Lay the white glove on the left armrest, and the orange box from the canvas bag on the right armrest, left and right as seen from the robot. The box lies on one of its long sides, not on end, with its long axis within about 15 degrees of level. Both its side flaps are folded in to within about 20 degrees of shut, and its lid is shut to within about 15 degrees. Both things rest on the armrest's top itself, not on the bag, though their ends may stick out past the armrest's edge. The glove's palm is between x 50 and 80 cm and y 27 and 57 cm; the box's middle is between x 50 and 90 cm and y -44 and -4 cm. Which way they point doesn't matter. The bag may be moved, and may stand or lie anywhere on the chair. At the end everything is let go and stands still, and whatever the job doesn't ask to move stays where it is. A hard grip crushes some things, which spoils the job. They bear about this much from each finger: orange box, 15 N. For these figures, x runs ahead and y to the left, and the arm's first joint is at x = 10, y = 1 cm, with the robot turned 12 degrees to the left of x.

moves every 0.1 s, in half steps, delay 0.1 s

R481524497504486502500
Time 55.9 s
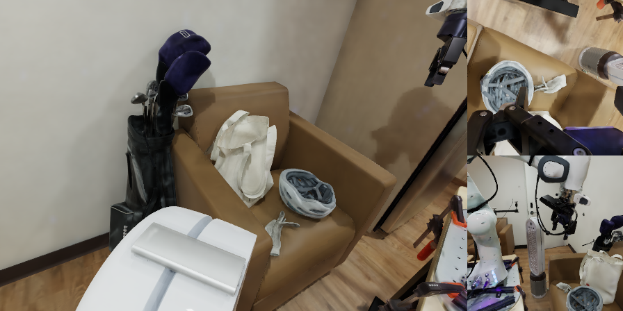C534 R629537406488596473449471419088e677436318

R463548493504472504500
R461550494504470504500
R452564494506464505500
R445570498508460506500
R453556499508468506500
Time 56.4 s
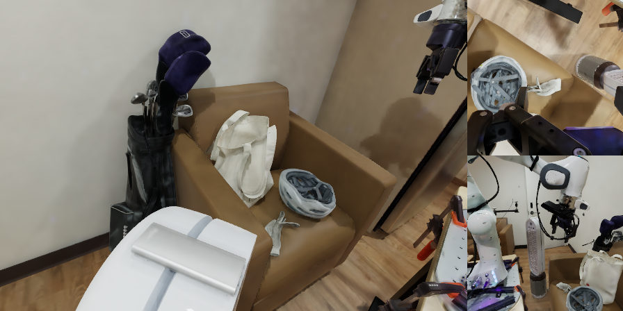C534 R623545405492596474465473411088e674436321

R448562497507466508500
R445566495507462508500
R453554497507468508500
R449562495507464508500
R445566495506460510500
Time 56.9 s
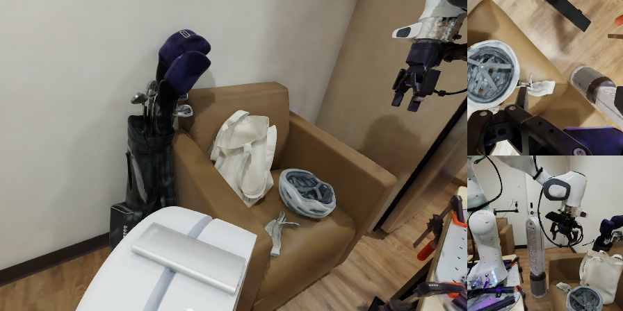C534 R615556404495597476486476404088e668435326

R453554497506466510500
R448562497507464508500
R444568497507460508500
R453556497507468508500
R449564495507464508500
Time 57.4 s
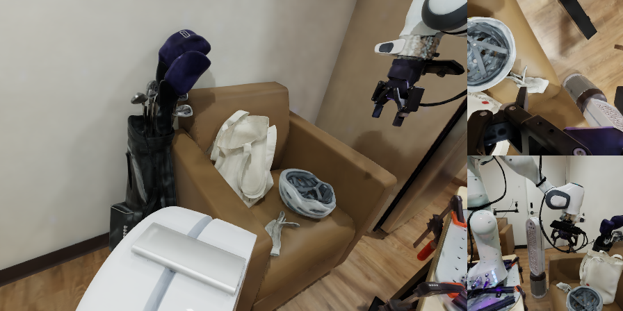C534 R606567402496598479510479403088e660436331

R446568496507460508500
R454556498505468507500
R451562496507466508500
R445568498507462508500
R453556501507466508500
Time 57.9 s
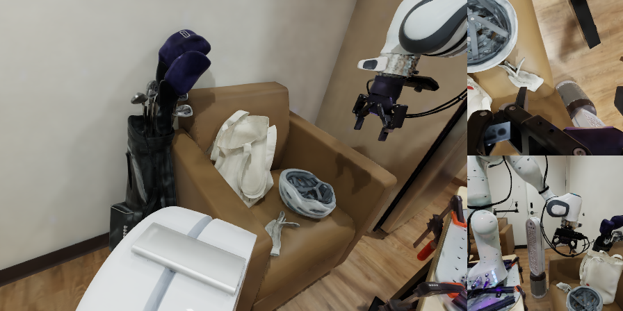C534 R598577401497598481531483407088e650438336

R449564499508464506500
R444568501508460506500
R451556505507466508500
R447562503507464508500
R443568503507460508500
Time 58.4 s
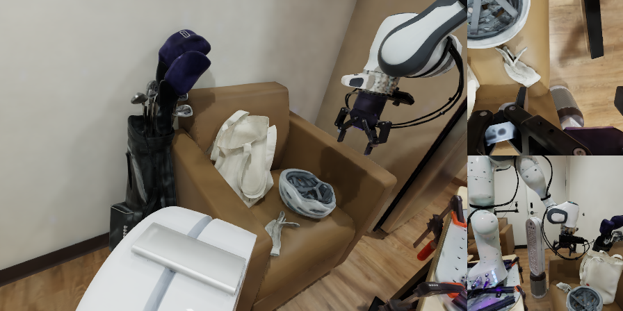C534 R590588399498599484552488416088e639441340

R451556505508468506500
R446562505508464506500
R442568505508462506500
R451556505505468507500
R446564505507464508500
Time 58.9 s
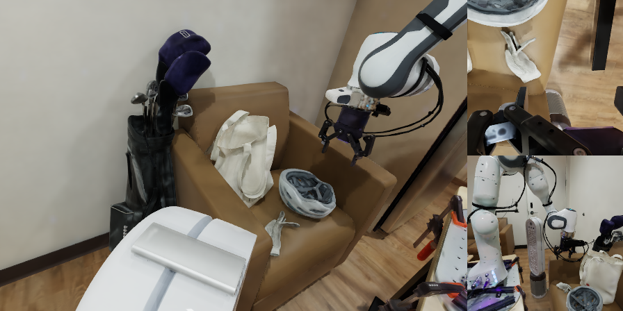C534 R582599397498599488571493430088e629447344

R444570506507460508500
R454558508507468508500
R450564507507466508500
R445570507507462508500
R453558506505468507500
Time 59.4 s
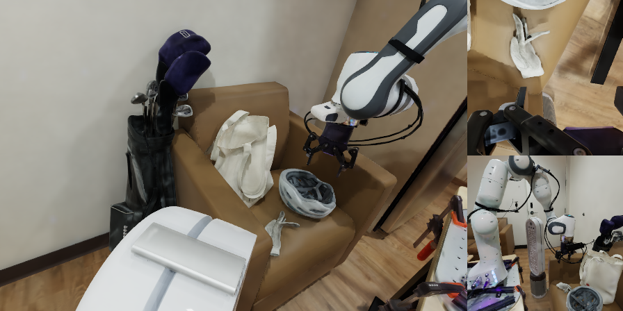C534 R573609396497600491585498447088e620454349

R451566505505468507500
R448574506505466507500
R454564507505470507500
R454574507505474507500
R456582507505476507500
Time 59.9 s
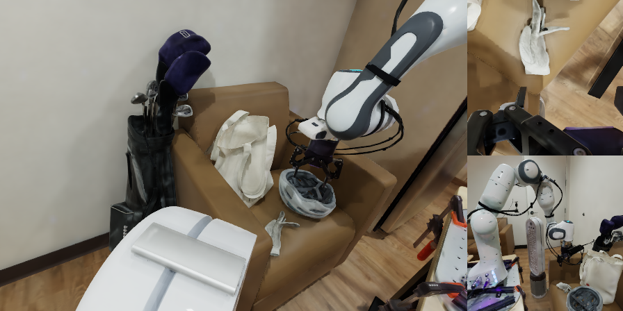C534 R565620395496600494593502465088e613463354

R461578507504478506500
R463586506504482506500
R465592507503484504500
R465594507503486504500
R467600508503490504500
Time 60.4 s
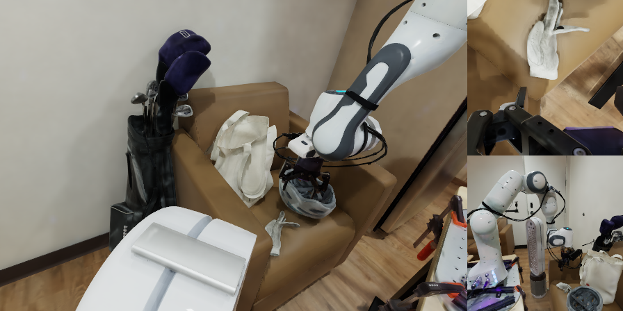C534 R560633394495600495596504474088e607473358

R468604506503494504500
R470604507501496503500
R476584508
R476574508
R478564509
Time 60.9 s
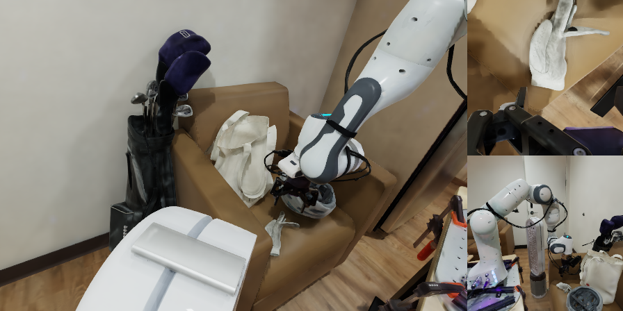C534 R557651393495600495597504477088e601488362

R479556507
R481548506
R484542505
R486536506
R487530505
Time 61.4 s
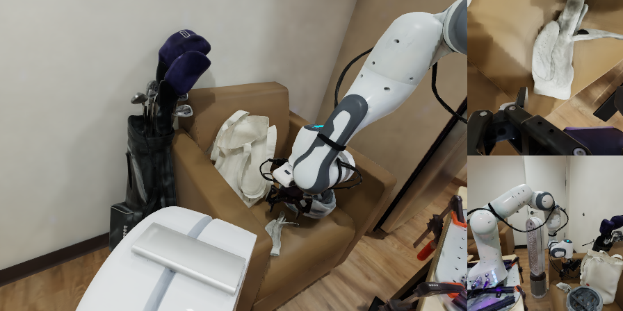C534 R555658393495600494597504477088e598496364

R487528505
R487526503
R489526504
R492520503
R492516503
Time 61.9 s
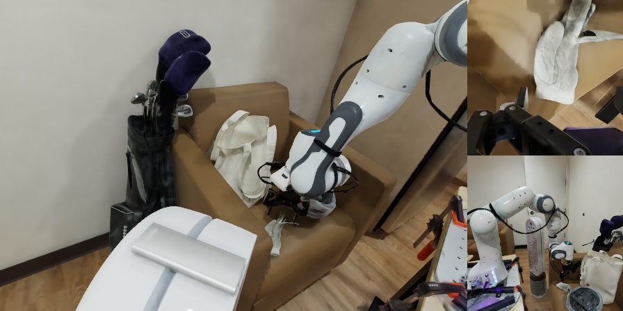C534 R554662394495600494597504478088e598499364

R492510503
R494506504
R495506502
R495504502
R497506501
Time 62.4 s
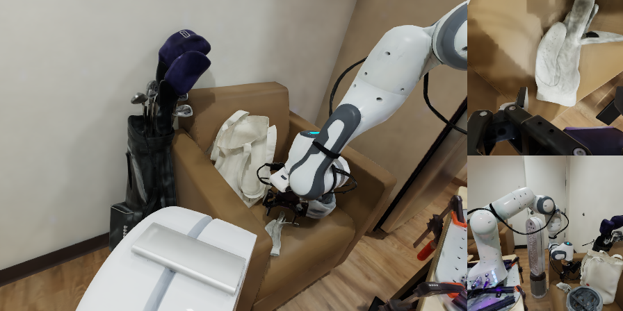C534 R553663394494600495597504478088e598500365

R499504502
hold
hold
hold
hold
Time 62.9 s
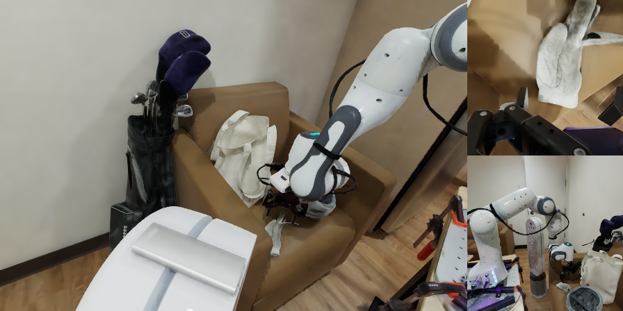C534 R553664394494600495597505477088e598502365

hold
R494528499500506500500
R488558501499512502500
R486570502499514502500
R487584503499512502500
R487584503500508500500
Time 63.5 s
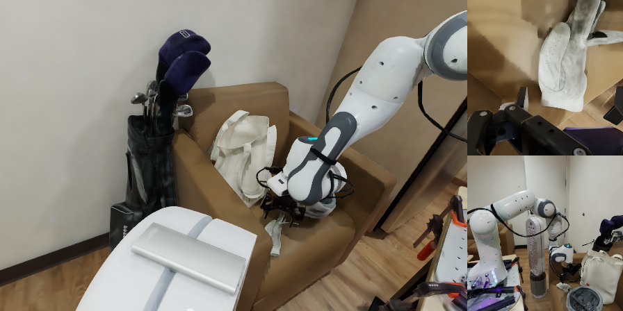C534 R552670394493600495596505472088e597508366

R487578505500506500500
R487558505
R487548503
R490538502
R491534500
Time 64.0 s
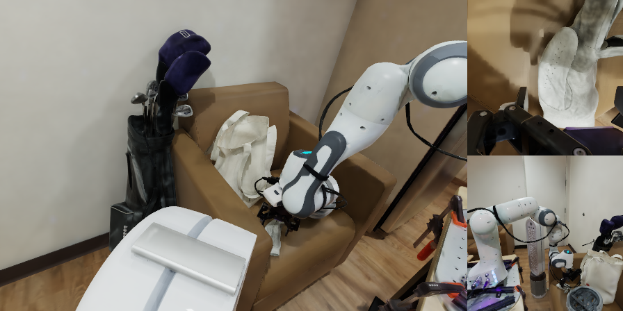C534 R551681394493600494595505469088e597518366

R493530501
R494528499
R495526497
R495526497
R496526496
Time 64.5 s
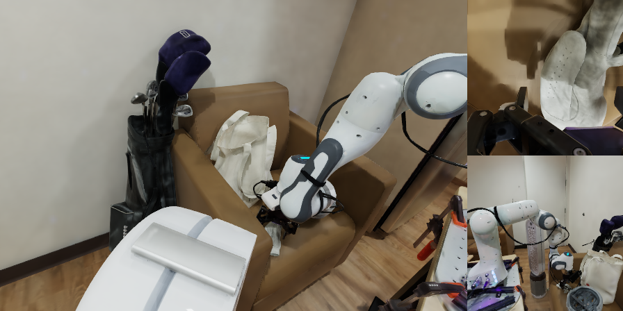C534 R550686394492600495595506469088e597523366

R497520496
R497514496
R497508496
R497504496
R497502496
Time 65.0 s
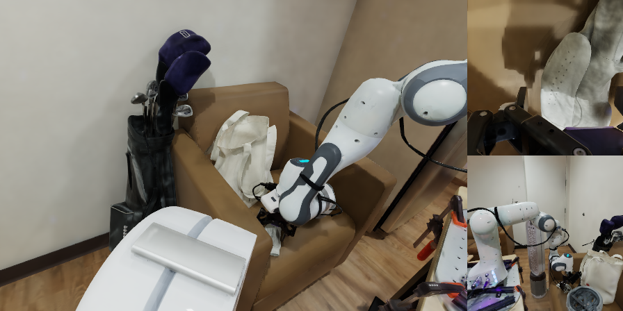C534 R550688394492600495595506469088e597526366

R500502496
R502502496
R504502497
R506502501
R505500503
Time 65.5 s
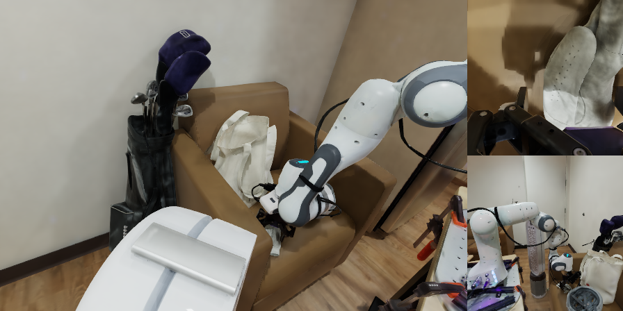C534 R549688393492600495595506469088e597526365

R504500504
hold
hold
hold
R499500497499500502460
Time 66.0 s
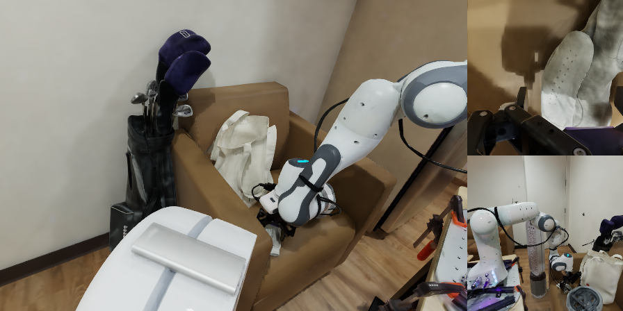C534 R550688394493600495595505470088e597526365

R499500497499500502460
R499500497499500502460
R499500497499500502460
R498500499501500503460
R499502497501500503460
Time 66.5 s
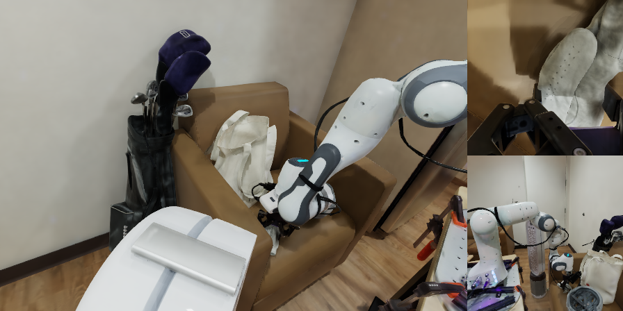C534 R550688394493600495595505470062e597526365

R501502498499500502460
R501502498499500502460
hold
hold
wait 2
R501456498500508500490
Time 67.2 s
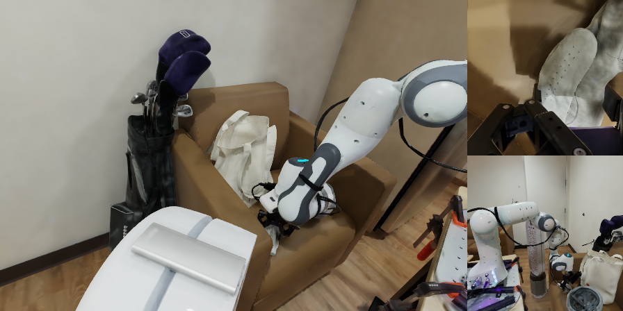C534 R550688394493600494595505469062e597524365

R501408498500514500490
R501362498500520500490
R501322498499526497490
R504346496499520497490
R511344492497524496490
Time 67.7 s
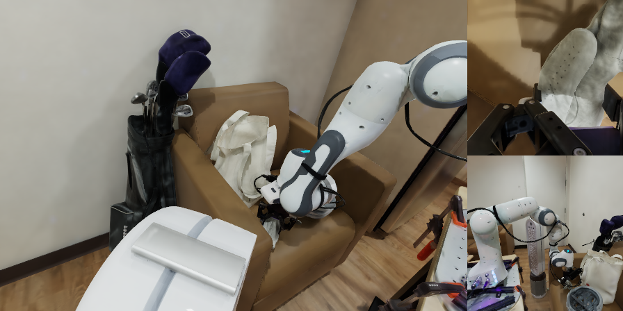C534 R547673395490599496592507461062e597513365

R518346486496526494490
R516350486496534494490
R509348487495540491490
R505358489495546491490
R500368491495552491490
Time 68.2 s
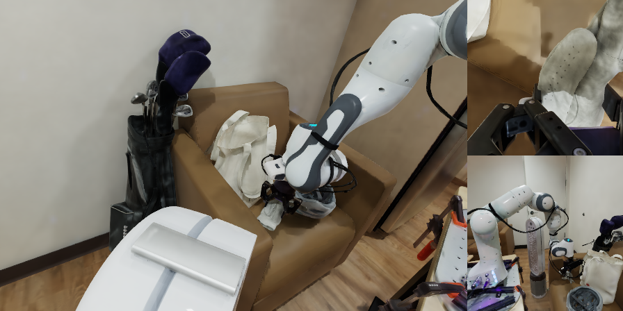C534 R546652396490599497583507445062e598494361

R496380494495556491490
R494388495495558491490
R491392496497558492490
R488394496496560494490
R485394495496560494490
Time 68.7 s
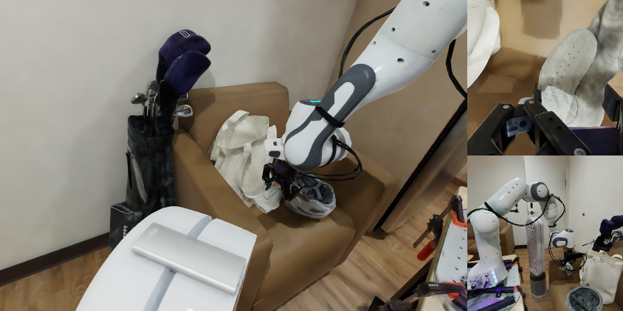C534 R543637397492600499561504421062e597481352

R485394495496560496490
R478400494496560496490
R473404491496560496490
R464414487496562496490
R454422484495562497490
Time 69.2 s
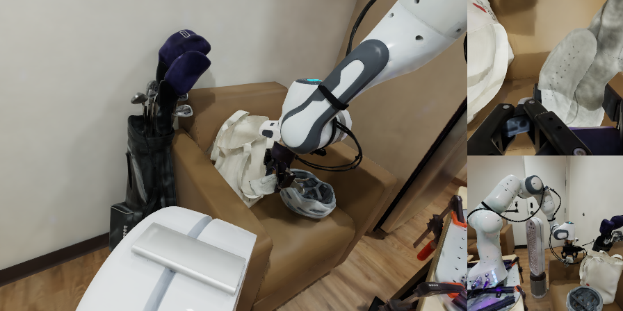C534 R538624398495600501531502405062e597475343

R442434482495562497490
R433444483495560497490
R424454483495560497490
R414466484496560498490
R410476484496560498490
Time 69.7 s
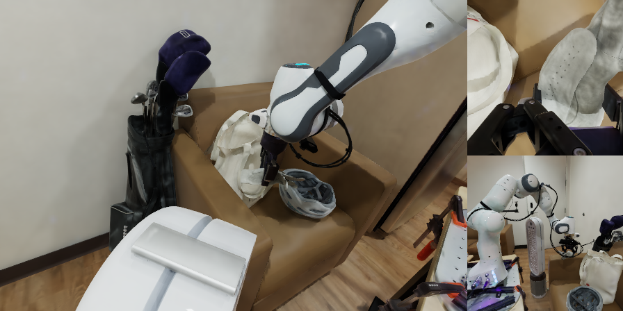C534 R527616395496600500496500400062e595475336

R407484485497560496490
R404486486497560496490
R402486487497560496490
R402484487499558497490
R400484486499558497490
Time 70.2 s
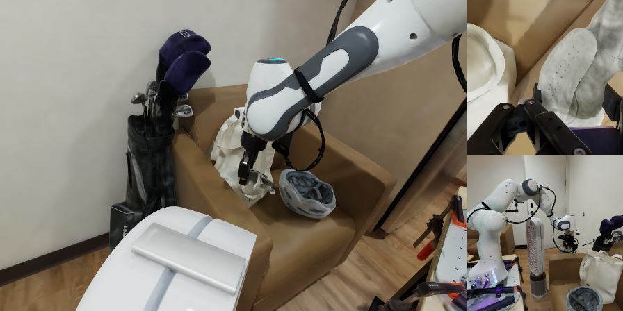C534 R513616392497600500461499408062e590483332

R409494486500554496490
R418506486497550496490
R436526489499542497490
R453538492499534497490
R467536495499526497490
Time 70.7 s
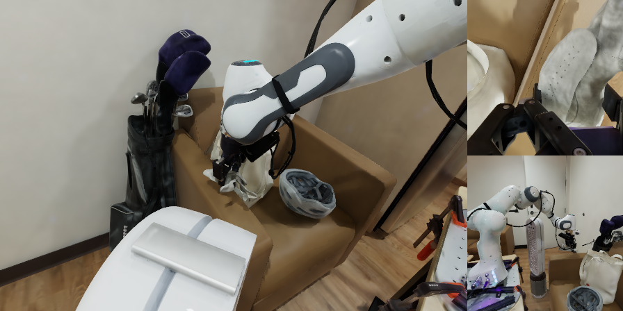C534 R501620390498600500438499422062e586493331

R475530497499520497490
R477518497498514499490
R479508497498512499490
R479502497498510499490
R482498496497510501490
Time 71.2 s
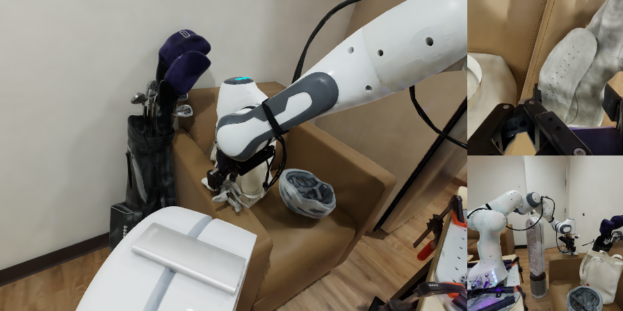C534 R501629391500600501432501427062e584501331

R483498494496508500490
R483498494496508500490
R483500494496508500490
R486500493497508501490
R487496491498508499490
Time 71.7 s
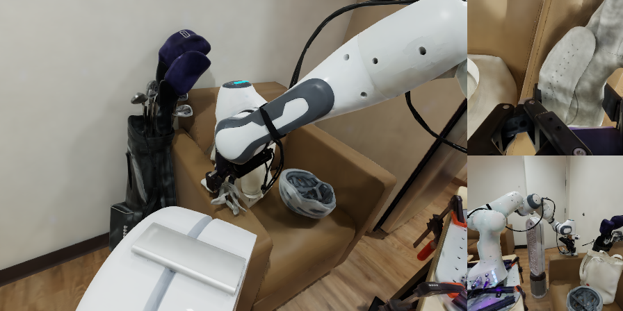C534 R500630391500600501431501428062e584503332

R488494492498506499490
R488492492498506499490
R488492492
R488490492
R490490493
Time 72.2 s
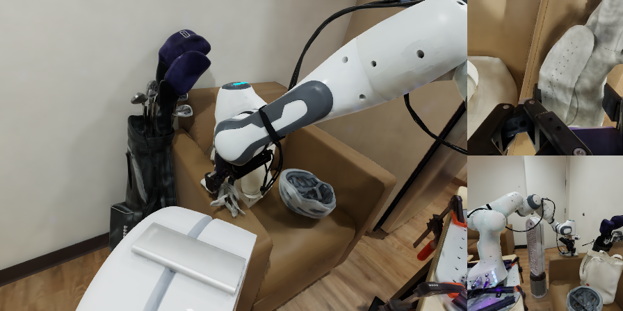C534 R499631391500600501429501430062e584504332

R490490493
R494492495
R497494496
R500494500
R502496501
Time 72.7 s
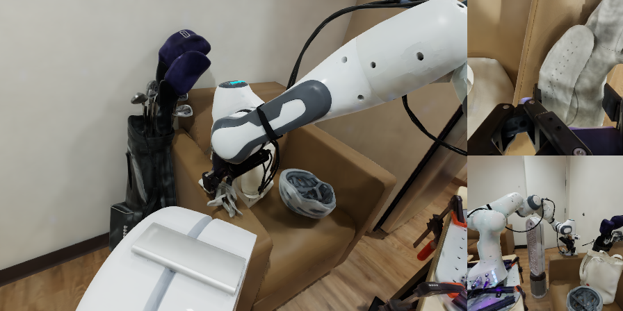C534 R498630390500600500428500430062e583505332

R504496502
R504498500
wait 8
R500496500
R498496499
R498496499499500502516
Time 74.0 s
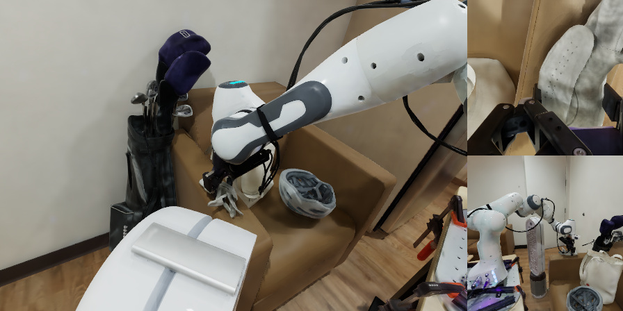C534 R499630390500600500428501430062e583505331

R498496499499500502516
R500496500499500502516
R500498500499498502511
hold
hold
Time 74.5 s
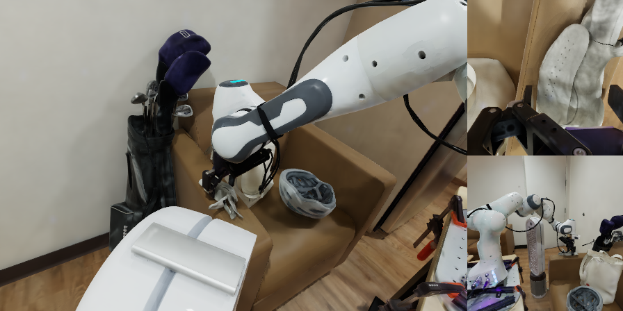C534 R499629390500600500428500431078e583504331

hold
hold
hold
hold
hold
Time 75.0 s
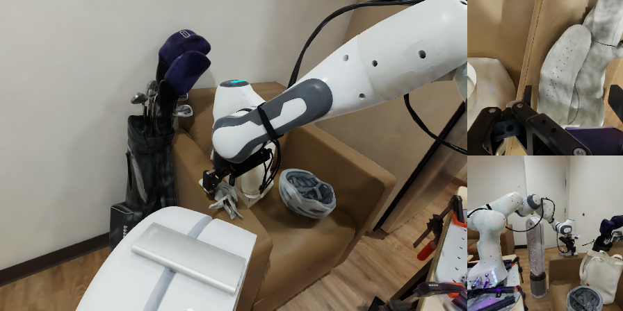C534 R499630390500600500429500430078e584504331

hold
R499454502
R499410502
R506374510498492499500
R520354519499482497500
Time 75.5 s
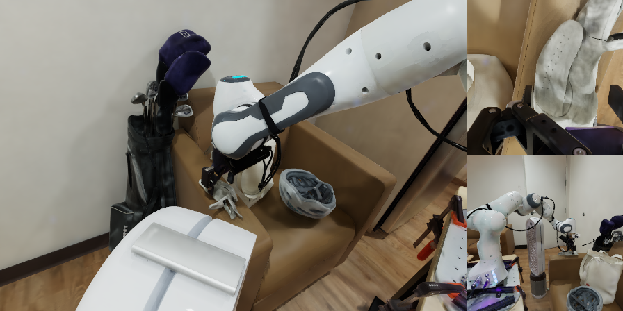C534 R497625390497600500429498430078e584501331

R539358530499468493500
R552368539500458491500
R563396553498452490500
R570420566498450490500
R574454576498452490500
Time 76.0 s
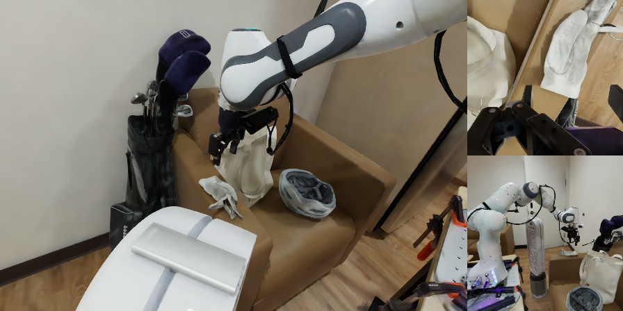C534 R500599398496600499449497414078e590485334

R573478583500452491500
R559492565500462491500
R555500565499464493500
R551500568499462493500
R544498560499466493500
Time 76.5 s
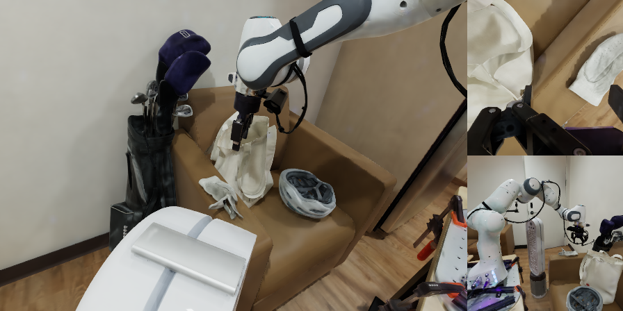C534 R510597411497600498472497404078e593480341

R549496569498466495500
R550494576498462495500
R542494568498468495500
R544494573498466495500
R544494578499462493500
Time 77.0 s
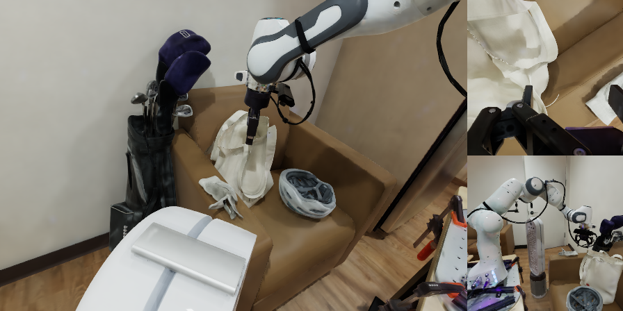C534 R519598423498600497493497400078e596480348

R540494569501466494500
R542498577499466493500
R545502580499462493500
R538502572499468493500
R537520574499468493500
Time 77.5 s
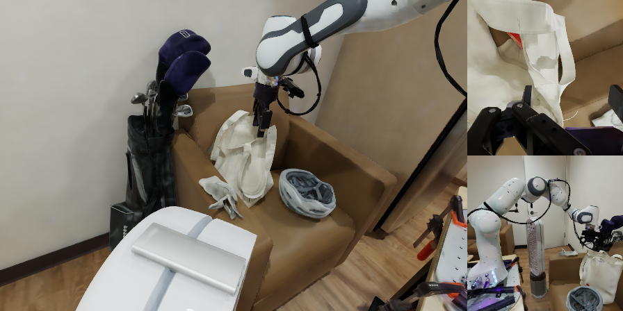C534 R527597435498600496516496401078e599481355

R534538570501466494500
R525566557501468494500
R518582545502472492500
R507584535502480492500
R500578531504484493500
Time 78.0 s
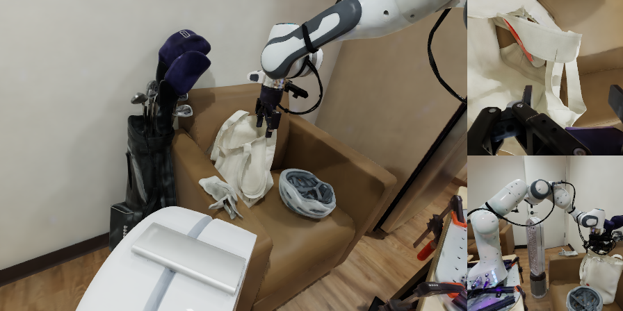C534 R532605441499600493533494406078e600486361

R494566530504488496500
R496554531506490496500
R496546531506492496500
R498538530506494496500
R499534529506496496500
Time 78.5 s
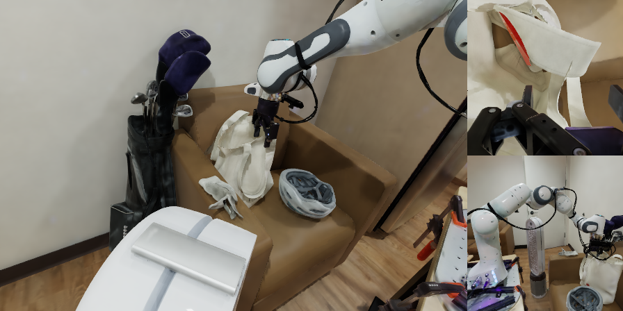C534 R532613441500600493539494408078e599492364

R499532529506496496500
R500532527504496496500
R500534527504496496500
R502530528504496496500
R502524528506498496500
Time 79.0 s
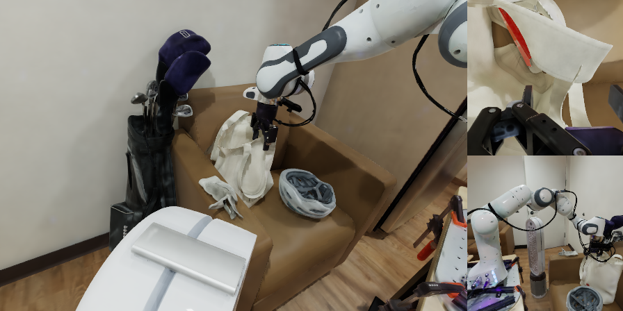C534 R531617441500600493541494409078e599495364

R502518528506498496500
R501514525506498496500
R502512523504500496500
R502512523504500496500
R501512521
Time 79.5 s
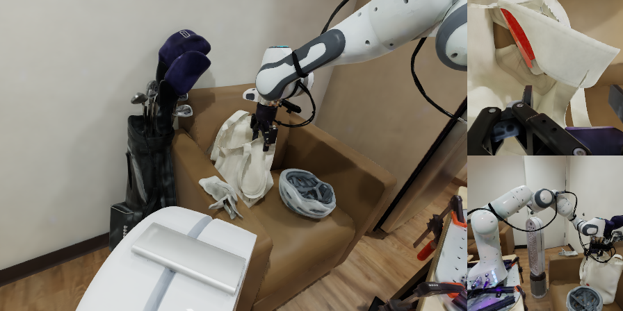C534 R532618443501600495542495409078e599497365

R499510515
R498506508
hold
R499498497
R501494494
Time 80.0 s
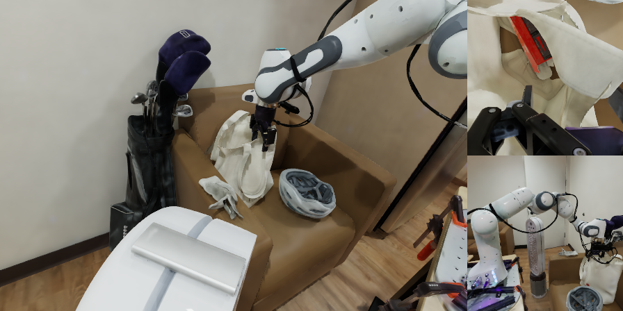C534 R531620445501600496541496409078e599499366

R504494493
R505496494
R504496496
R504496496
R504496497
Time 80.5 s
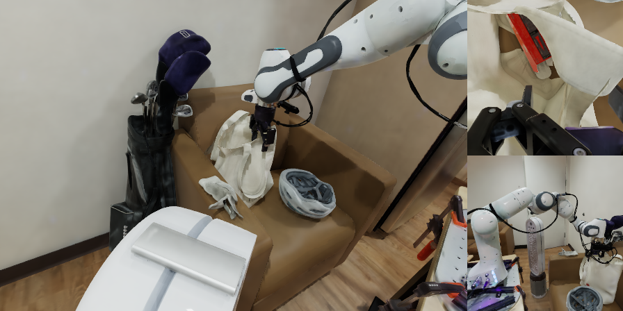C534 R531620445502600496541495409078e599500366

R504496497
R504496497
R503496499500500500460
R503496499500500500460
R504496497500500500460
R504498497500500500460
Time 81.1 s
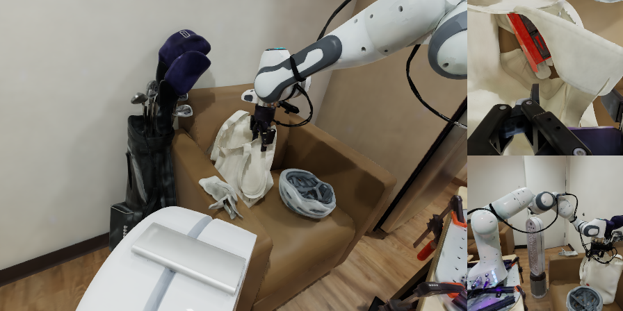C534 R531619445502600496541495409056e599499366

R504498497500500500460
R504500497500500500460
R503500499500500500463
R501500498500498500473
R500500500500498500483
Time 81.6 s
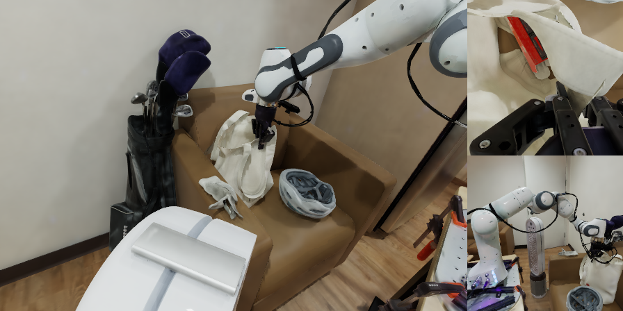C534 R532619444502600495541495409008e599499366

R498500499500498500492
R498500499500498500495
R498500499500498500495
R498500499500498500495
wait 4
R504478497500494500495
R509456495500490500495
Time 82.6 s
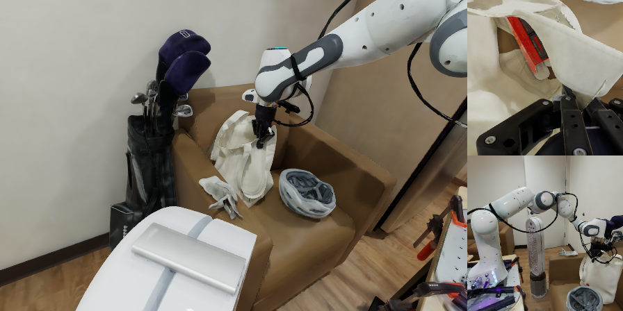C534 R532619444502600495542495409005e599497366

R521452488500478500495
R536450482500466500495
R540458473499456502495
R540466468501452503495
R532474467502450505495
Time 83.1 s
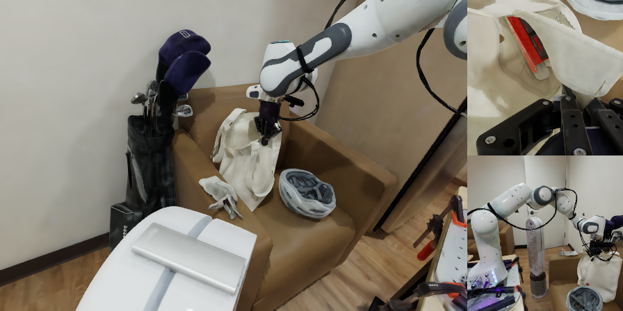C534 R537613441505600495561493421005e601490364

R528478467502450505495
R523482462502450505495
R521484461502450505495
R521486457504450506495
R522486455504450506495
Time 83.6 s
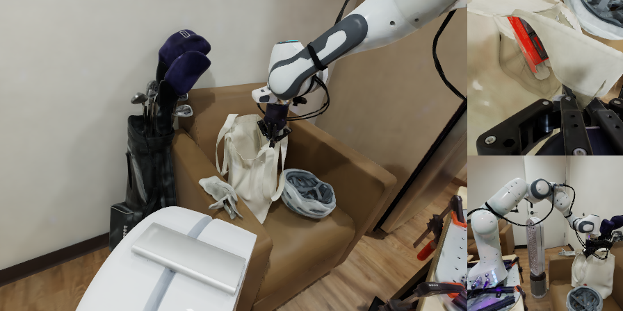C534 R542612433506600496584492446005e603481361

R527486451504450506495
R528484447502452505495
R537486447502454505495
R539488452504460506495
R539488461504466506495
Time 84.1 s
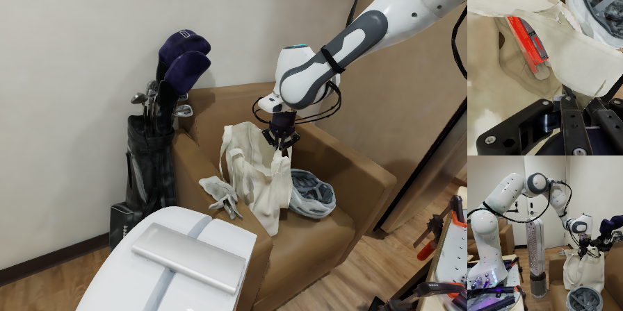C534 R547613422507600497597492476005e606474358

R528488478504480506495
R521496490504488506495
R513502502504492506495
R509508509504494506495
R505510512504496506495
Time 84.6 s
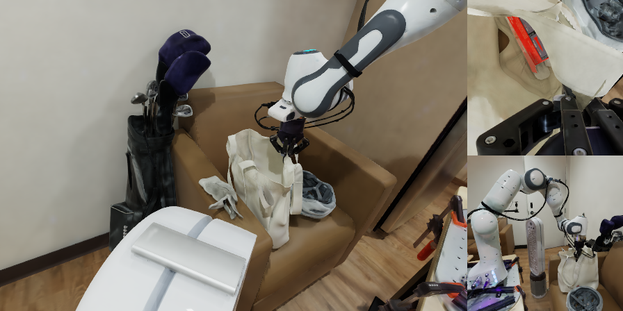C534 R552614416508600498599492488005e608470357

R502510514503498508495
R501512516503500508495
R502516514504500506495
R501520512504500506495
R499516511504500506495
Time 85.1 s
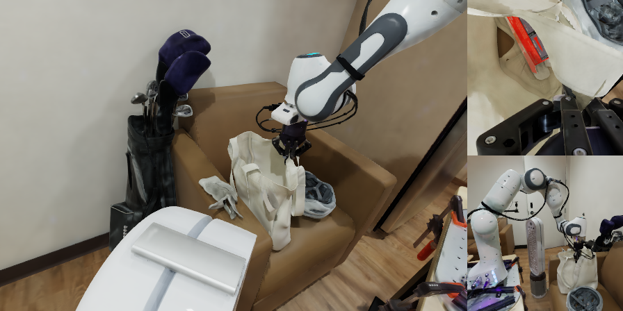C534 R553616416507600498599493491005e608470357

R496514512502502505495
R496512512
R494510513
R494510513
R494510513
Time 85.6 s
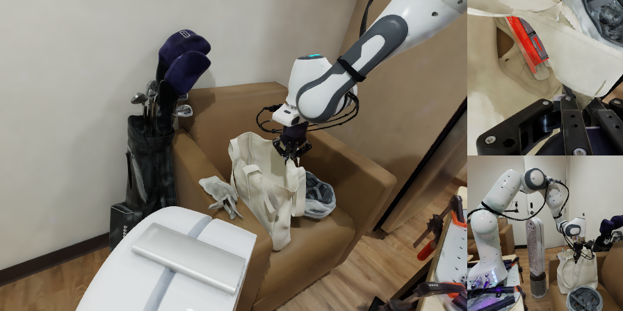C534 R554616416506600499599493491005e608470358

R494510513
R492510512
R493508510
R491508509
R492504507
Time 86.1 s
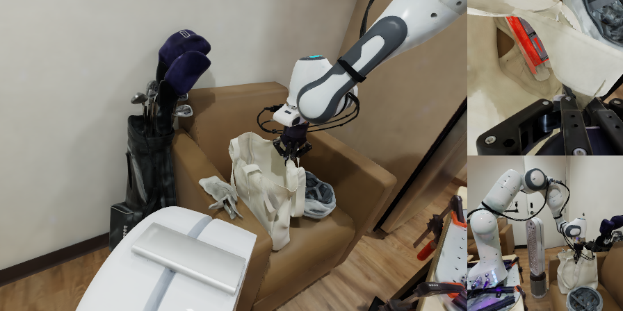C534 R554617417505600499599495491005e609470359

R493502505
R493500505
R494500504
R496500503
hold
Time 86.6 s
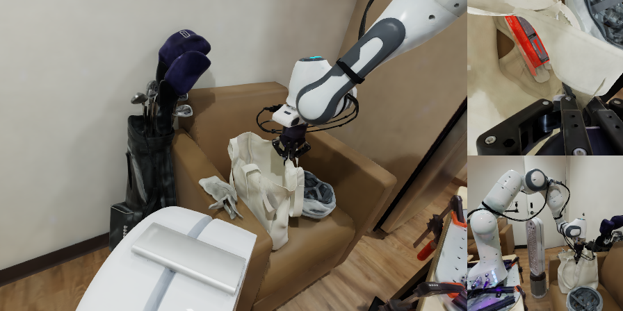C534 R553617417504600499599496491005e609471359

hold
R501500498500502500540
R501500498500502500540
R501500498500502500540
R504498497498500499540
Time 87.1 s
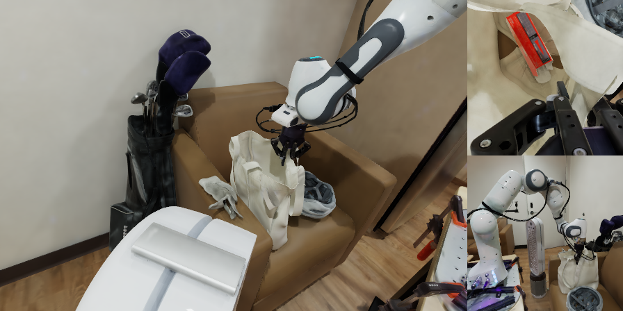C534 R552618418504600500599496490025e608471359

R504498496499500497540
R504496496499498497534
R504496496499498497525
R504496496499498497515
R506496496499498497506
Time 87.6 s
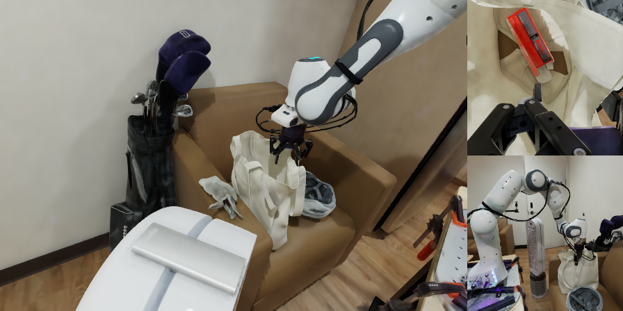C534 R552618418504600500599496490069e608471359

R506496496
R506496496
R507496499
R507496499
R506496501
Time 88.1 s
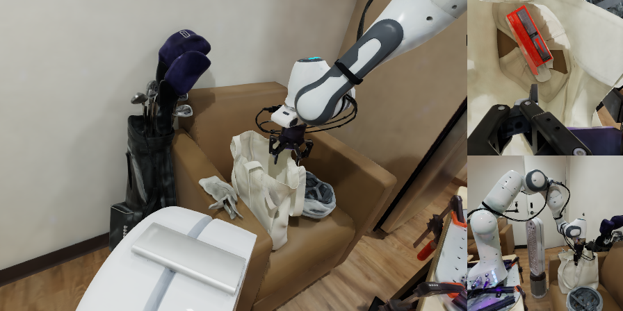C534 R553618417505600499599495490067e608471359

R504496502
R502496501
R502456501
R502416501
R487394500500502500500
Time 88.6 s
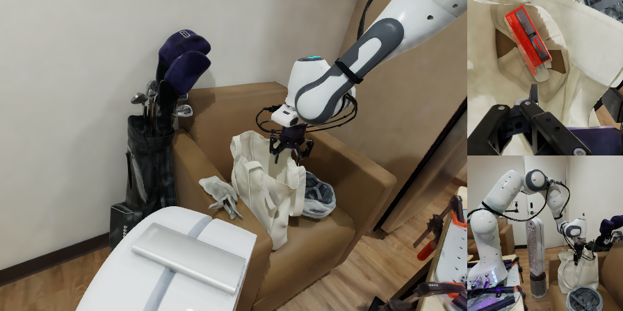C534 R553615418505600499599495490067e609469358

R474388498499506502500
R450418493499514502500
R435452492500518500500
R427482495498520499500
R445504499498514499500
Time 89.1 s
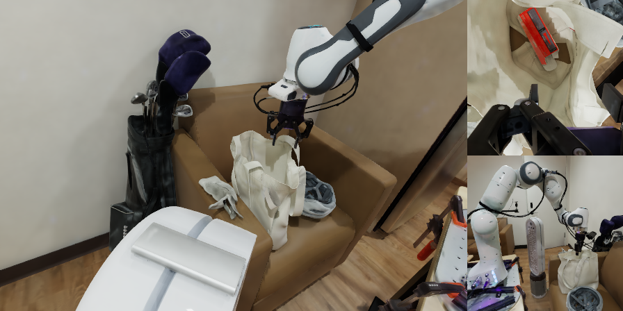C534 R546599417504600498599496486067e612463354

R448514506500514500500
R451518509500514500500
R451518509499514502500
R452516507497512501500
R456516507497512501500
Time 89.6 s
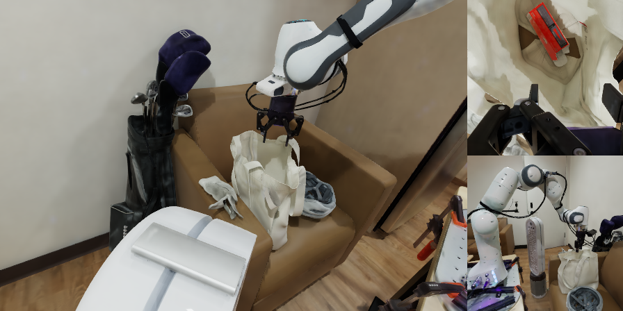C534 R537597416505600497598495479067e609466354

R459516507497510501500
R462516506498510504500
R463518502498510504500
R464518500496510503500
R469516500496510503500
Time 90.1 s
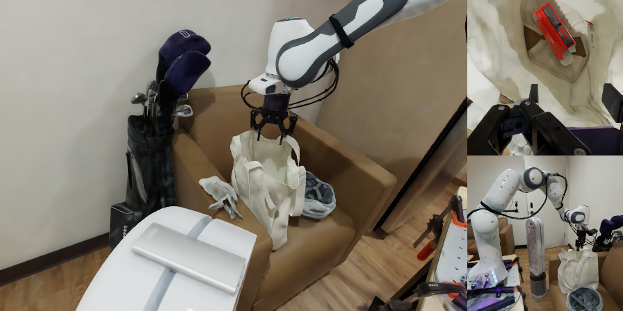C534 R533597417505600497597495477067e607468354

R473516500499552502500
R479518501500596500500
R484518501504630497500
R486518502504644496500
R485518504504650496500
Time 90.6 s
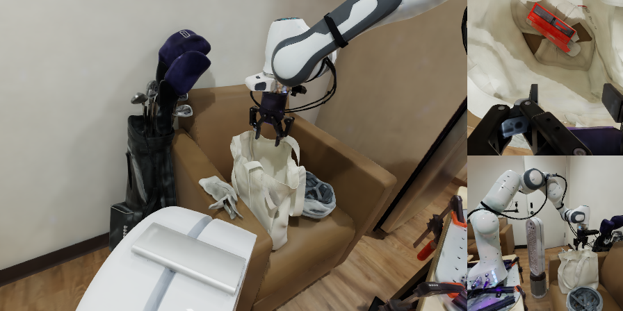C534 R532597417504600496571494430068e605469351

R487518505504652496500
R488518505506654496500
R489518508506654496500
R490518506507656495500
R493518505505656494500
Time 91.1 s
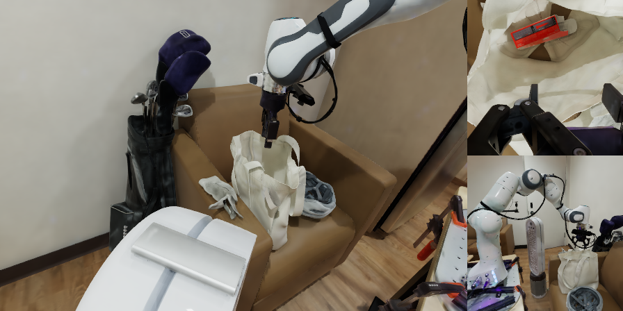C534 R531597416504600496484496401067e601471346

R493518505505656494500
R492520507505654494500
R493520510504610496500
R493520510504566497500
R493520510503532499500
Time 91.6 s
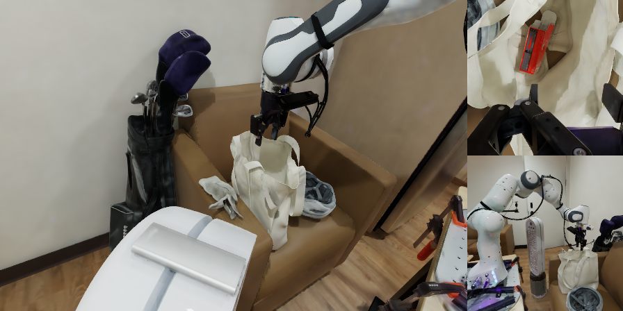C534 R531596416503600496418500443067e598472341

R496520509500516500500
R496518509500510500500
R494518508500508500500
R495518506
R496514504
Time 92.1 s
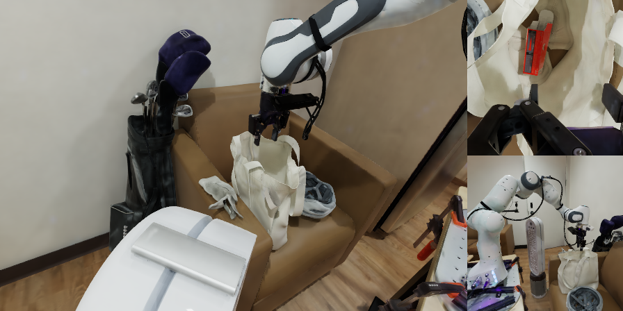C534 R530598417503600496414501449067e597474341

R496508503
R498502504
hold
R502496501
R503496499
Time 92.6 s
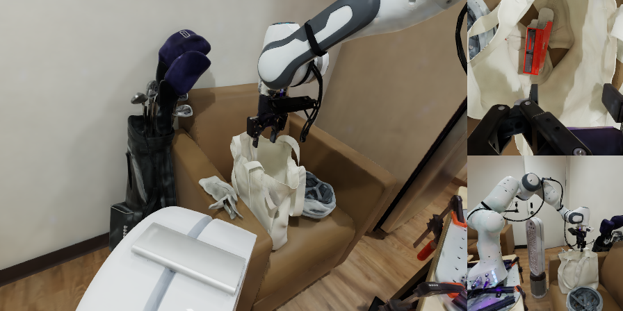C534 R530599417504600496414501449068e596476342

R503498499
R501498498
R502498496
R502498496
R500498496
R500498496
R520520501494512499500
R538544505489524495500
R539548508489526495500
R533570510491522496500
R522588509496518496500
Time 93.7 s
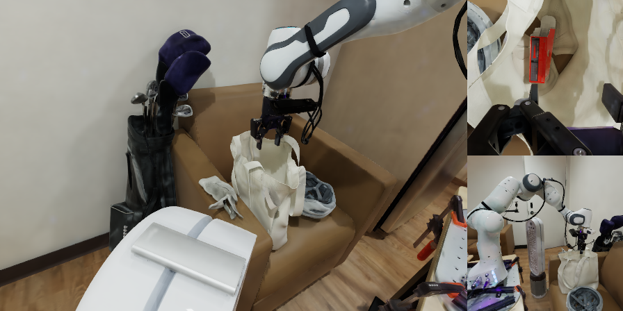C534 R535604418505599490409500458067e596478344

R513586504497514496500
R503596508501510498500
R492602512503506499500
R488604514506504501500
R488610519506502501500
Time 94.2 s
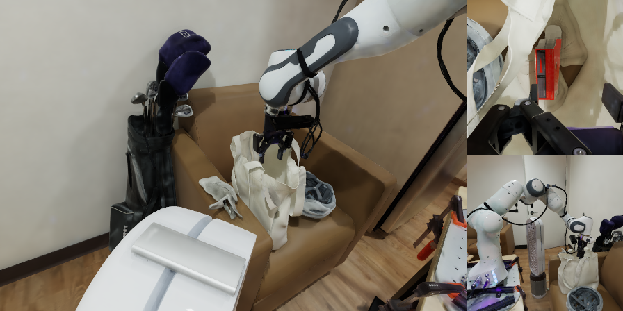C534 R539619417507599486407501463067e594485348

R490614520505502503500
R489612522505502503500
R491612522507502504500
R492614525507500504500
R493610523507500504500
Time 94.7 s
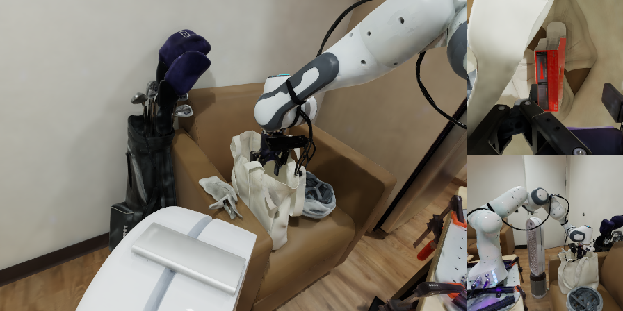C534 R539636418507599486407501465067e591498352

R496612527505500503500
R497614530505500503500
R495594529507500504500
R496588531507500504500
R495582529507500504500
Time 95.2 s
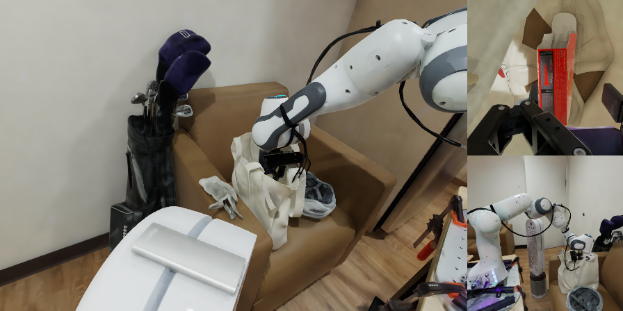C534 R541652420507599486406502465067e591510356

R494580526507500504500
R496568522507500504500
R495566520507500504500
R496560518507500504500
R497556521507500504500
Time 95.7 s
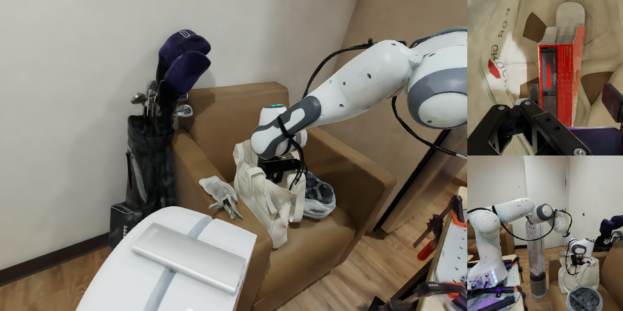C534 R541659422507599486407501464067e592518359

R497554519507500504500
R499550520507500504500
R500550518505500503500
R500548518505500503500
R500548518505500503500
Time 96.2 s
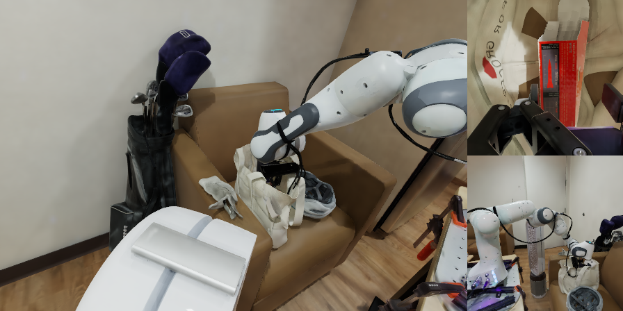C534 R541664423506599486407501465067e593523360

R502542514506500501500
R501536512506500501500
R502530510506500501500
R503526508506498501500
R503526508
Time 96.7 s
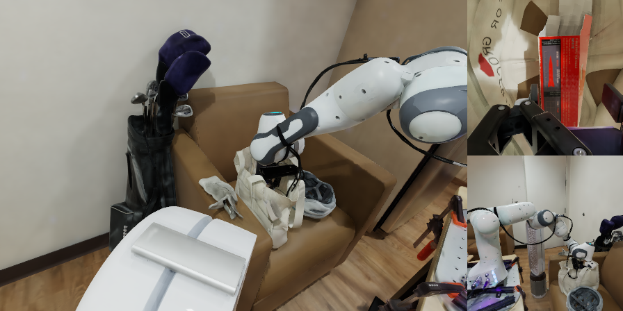C534 R541666424506599486406500465067e594526361

R503526508
R503524508
R501518507
R500512504
R499504502
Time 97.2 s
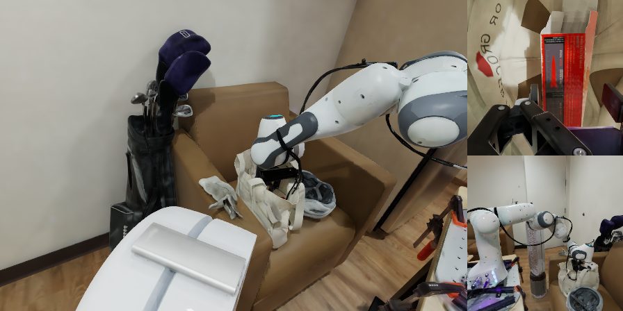C534 R541669425505599488407501464067e594528361

R499498502
R500494500
R500494500
R503496499
R503496499
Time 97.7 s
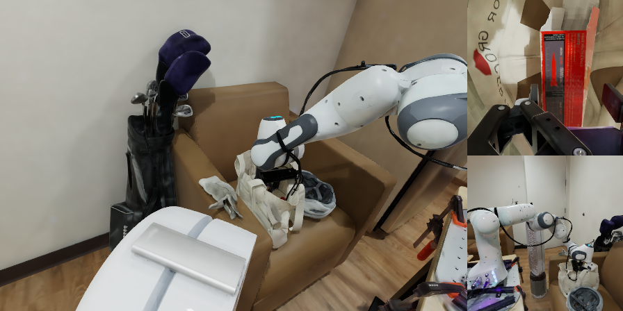C534 R541670425505599489407501464067e595529361

R503496499
R501496498
R501496498
R501496498
R501504498496506503500
R498514499494510504500
R499524497494508504500
R499532497496506504500
R500538496
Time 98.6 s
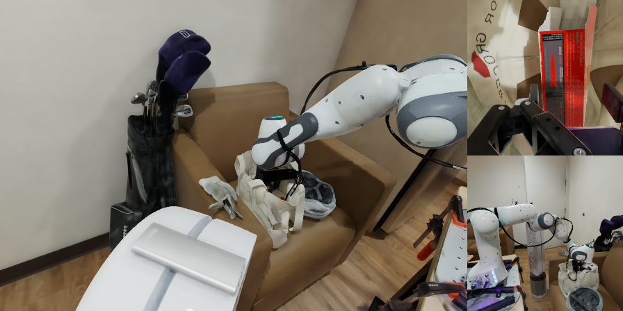C534 R541671425503599487405499468068e595530362

R500534496
R498534495
R498534495
R496534494
R498536495
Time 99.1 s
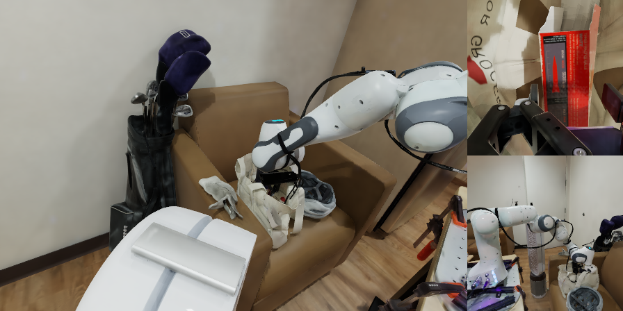C534 R541674425503599486405498468068e597533363

R497536496e518540509
R497530496e515534510
R496524498
R498520499
R498518499
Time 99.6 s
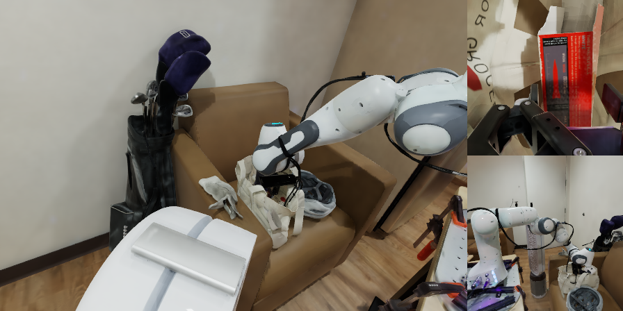C534 R541676424502599486405498468068e598535364

R498516499
R498516499
R500516500
R500512500
R500508500
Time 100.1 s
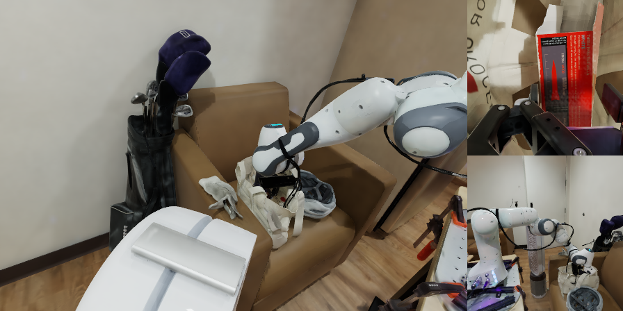C534 R541678424502599486405498468068e599537364

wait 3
R502496501
R502496501
R502496501
R502496501
R502496501
R502496501
R502496501
hold
hold
R490498493494500504500
R479500488488500510500
R470496483484500514500
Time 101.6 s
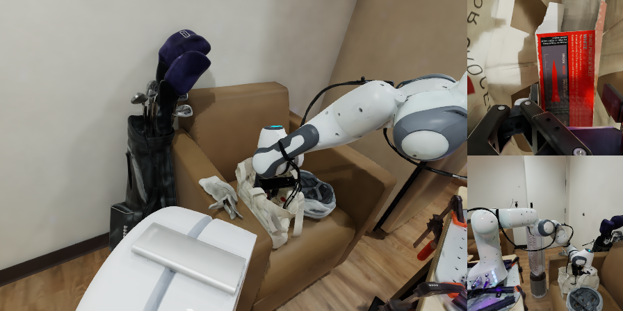C534 R540679424502599486405497468068e599538364

R463494480480502517500
R462490477478502518500
R460486478480502519500
R458486477480500519500
R459484475480500519500
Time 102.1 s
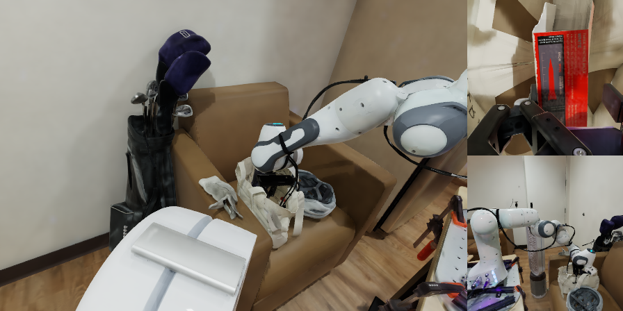C534 R535677423494598479405488471068e601538366

R467488477483500516500
R473492482487498513500
R477496484490498511500
R477496484491498509500
R478496485491498509500
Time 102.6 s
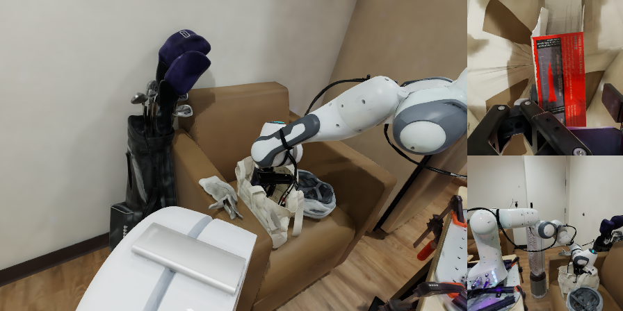C534 R534676422491597476405485472068e602539368

R478496485491498509500
R481498488494498508500
R487502491495500506500
R492504494
R494504495
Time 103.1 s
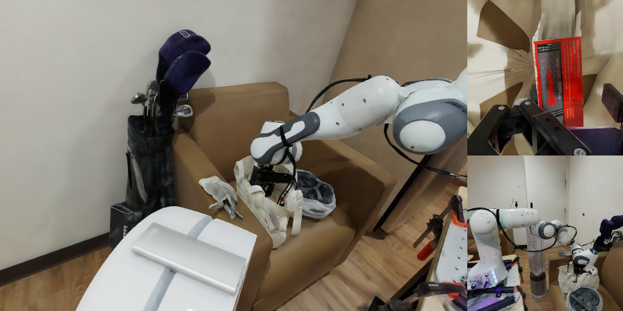C534 R532675420488595472406480472067e602539368

R497504496
R499504497
hold
hold
hold
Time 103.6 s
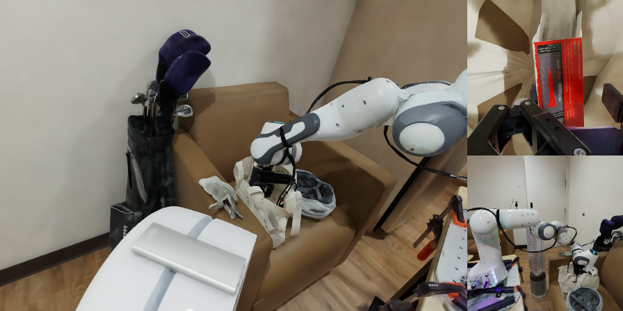C534 R531675420487595472406479472067e603540368

hold
hold
R501498498500500500482
R501498498500500500482
R503498499501500498485
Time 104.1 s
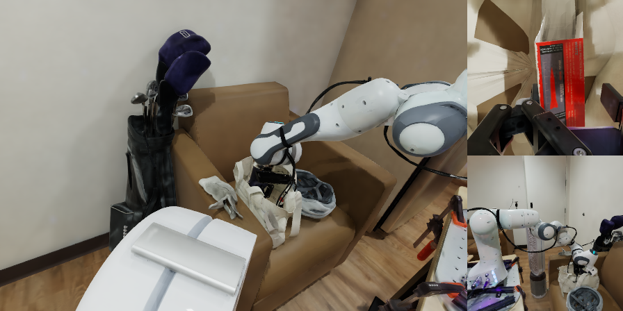C534 R530675420487595472406479472055e603540368

R506500501501500498495
R508502502
R508502502
R508502502
R508502502
R508502502
R508502502
R508502502
R508500502
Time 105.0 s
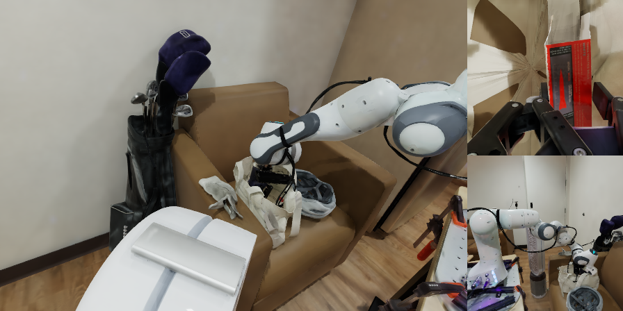C534 R530675420487595472406479472050e603540368

R508500502
R505500503
hold
hold
hold
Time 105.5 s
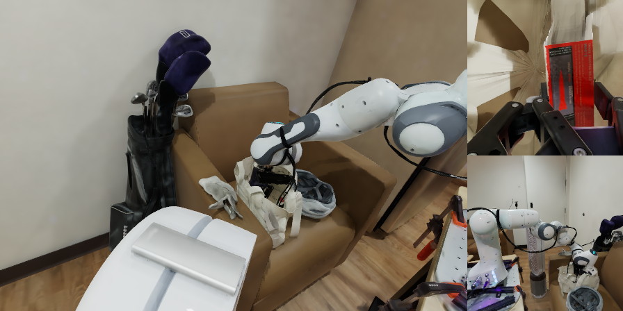C534 R531676420487595472406479472050e603540368

hold
hold
hold
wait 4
R496496496497492505500
R493494492495486511500
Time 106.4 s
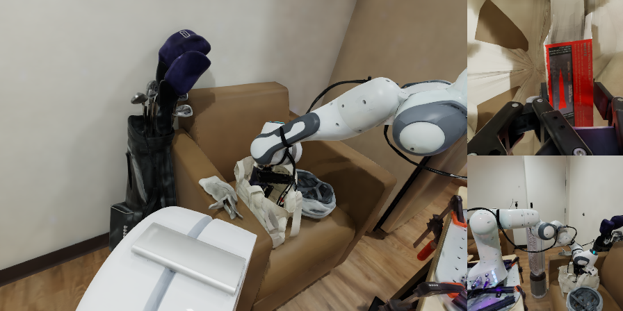C534 R531675420487595472406479472050e603540368

R493494492495488511500
R493494496496492509500
R495492502496496507500
R495492502496496507500
R495494502497496505500
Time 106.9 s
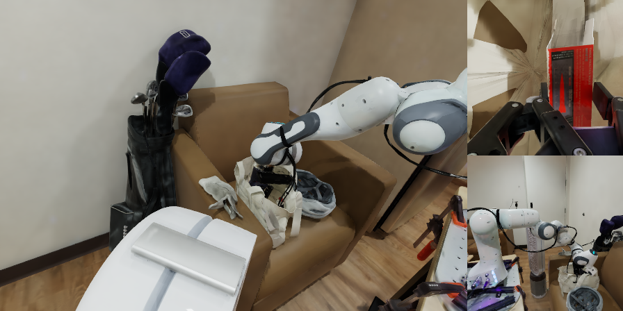C534 R531675419487595471408477468050e603539368

R494494504497498505500
R494494504
R496494504
R498496504
hold
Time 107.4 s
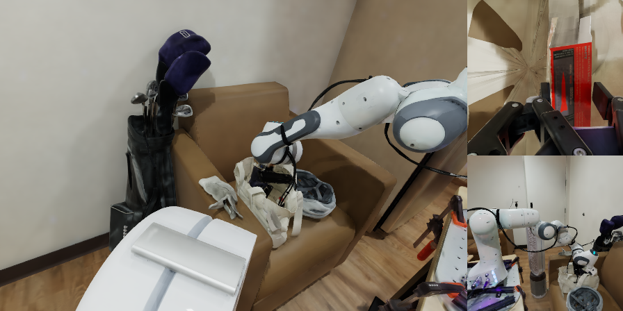C534 R530674419485594470409474467050e603539369

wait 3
R502504501
R504506502
R504506502
R504506502
R504506502
R504506500
R503506499
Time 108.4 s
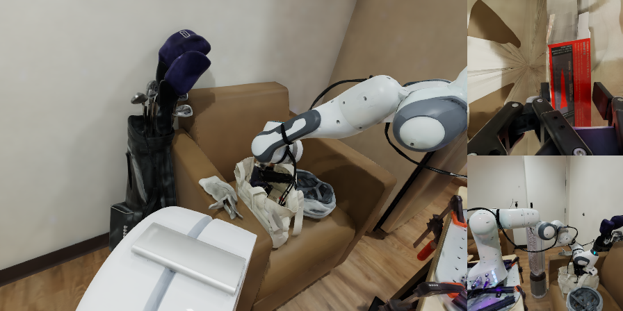C534 R531674419484594469409474467050e603539369

R503506499
R502506501
R502506501
R502506501
R500504500
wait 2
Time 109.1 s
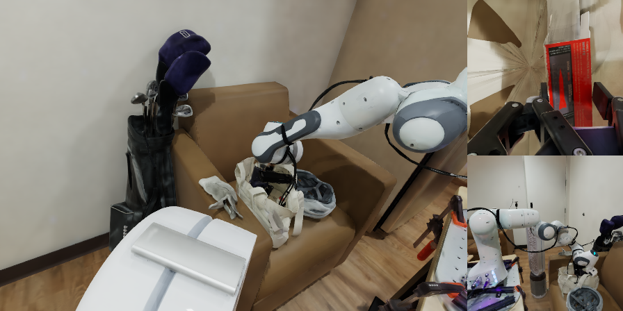C534 R531675419485594469409474467050e603539369

hold
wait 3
R500498500505492498500
R499498497512484499500
R499498497512484499500
R498498499510488498500
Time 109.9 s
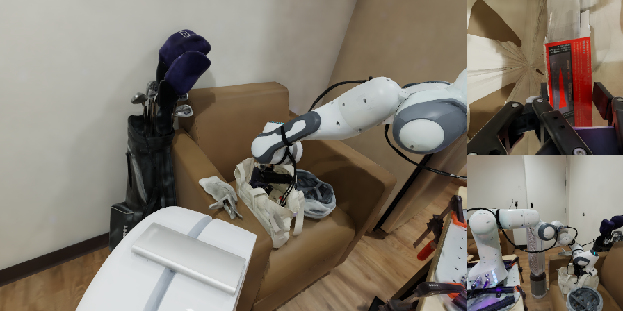C534 R531675418486594470411475463050e603540369

R501498503507494499500
R501496503506496501500
R499496502506496501500
R499496502506498501500
R499496502
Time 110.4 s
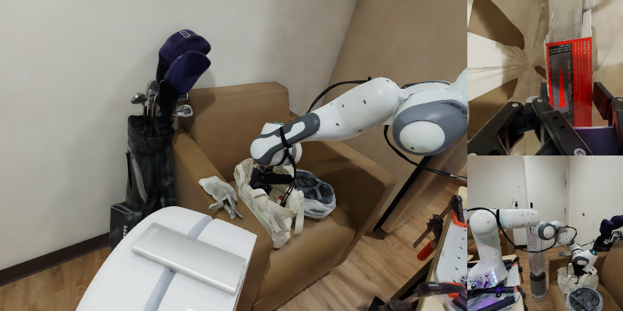C534 R531676419487595472411476460050e602539368

R498494499
R499492497
R500494496
R500496496
R500498496
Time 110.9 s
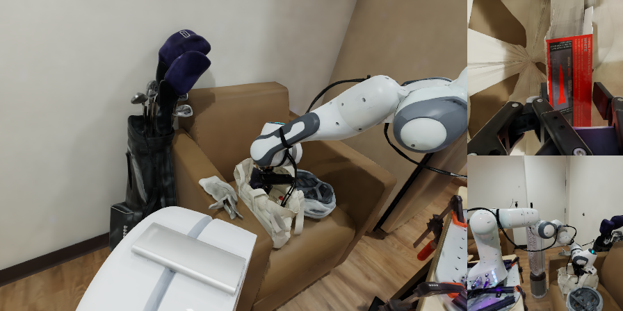C534 R531675419487596474412477459050e602538368

R500502496
R502504496
hold
hold
hold
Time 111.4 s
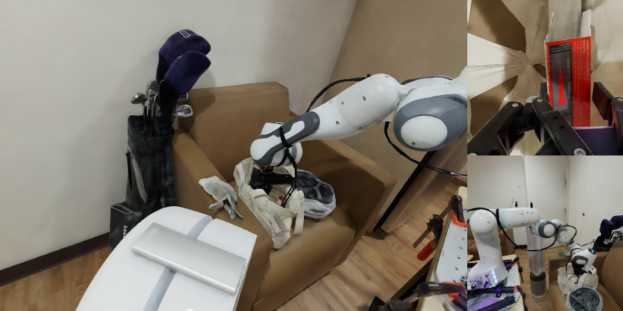C534 R531675418487595473412477459050e601537368

hold
R500506500
R499512497
R499512497
R499510497
R501510498
R500510500
R500510500
R500510500
R499508502
R499508502
R496506503
R496504503
R494502504
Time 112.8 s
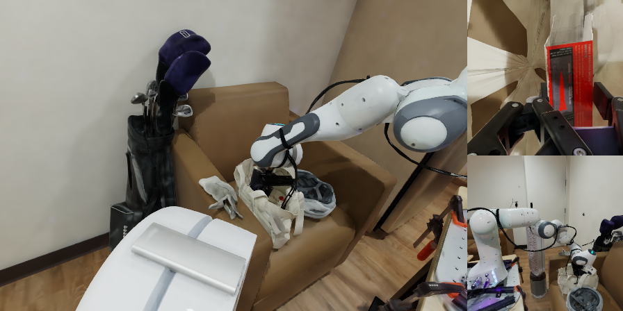C534 R531676418487595473412477460050e602538368

R495500502
R495498502
R496496500
R496496500
R496496500
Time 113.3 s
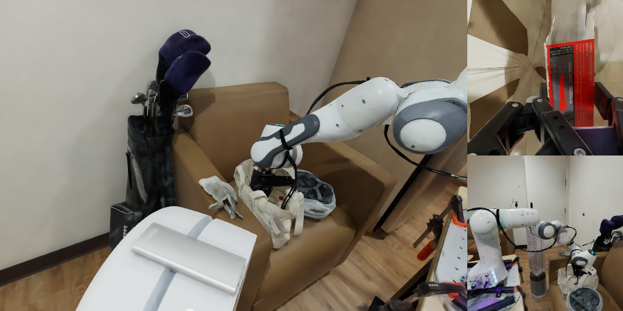C534 R531676418487595473412477460050e602539368

R496496500
R496496500
R495494497
R495492497
R497494496
R497494496
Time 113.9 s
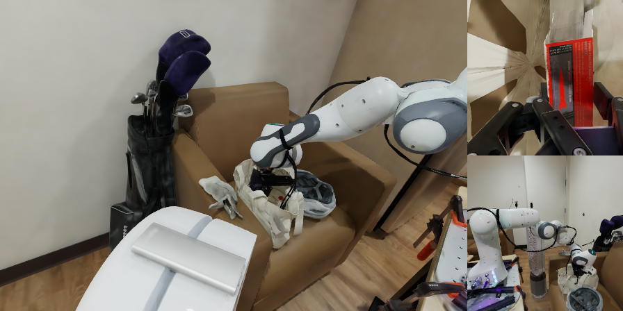C534 R531676418487595473411476460050e602539367

R500494496
R500496496
R500496496
R500496496
R500496496
R500496496
R500496496
R500496496
R502496496
R504498500
R504498500
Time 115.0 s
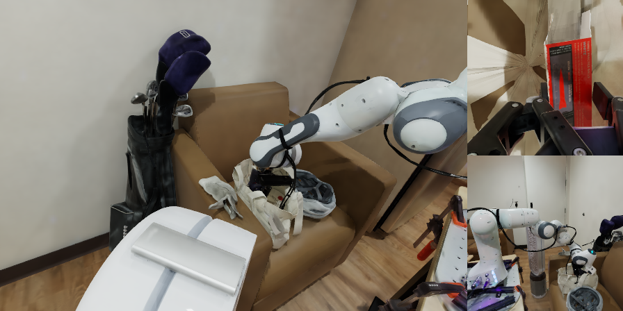C534 R530675418487595473412476460050e602538367

R506500501
R506500501
R506502501
R506502501
R506502501
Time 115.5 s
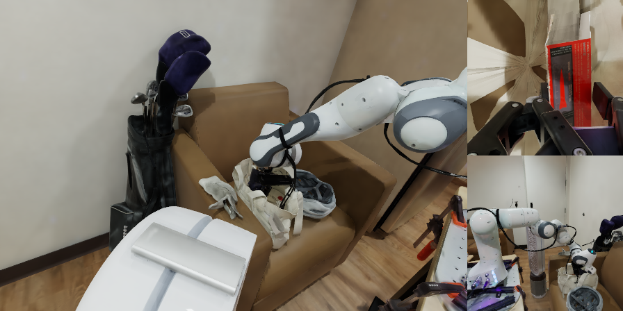C534 R530675418487595473412476460050e601538367

R506502501
R504502502
R504502502
R503502504
R501502503
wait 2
R501502503500500500493
R501502503500500500493
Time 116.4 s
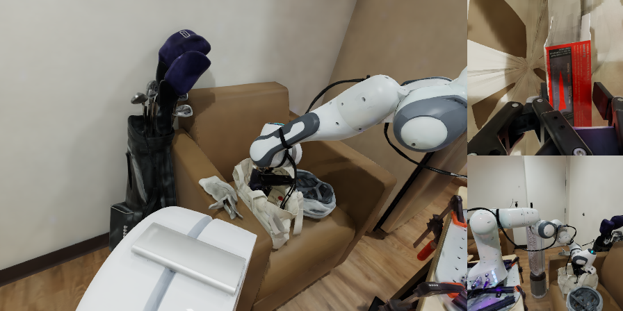C534 R530675418487595473412477460048e601538367

R501502503500500500494
hold
hold
hold
hold
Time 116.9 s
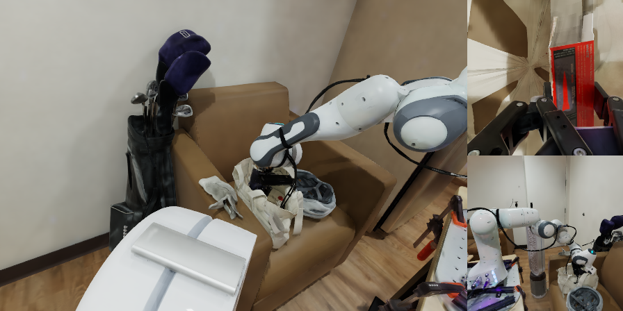C534 R531675418487595473411477460043e601536367

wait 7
R500490500
R503476499501498498500
R512462499506496492500
R521448497511494487500
R532436494516492481500
R540428491520492478500
R535438488516494481500
R529450490512498486500
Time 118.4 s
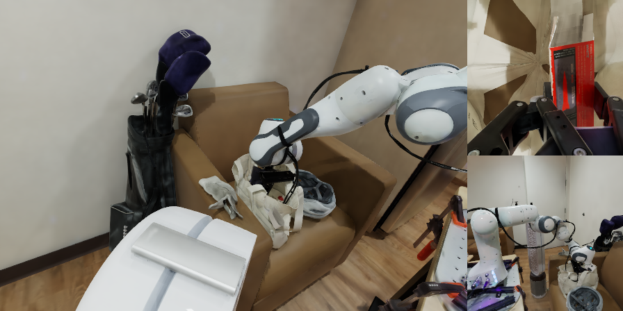C534 R533670419495598480412486454043e598530365

R524464492507500490500
R522474495505500494500
R519478498504500496500
R514480498
R512482493
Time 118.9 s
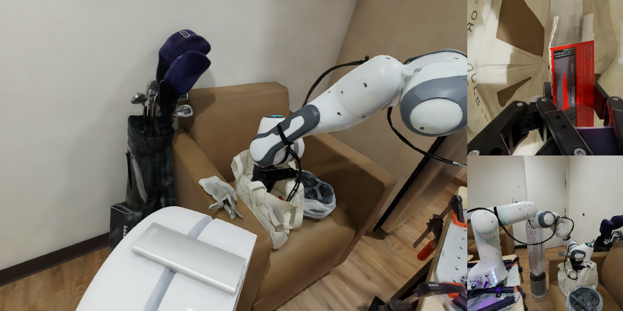C534 R535666419497598483412490453043e595524363

R512490488
R514498489
R513506491
R509508495
R503508499
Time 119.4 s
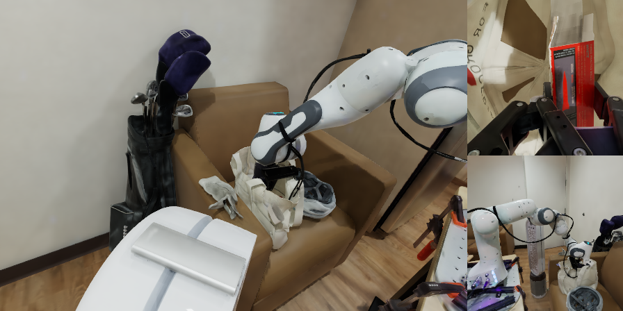C534 R536664417499599483412491454043e594520362

R497506501
R495504502
R495504502
R495504502
R495504502
R495504502
R495504502
R495504502
R496504503
R498504504
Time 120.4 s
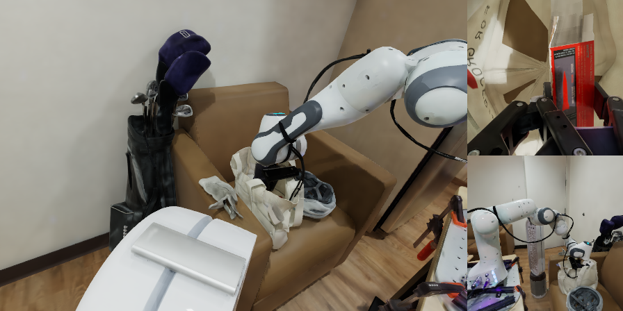C534 R537665417499599483412491454043e594520362

R498504504
R498504504
R498504504
R497502501
hold
hold
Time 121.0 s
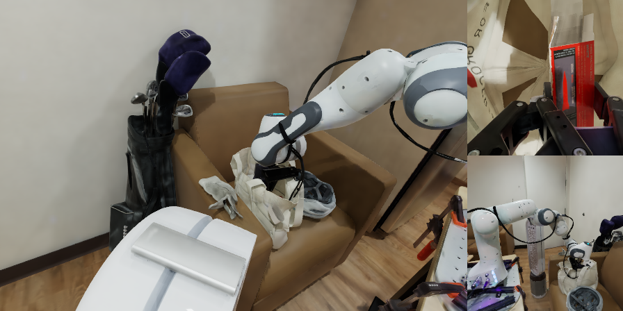C534 R536665418499599483412491454043e595521363

hold
hold
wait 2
R506464501504500493500
R512432504510498489500
R513398504512496484500
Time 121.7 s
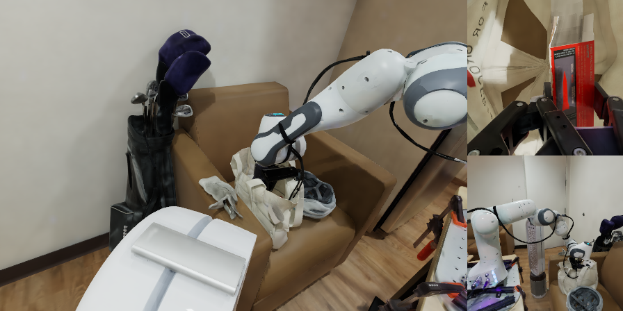C534 R536665418499599484412492454043e594520362

R516374499513494482500
R514358489510492485500
R514354480504490487500
R515352474500492491500
R514354471497494492500
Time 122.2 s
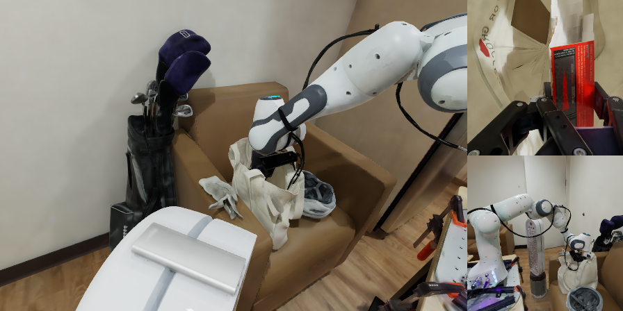C534 R532648420504600492414499449043e592509357

R512358470496496494500
R509360469494496495500
R508360470494498495500
R510360471493500496500
R517360475492502498500
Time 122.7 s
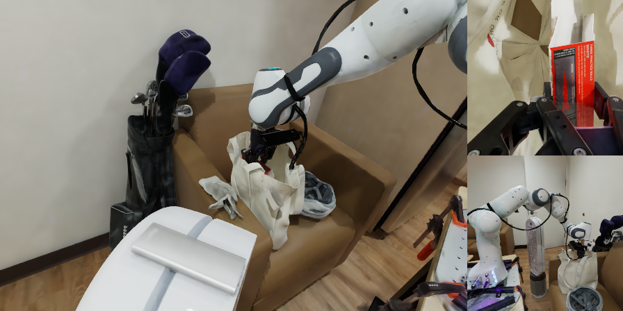C534 R528627419504600491416499446043e593493353

R522360478490504502500
R527360477487506503500
R529360477487506505500
R529362477484506505500
R528362476483506507500
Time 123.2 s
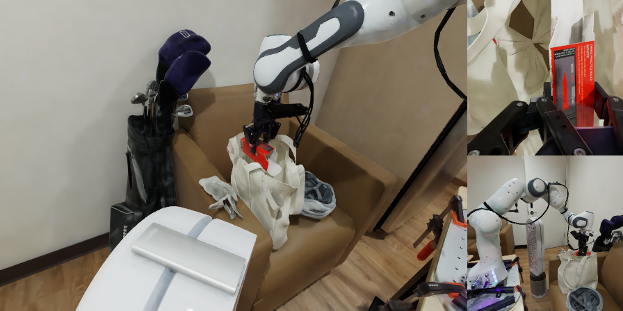C534 R527603419500599487415494448043e598480351

R528396476487504505500
R526432475489504504500
R525462472493502501500
R522482473494500499500
R521486475494500499500
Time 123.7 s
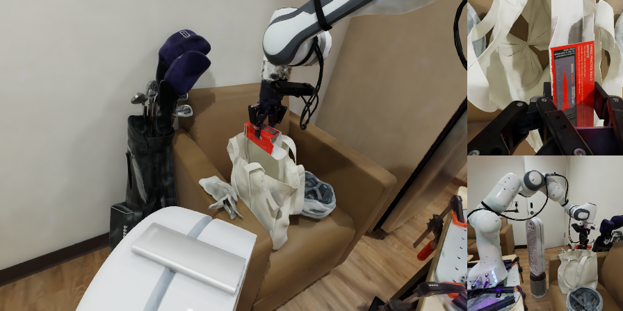C534 R528592419498599484414490450043e602472351

R516484477494500499500
R512480479
R508480484
R504486491
R503494495
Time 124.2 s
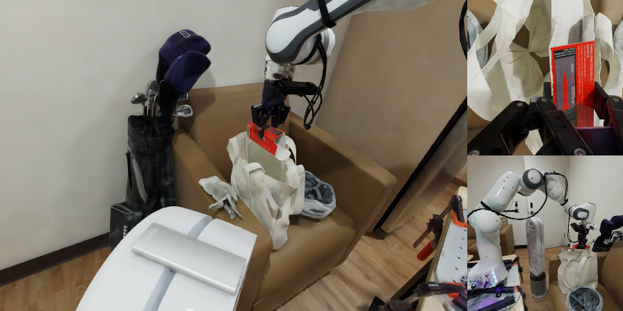C534 R530590416498598482414489451043e603470350

hold
R499506502
R498506504
R496504504
R496504504
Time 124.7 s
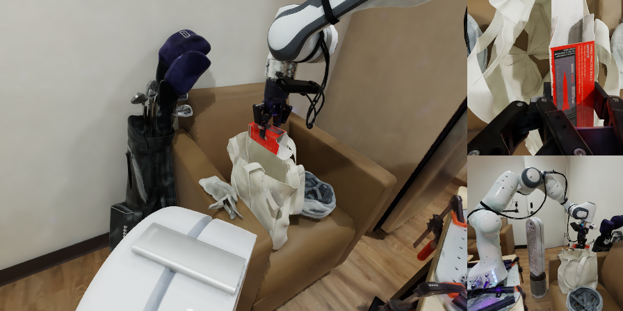C534 R531590415498598481414489451043e604469349

R496504504
R496504504
R496504504
R496504504
R525504512501502503500
R554506518500506504500
R581506522502510505500
R573502516501508507500
R581494508500510509500
R583488503500510509500
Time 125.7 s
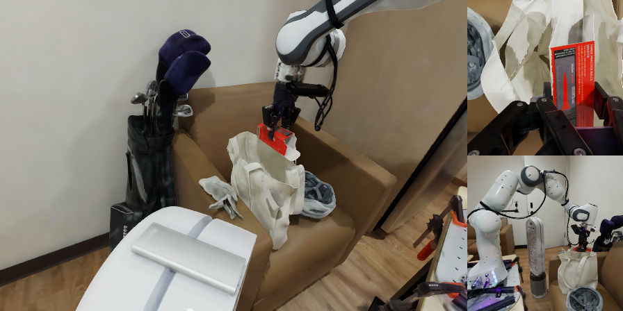C534 R541592420497598481412488454043e606467350

R594486504502510510500
R578486500500508509500
R580486501500508509500
R583488503501510512500
R591490505501510512500
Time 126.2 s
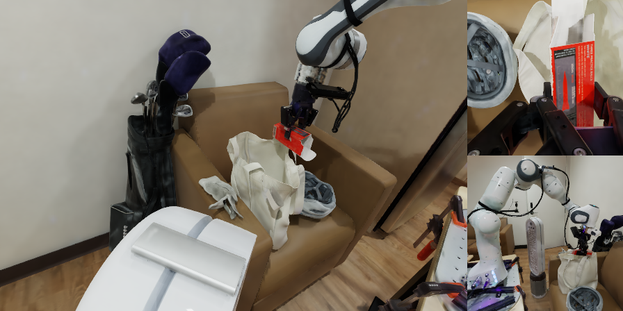C534 R555592423493598481410485459043e612461351

R575490501502508510500
R578488500502508510500
R580488501502510510500
R589490504502510510500
R573490500503508508500
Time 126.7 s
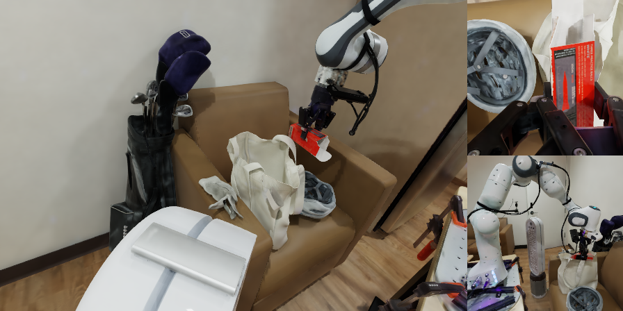C534 R571593425488598481408482465043e618457352

R575490501502510510500
R578492500504510511500
R586496502504510511500
R572494500503508508500
R574494499503508508500
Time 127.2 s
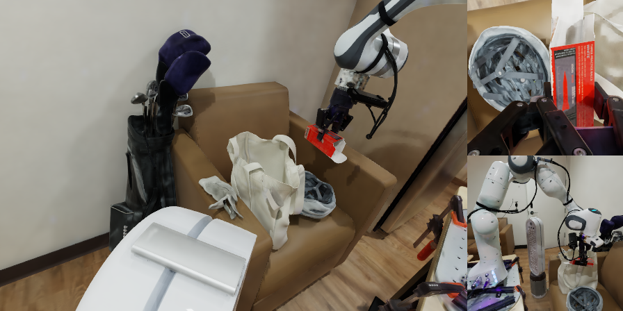C534 R586595427484597482407479470043e624454353

R576496500505510509500
R585500499504510511500
R570498499503508508500
R572498498503508508500
R573500500505510509500
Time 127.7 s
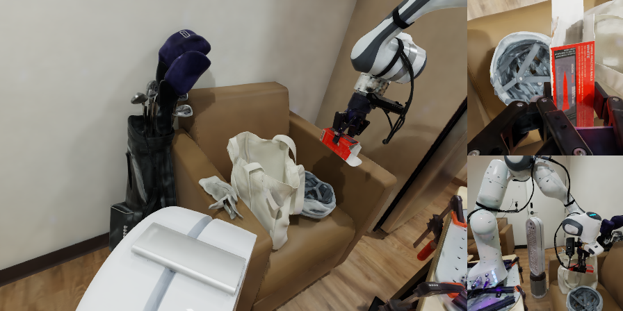C534 R600597428479596482406475476043e628452356

R583504499505510509500
R568502498505508507500
R572502498505508507500
R572504498505510509500
R581508498505512509500
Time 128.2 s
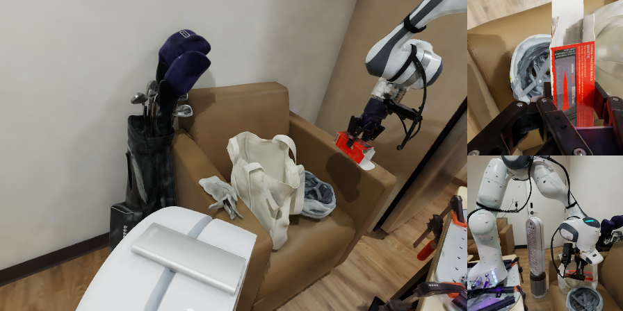C534 R614600429475595484406472481043e633452358

R568504498504510506500
R573506500504508506500
R575510501504508506500
R582514500505510507500
R570512499504508506500
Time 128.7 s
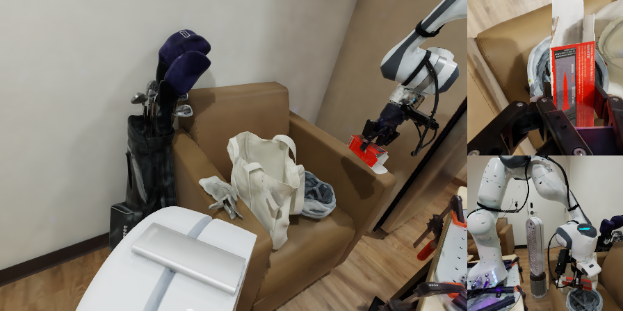C534 R628603429470594486406468487043e637452362

R574516499502508505500
R576518500502510505500
R584522501502510505500
R568518498500508504500
R570520499499508506500
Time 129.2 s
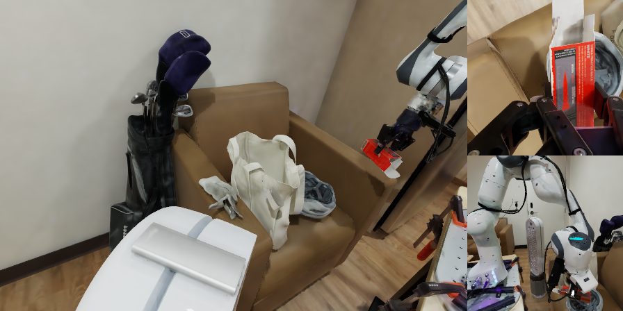C534 R643606429467594490406466493043e642453366

R572520500498508508500
R580522501500510509500
R565518503500508509500
R569520505500508509500
R572520504500508509500
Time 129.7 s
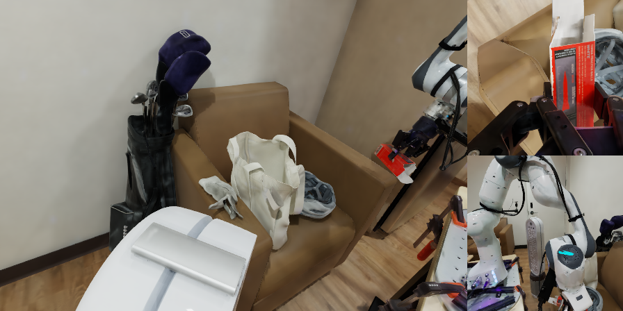C534 R657610429463592492407463498043e646456371

R581524504498508508500
R563518504499506506500
R565520494500504504500
R561518485500504504500
R562518479
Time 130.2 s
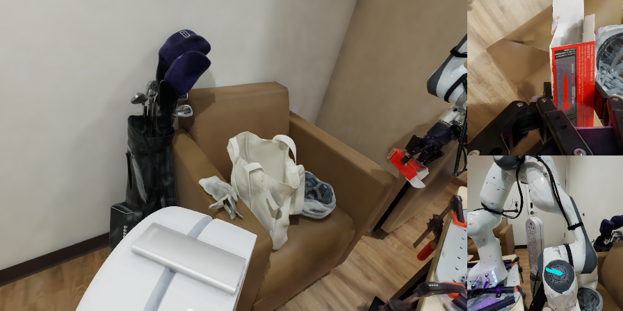C534 R669613428461592493408461502043e651459375

R546514483
R540510482
R531508482e530502506
R527506482e529502505
R523506480
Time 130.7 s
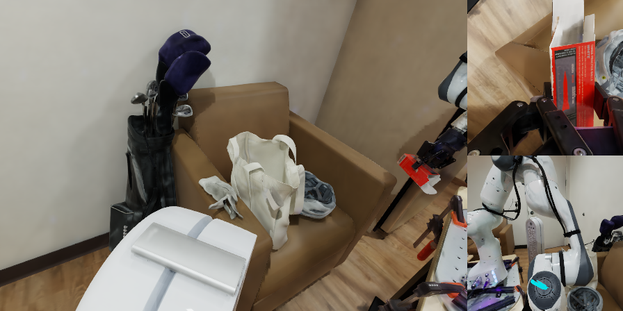C534 R679615424460592494408460503043e655461378

R519506480
R514504480
R510504480
R510502480
R510502480
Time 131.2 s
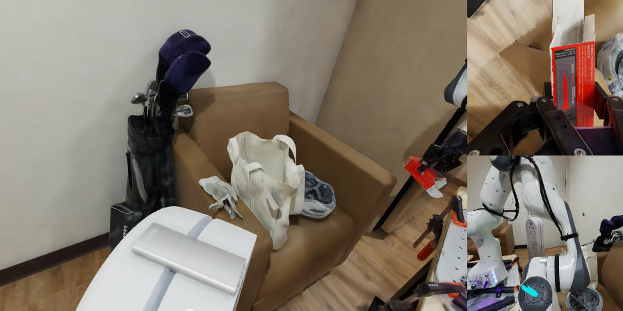C534 R683616422460592494408460503043e657461379

R508502484
R504500487
R501500489
R500498491
R498498490
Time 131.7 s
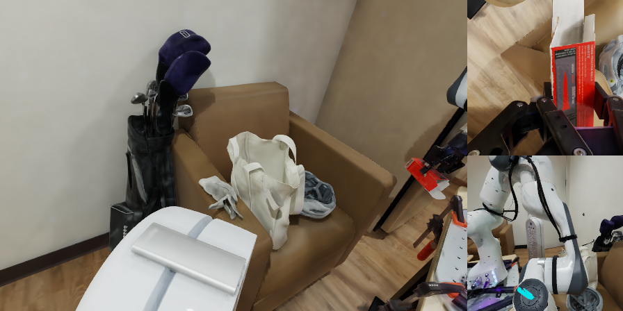C534 R684617420460591494408460503043e658461379

R498498490
R497498492
R498498495
R496498498
R496496498
R497496501
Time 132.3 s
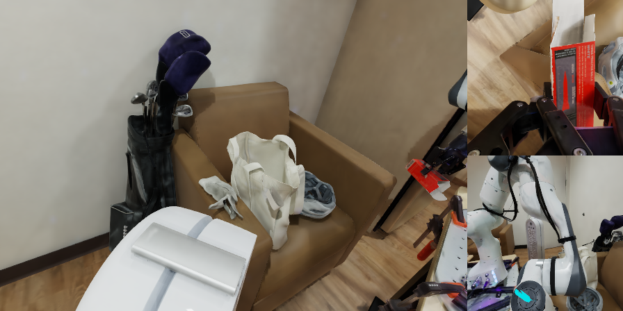C534 R684617419459591494409459503043e659461379

R496494503
R498494504
R498494504
R499496502
hold
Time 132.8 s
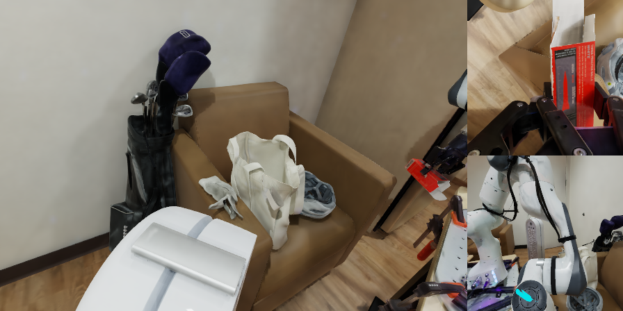C534 R684617420459591494409459502043e659461379

hold
hold
hold
hold
hold
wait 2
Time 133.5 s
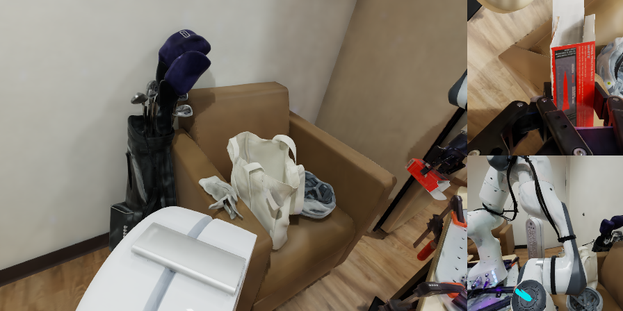C534 R684617419459591494409459503043e659461378

hold
R505498485
R510496471503500499500
R517496466
R527494469
R537496480504496496500
R543496490504492496500
R546498496504492496500
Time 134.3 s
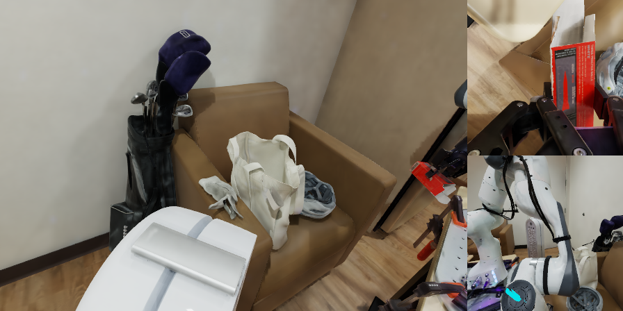C534 R686616414458590493409458504043e661459377

R545500500504492496500
R540500504504492497500
R535502511504492497500
R524502519504488497500
R516504526503486499500
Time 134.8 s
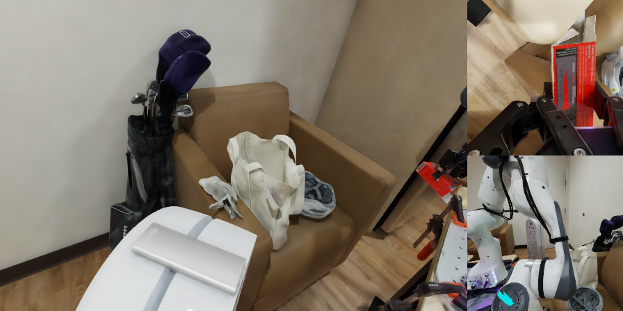C534 R691615414459591493409459502043e662459377

R510506529503484499500
R506508529500484500500
R505512527500486500500
R503514526500486500500
R501518525498486499500
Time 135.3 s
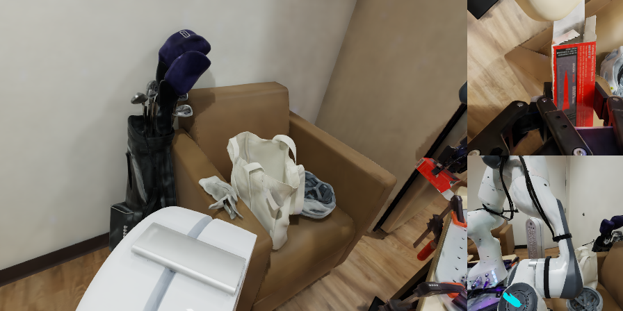C534 R691614418460591492409460495043e662459377

R501518521498486499500
R502518514498488499500
R504518511498492499500
R504518506498494499500
R504516504498494499500
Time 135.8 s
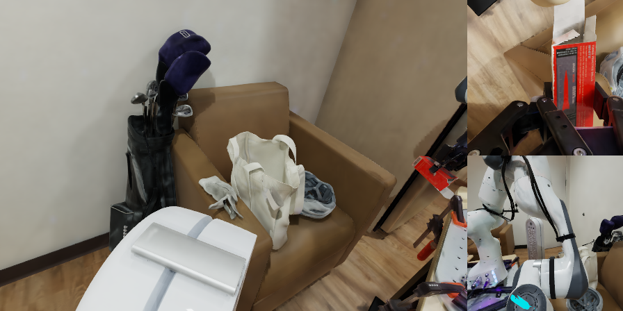C534 R691614420460591491409460492043e662461379

R504516504498494499500
R504514504
R504512504
R505506503
R504500502
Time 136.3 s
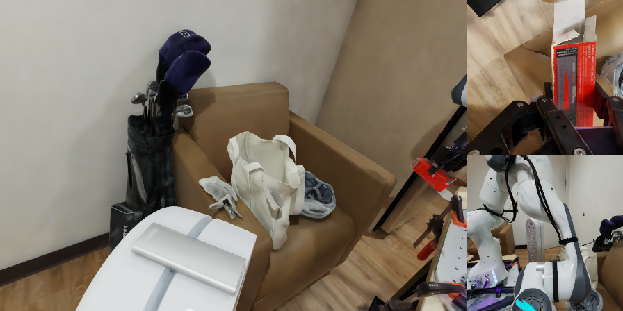C534 R691616421461591489409460490043e661463380

hold
R499494502
R497496501
R495496502
R495496502
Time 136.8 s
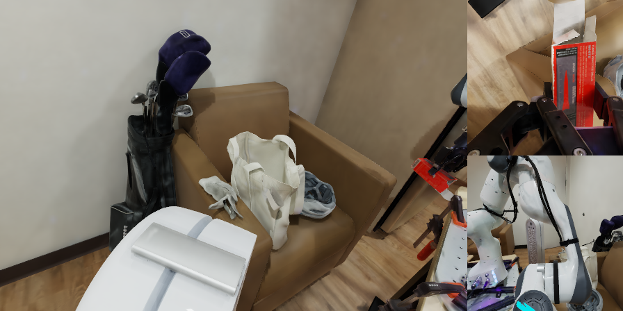C534 R692617421461592488409460490043e661463381

R496496500
R496496500
R496496498
R496496498
R496496498
R514494507499484502500
R535494515496468503500
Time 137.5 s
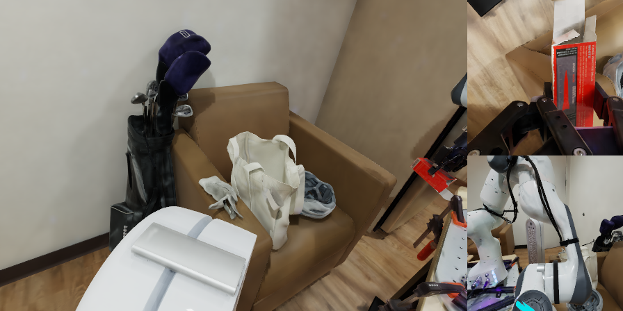C534 R691616421461591489409460489043e661464381

R556494518495456502500
R574498521494450499500
R578508500494456499500
R577516480492462498500
R552520463492474498500
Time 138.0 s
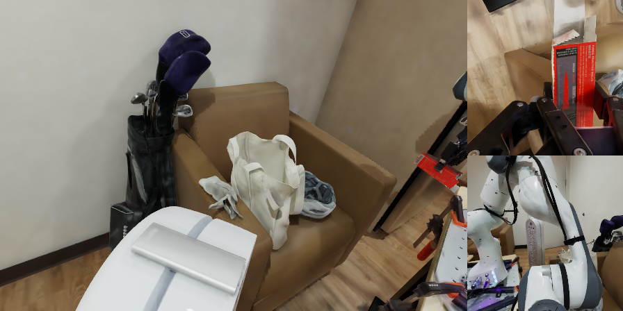C534 R699613423463591480415459467043e663465382

R529520454493484496500
R505516462495490497500
R489512468495494497500
R480508472496494496500
R475506479496496494500
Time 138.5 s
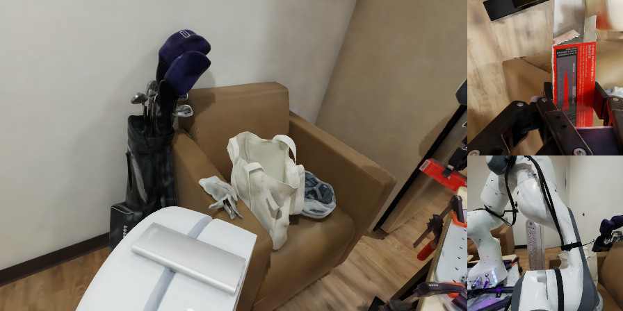C534 R700615418463590476418457463043e663466383

R469504481498496495500
R471502481499498493500
R473502482501502494500
R475500483501506494500
R480502486501508494500
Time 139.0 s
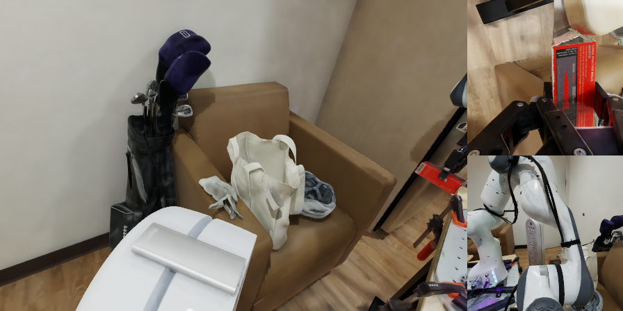C534 R694615414464590474419457461043e660464382

R480500486500510496500
R480502499499512497500
R479502510497514496500
R480504537497518496500
R482504565497522496500
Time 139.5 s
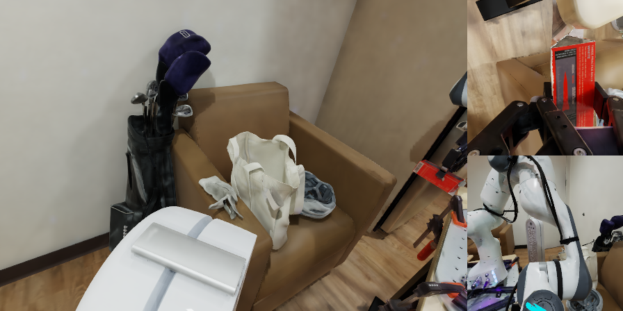C534 R692615416464590477416458465043e659463380

R488506579497522496500
R501484579496522498500
R513466569496524498500
R524440550495526497500
R534416535495528497500
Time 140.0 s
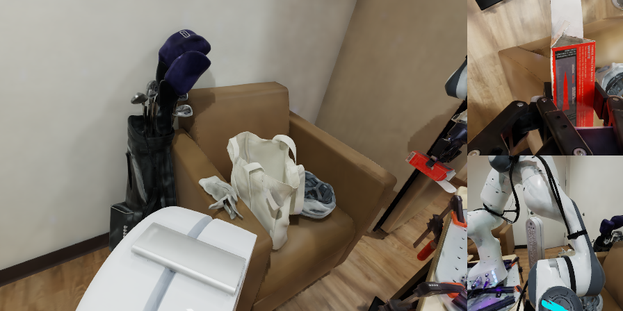C534 R690610428462591483412458476043e659462380

R527430518496520500500
R517450506496512498500
R508476497495506497500
R504496491493502496500
R504504488491500496500
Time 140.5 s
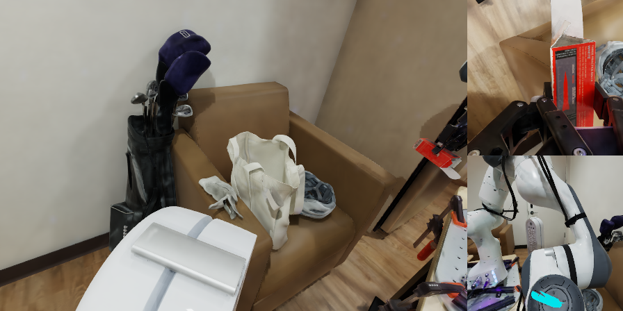C534 R693601432459590488411457483043e661459376

R505504489491500496500
R504504493493500496500
R504502497
hold
hold
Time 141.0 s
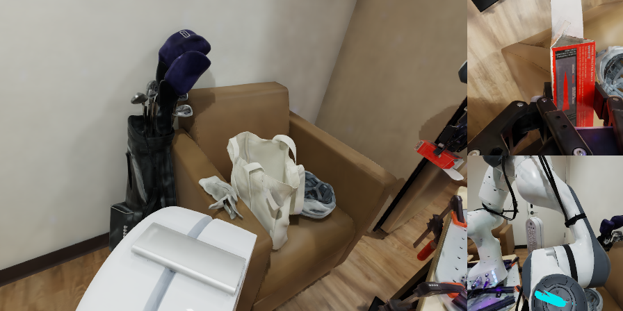C534 R694601430460591484410458485043e661459376

R500502504
R500502504
R502502505
R503502504
R504502502
hold
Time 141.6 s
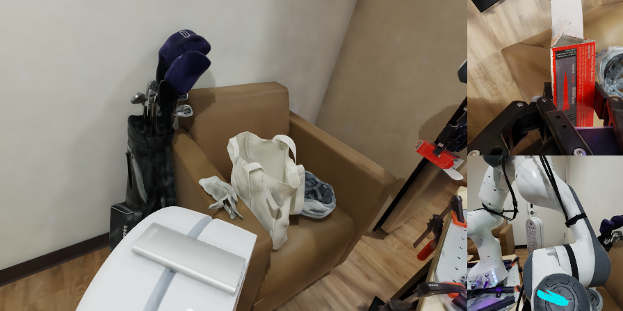C534 R693601430461591484410458485043e661459376

hold
R504504478501502498500
R506506456503504499500
R505514445503506499500
R504518442505504498500
R498524454507504499500
R492528467510504498500
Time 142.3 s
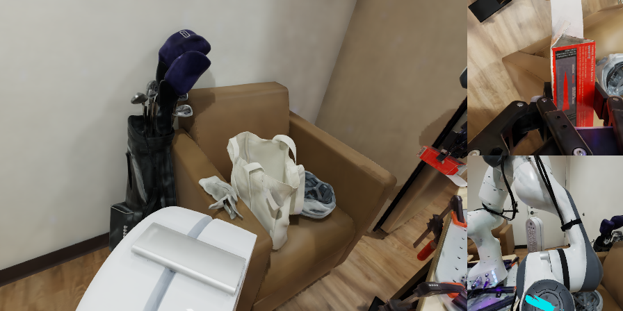C534 R694605422460590482410458488043e661459377

R488534479512504499500
R486540484512504499500
R484542483510504498500
R485542481508504497500
R489538477508504497500
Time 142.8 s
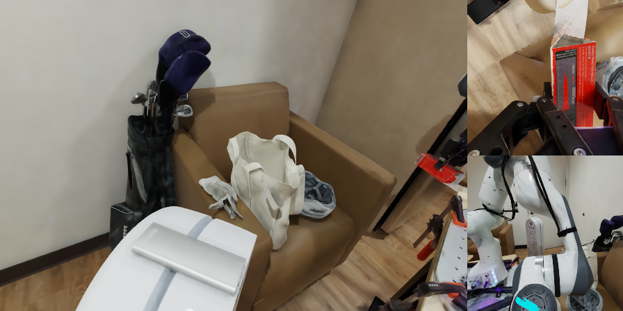C534 R691610419459590484410457489043e661460378

R492534476508504497500
R500528473508504497500
R507522472509502495500
R510514480509502495500
R509508487509502495500
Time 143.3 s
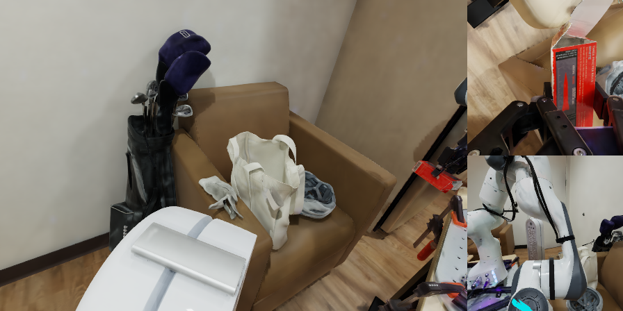C534 R690615414459590485410457490043e661461379

R510506498509500495500
R512504508508498497500
R517504511508498497500
R523504511508496497500
R526504511506496496500
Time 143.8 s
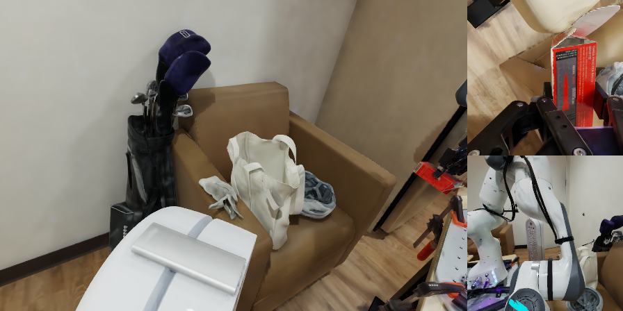C534 R691615415459590485410457490043e661461379

R528506507506496496500
R524506505505494498500
R519504503504494497500
R515504501504496497500
R510502498
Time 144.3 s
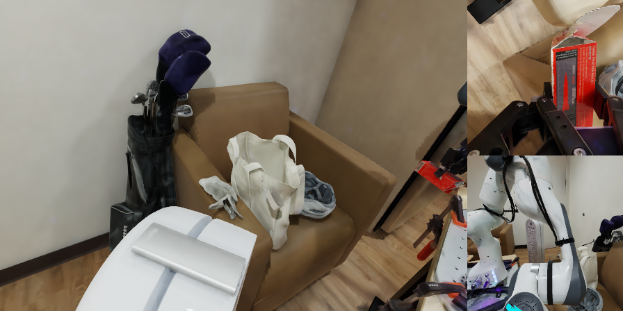C534 R694615416460590486410458488043e662462380

R508502497
R508502497
R508502497
R508502497
R508502497
R506500496
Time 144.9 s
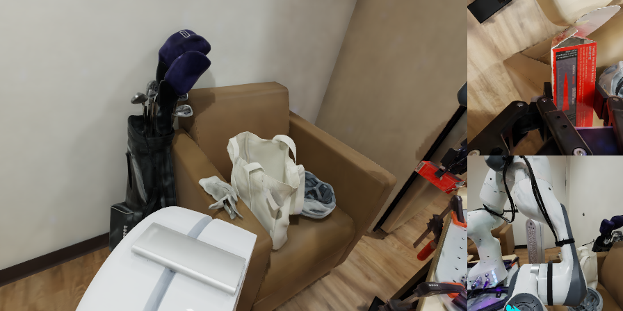C534 R694615416460591486410458487043e662462380

R505500498
hold
hold
hold
hold
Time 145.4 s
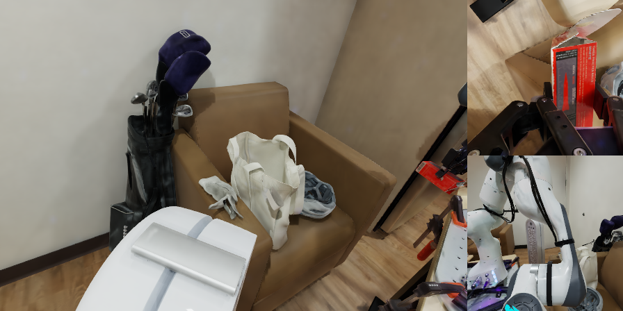C534 R695616416461591486410459486043e662462380

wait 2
R497498501
R496498503
R496498503
R497498496504500500500
R499498488508502502500
R500498487508502502500
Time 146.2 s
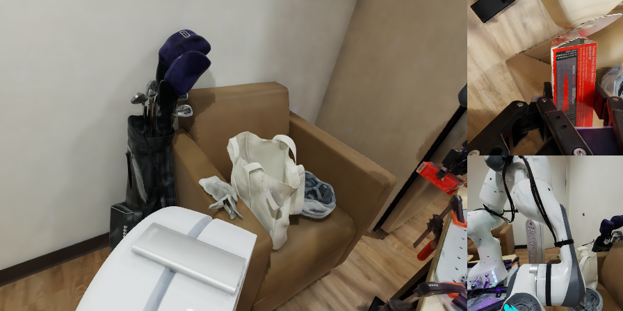C534 R695616416461591487410459486043e662462380

R499494488508502502500
R496492494506502501500
R496490498505502503500
R495490502
R496492503
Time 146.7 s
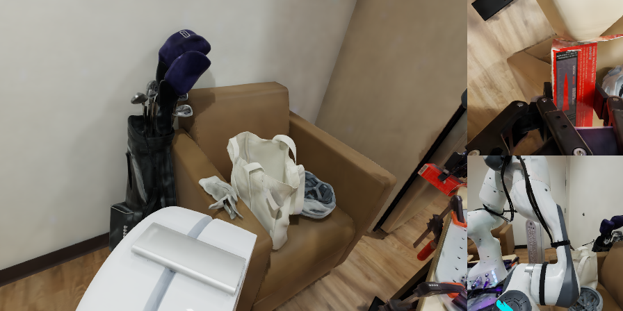C534 R695616413461592489410460485043e663462379

R497492505
R497492510
R497492516
R497494521
R495496524
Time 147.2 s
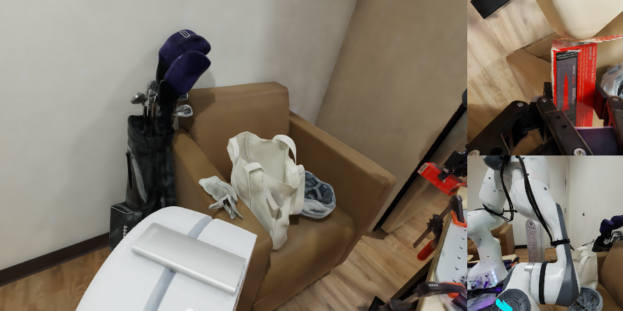C534 R695616414461592490410460485043e663461379

R495498529
R494500530
R491502531
R489504526
R490506520
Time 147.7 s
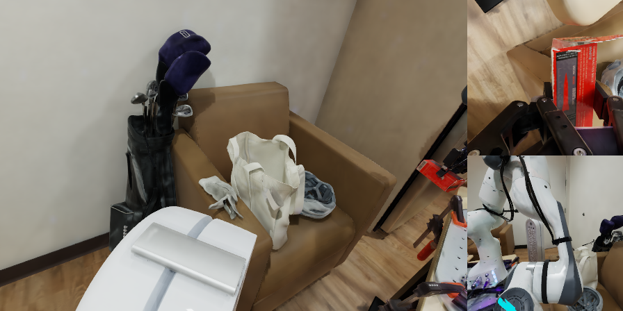C534 R695615417461592492410460483043e663461379

R491506513
R492506512
R494506508
R497508505
R502508501
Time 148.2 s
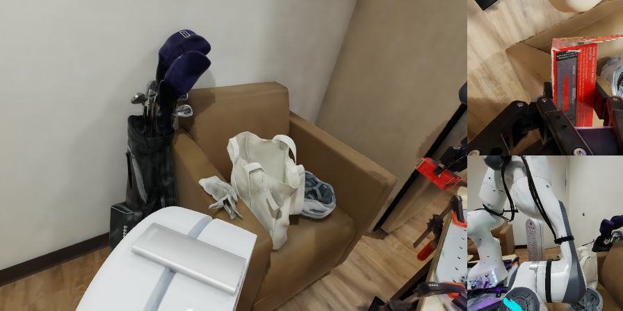C534 R694615419461592492410460485043e662461379

R504506497
R504504497
hold
hold
R498496499
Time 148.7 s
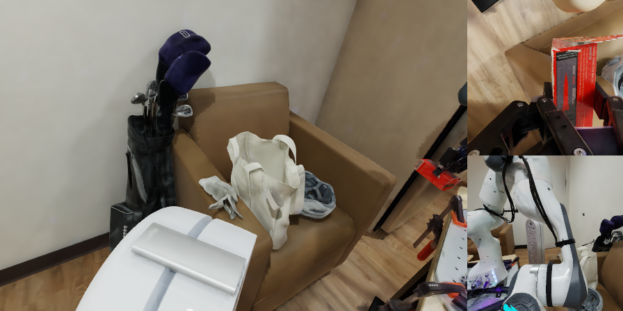C534 R694616419460591491410459486043e662462380

R498496499
R498496499
R498496499
R498496499
R498496499
R498496499
R474498516501506498500
R450498533501514498500
R430498548501522498500
R420500559502526496500
R421502561503530495500
R426504559503530495500
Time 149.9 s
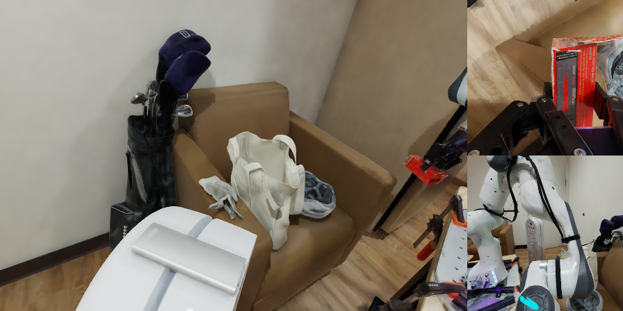C534 R684616426458590494410457494043e660462380

R429504559501530494500
R429504559501532494500
R431504558501532494500
R431506559503532495500
R431508558501532494500
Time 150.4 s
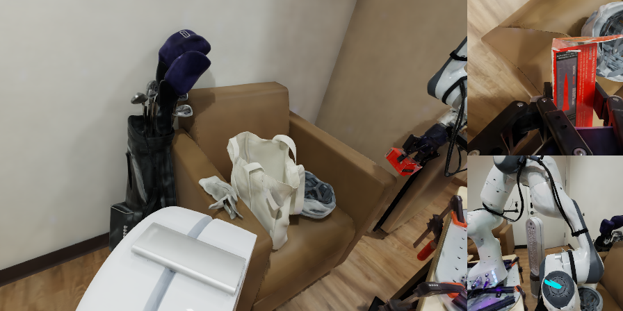C534 R667616437457590501410457510043e653462379

R434508557501530494500
R434510557502530492500
R433514559502530492500
R434518557502530492500
R441528551499528493500
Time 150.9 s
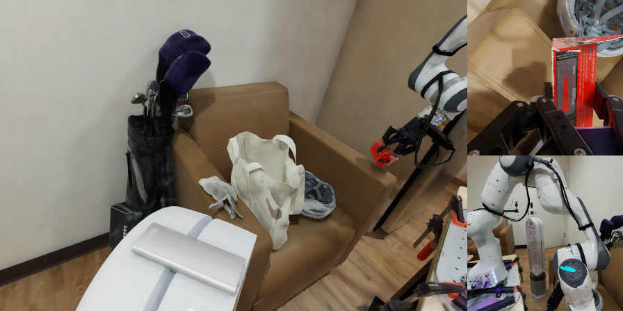C534 R652614448458590509413457525043e647463379

R455538542499526493500
R473540531499520493500
R493550519500514491500
R505554512500510491500
R513554506500508491500
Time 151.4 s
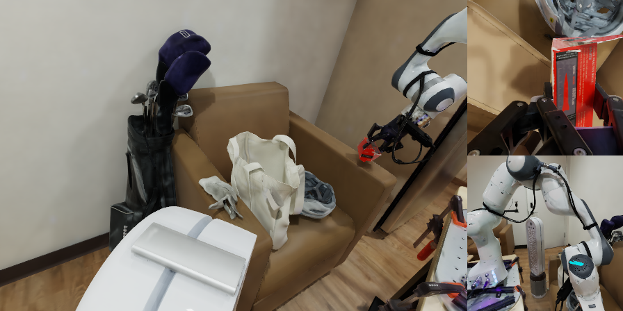C534 R644618453459590512416457533043e643466380

R513546504500506491500
R513542504502504492500
R513538504501504494500
R512538504503504495500
R512540504503502495500
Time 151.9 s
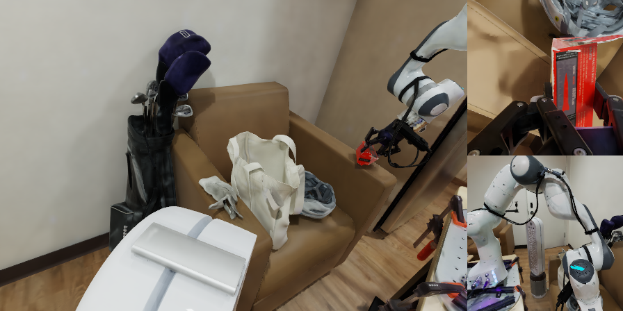C534 R644622453460591512416458535043e642470382

R512542504503502495500
R513538502503502495500
R514532503504502493500
R514526503504502493500
R514520503504502493500
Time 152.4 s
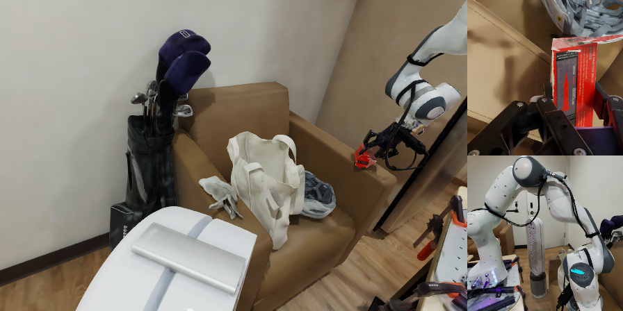C534 R644625453460591512416458535043e642472384

R513518502503502495500
R513518502503502495500
R511518501
R509514500
R504508500
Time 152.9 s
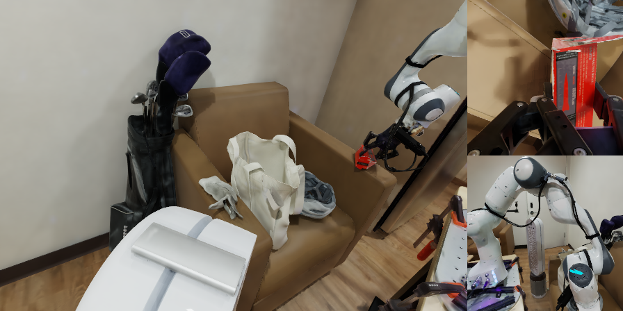C534 R645627454462591513416460535043e641473384

hold
hold
hold
hold
hold
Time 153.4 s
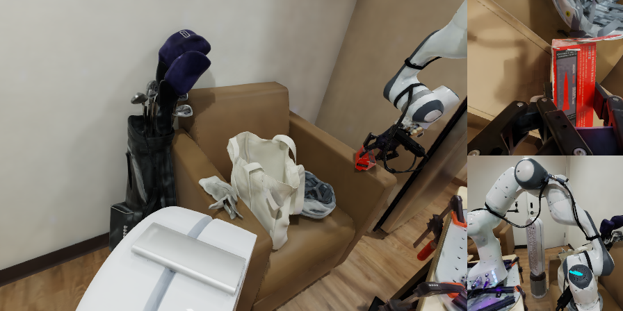C534 R646628454462592513415460535043e641474385

hold
hold
R498498499500500500515
R498498499500500500515
R498498499500500500513
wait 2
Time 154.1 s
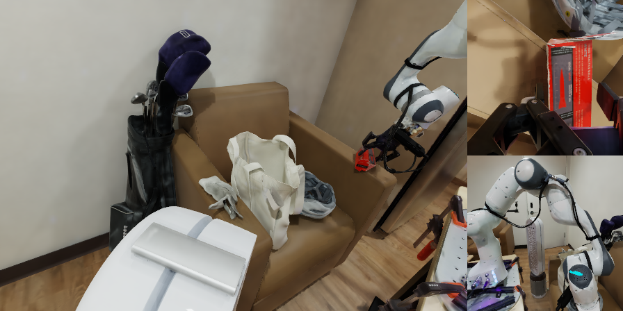C534 R645628454462592513415460535058e642473384

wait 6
R513464495
R527432491
R527400473
R522380455
R493370428
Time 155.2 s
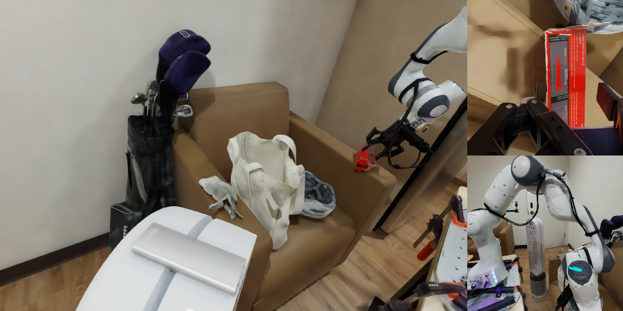C534 R649621455463592515415460534058e643469382

R468370406
R467404417495500502500
R476440435
R493472454494500499500
R506492470492500498500
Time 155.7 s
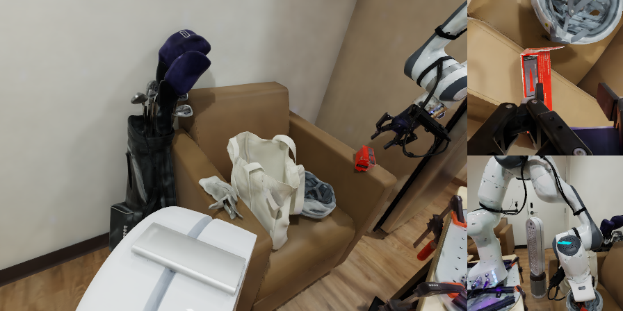C534 R644603446461591516416458534058e645454368

R512500481493500496500
R509500487495500497500
R504498491
R499498493
R497496496
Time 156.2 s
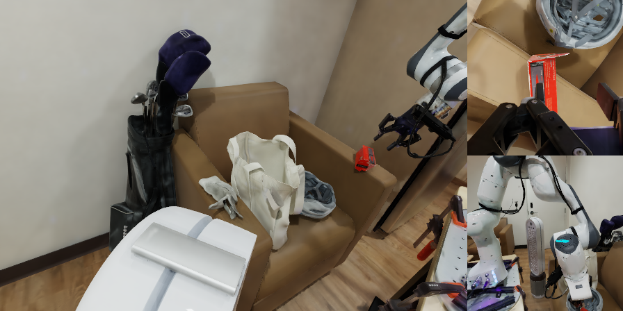C534 R646603443463592514415460535058e646452367

R496496498
R498496499
hold
hold
hold
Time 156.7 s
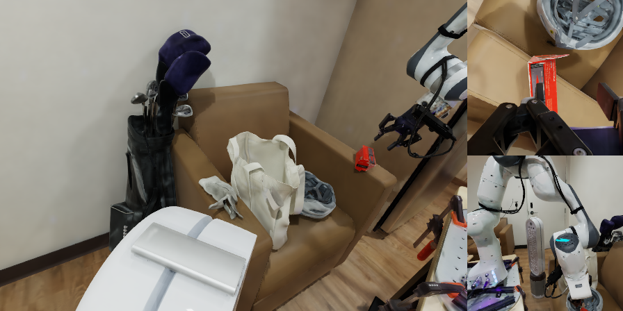C534 R646602443463592514415460535058e646452366

hold
hold
hold
hold
hold
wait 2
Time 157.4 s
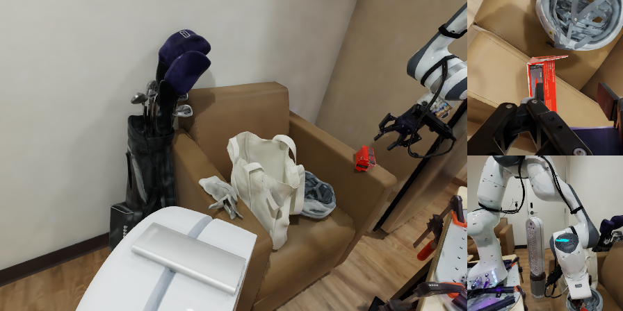C534 R645602443462592514415460535058e646452366

hold
hold
hold
hold
hold
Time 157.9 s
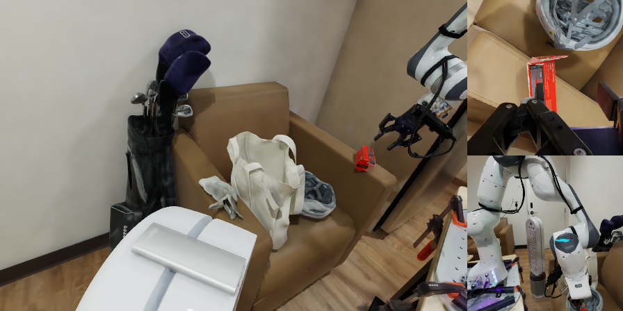C534 R645602443462592514415460535058e646452366

done
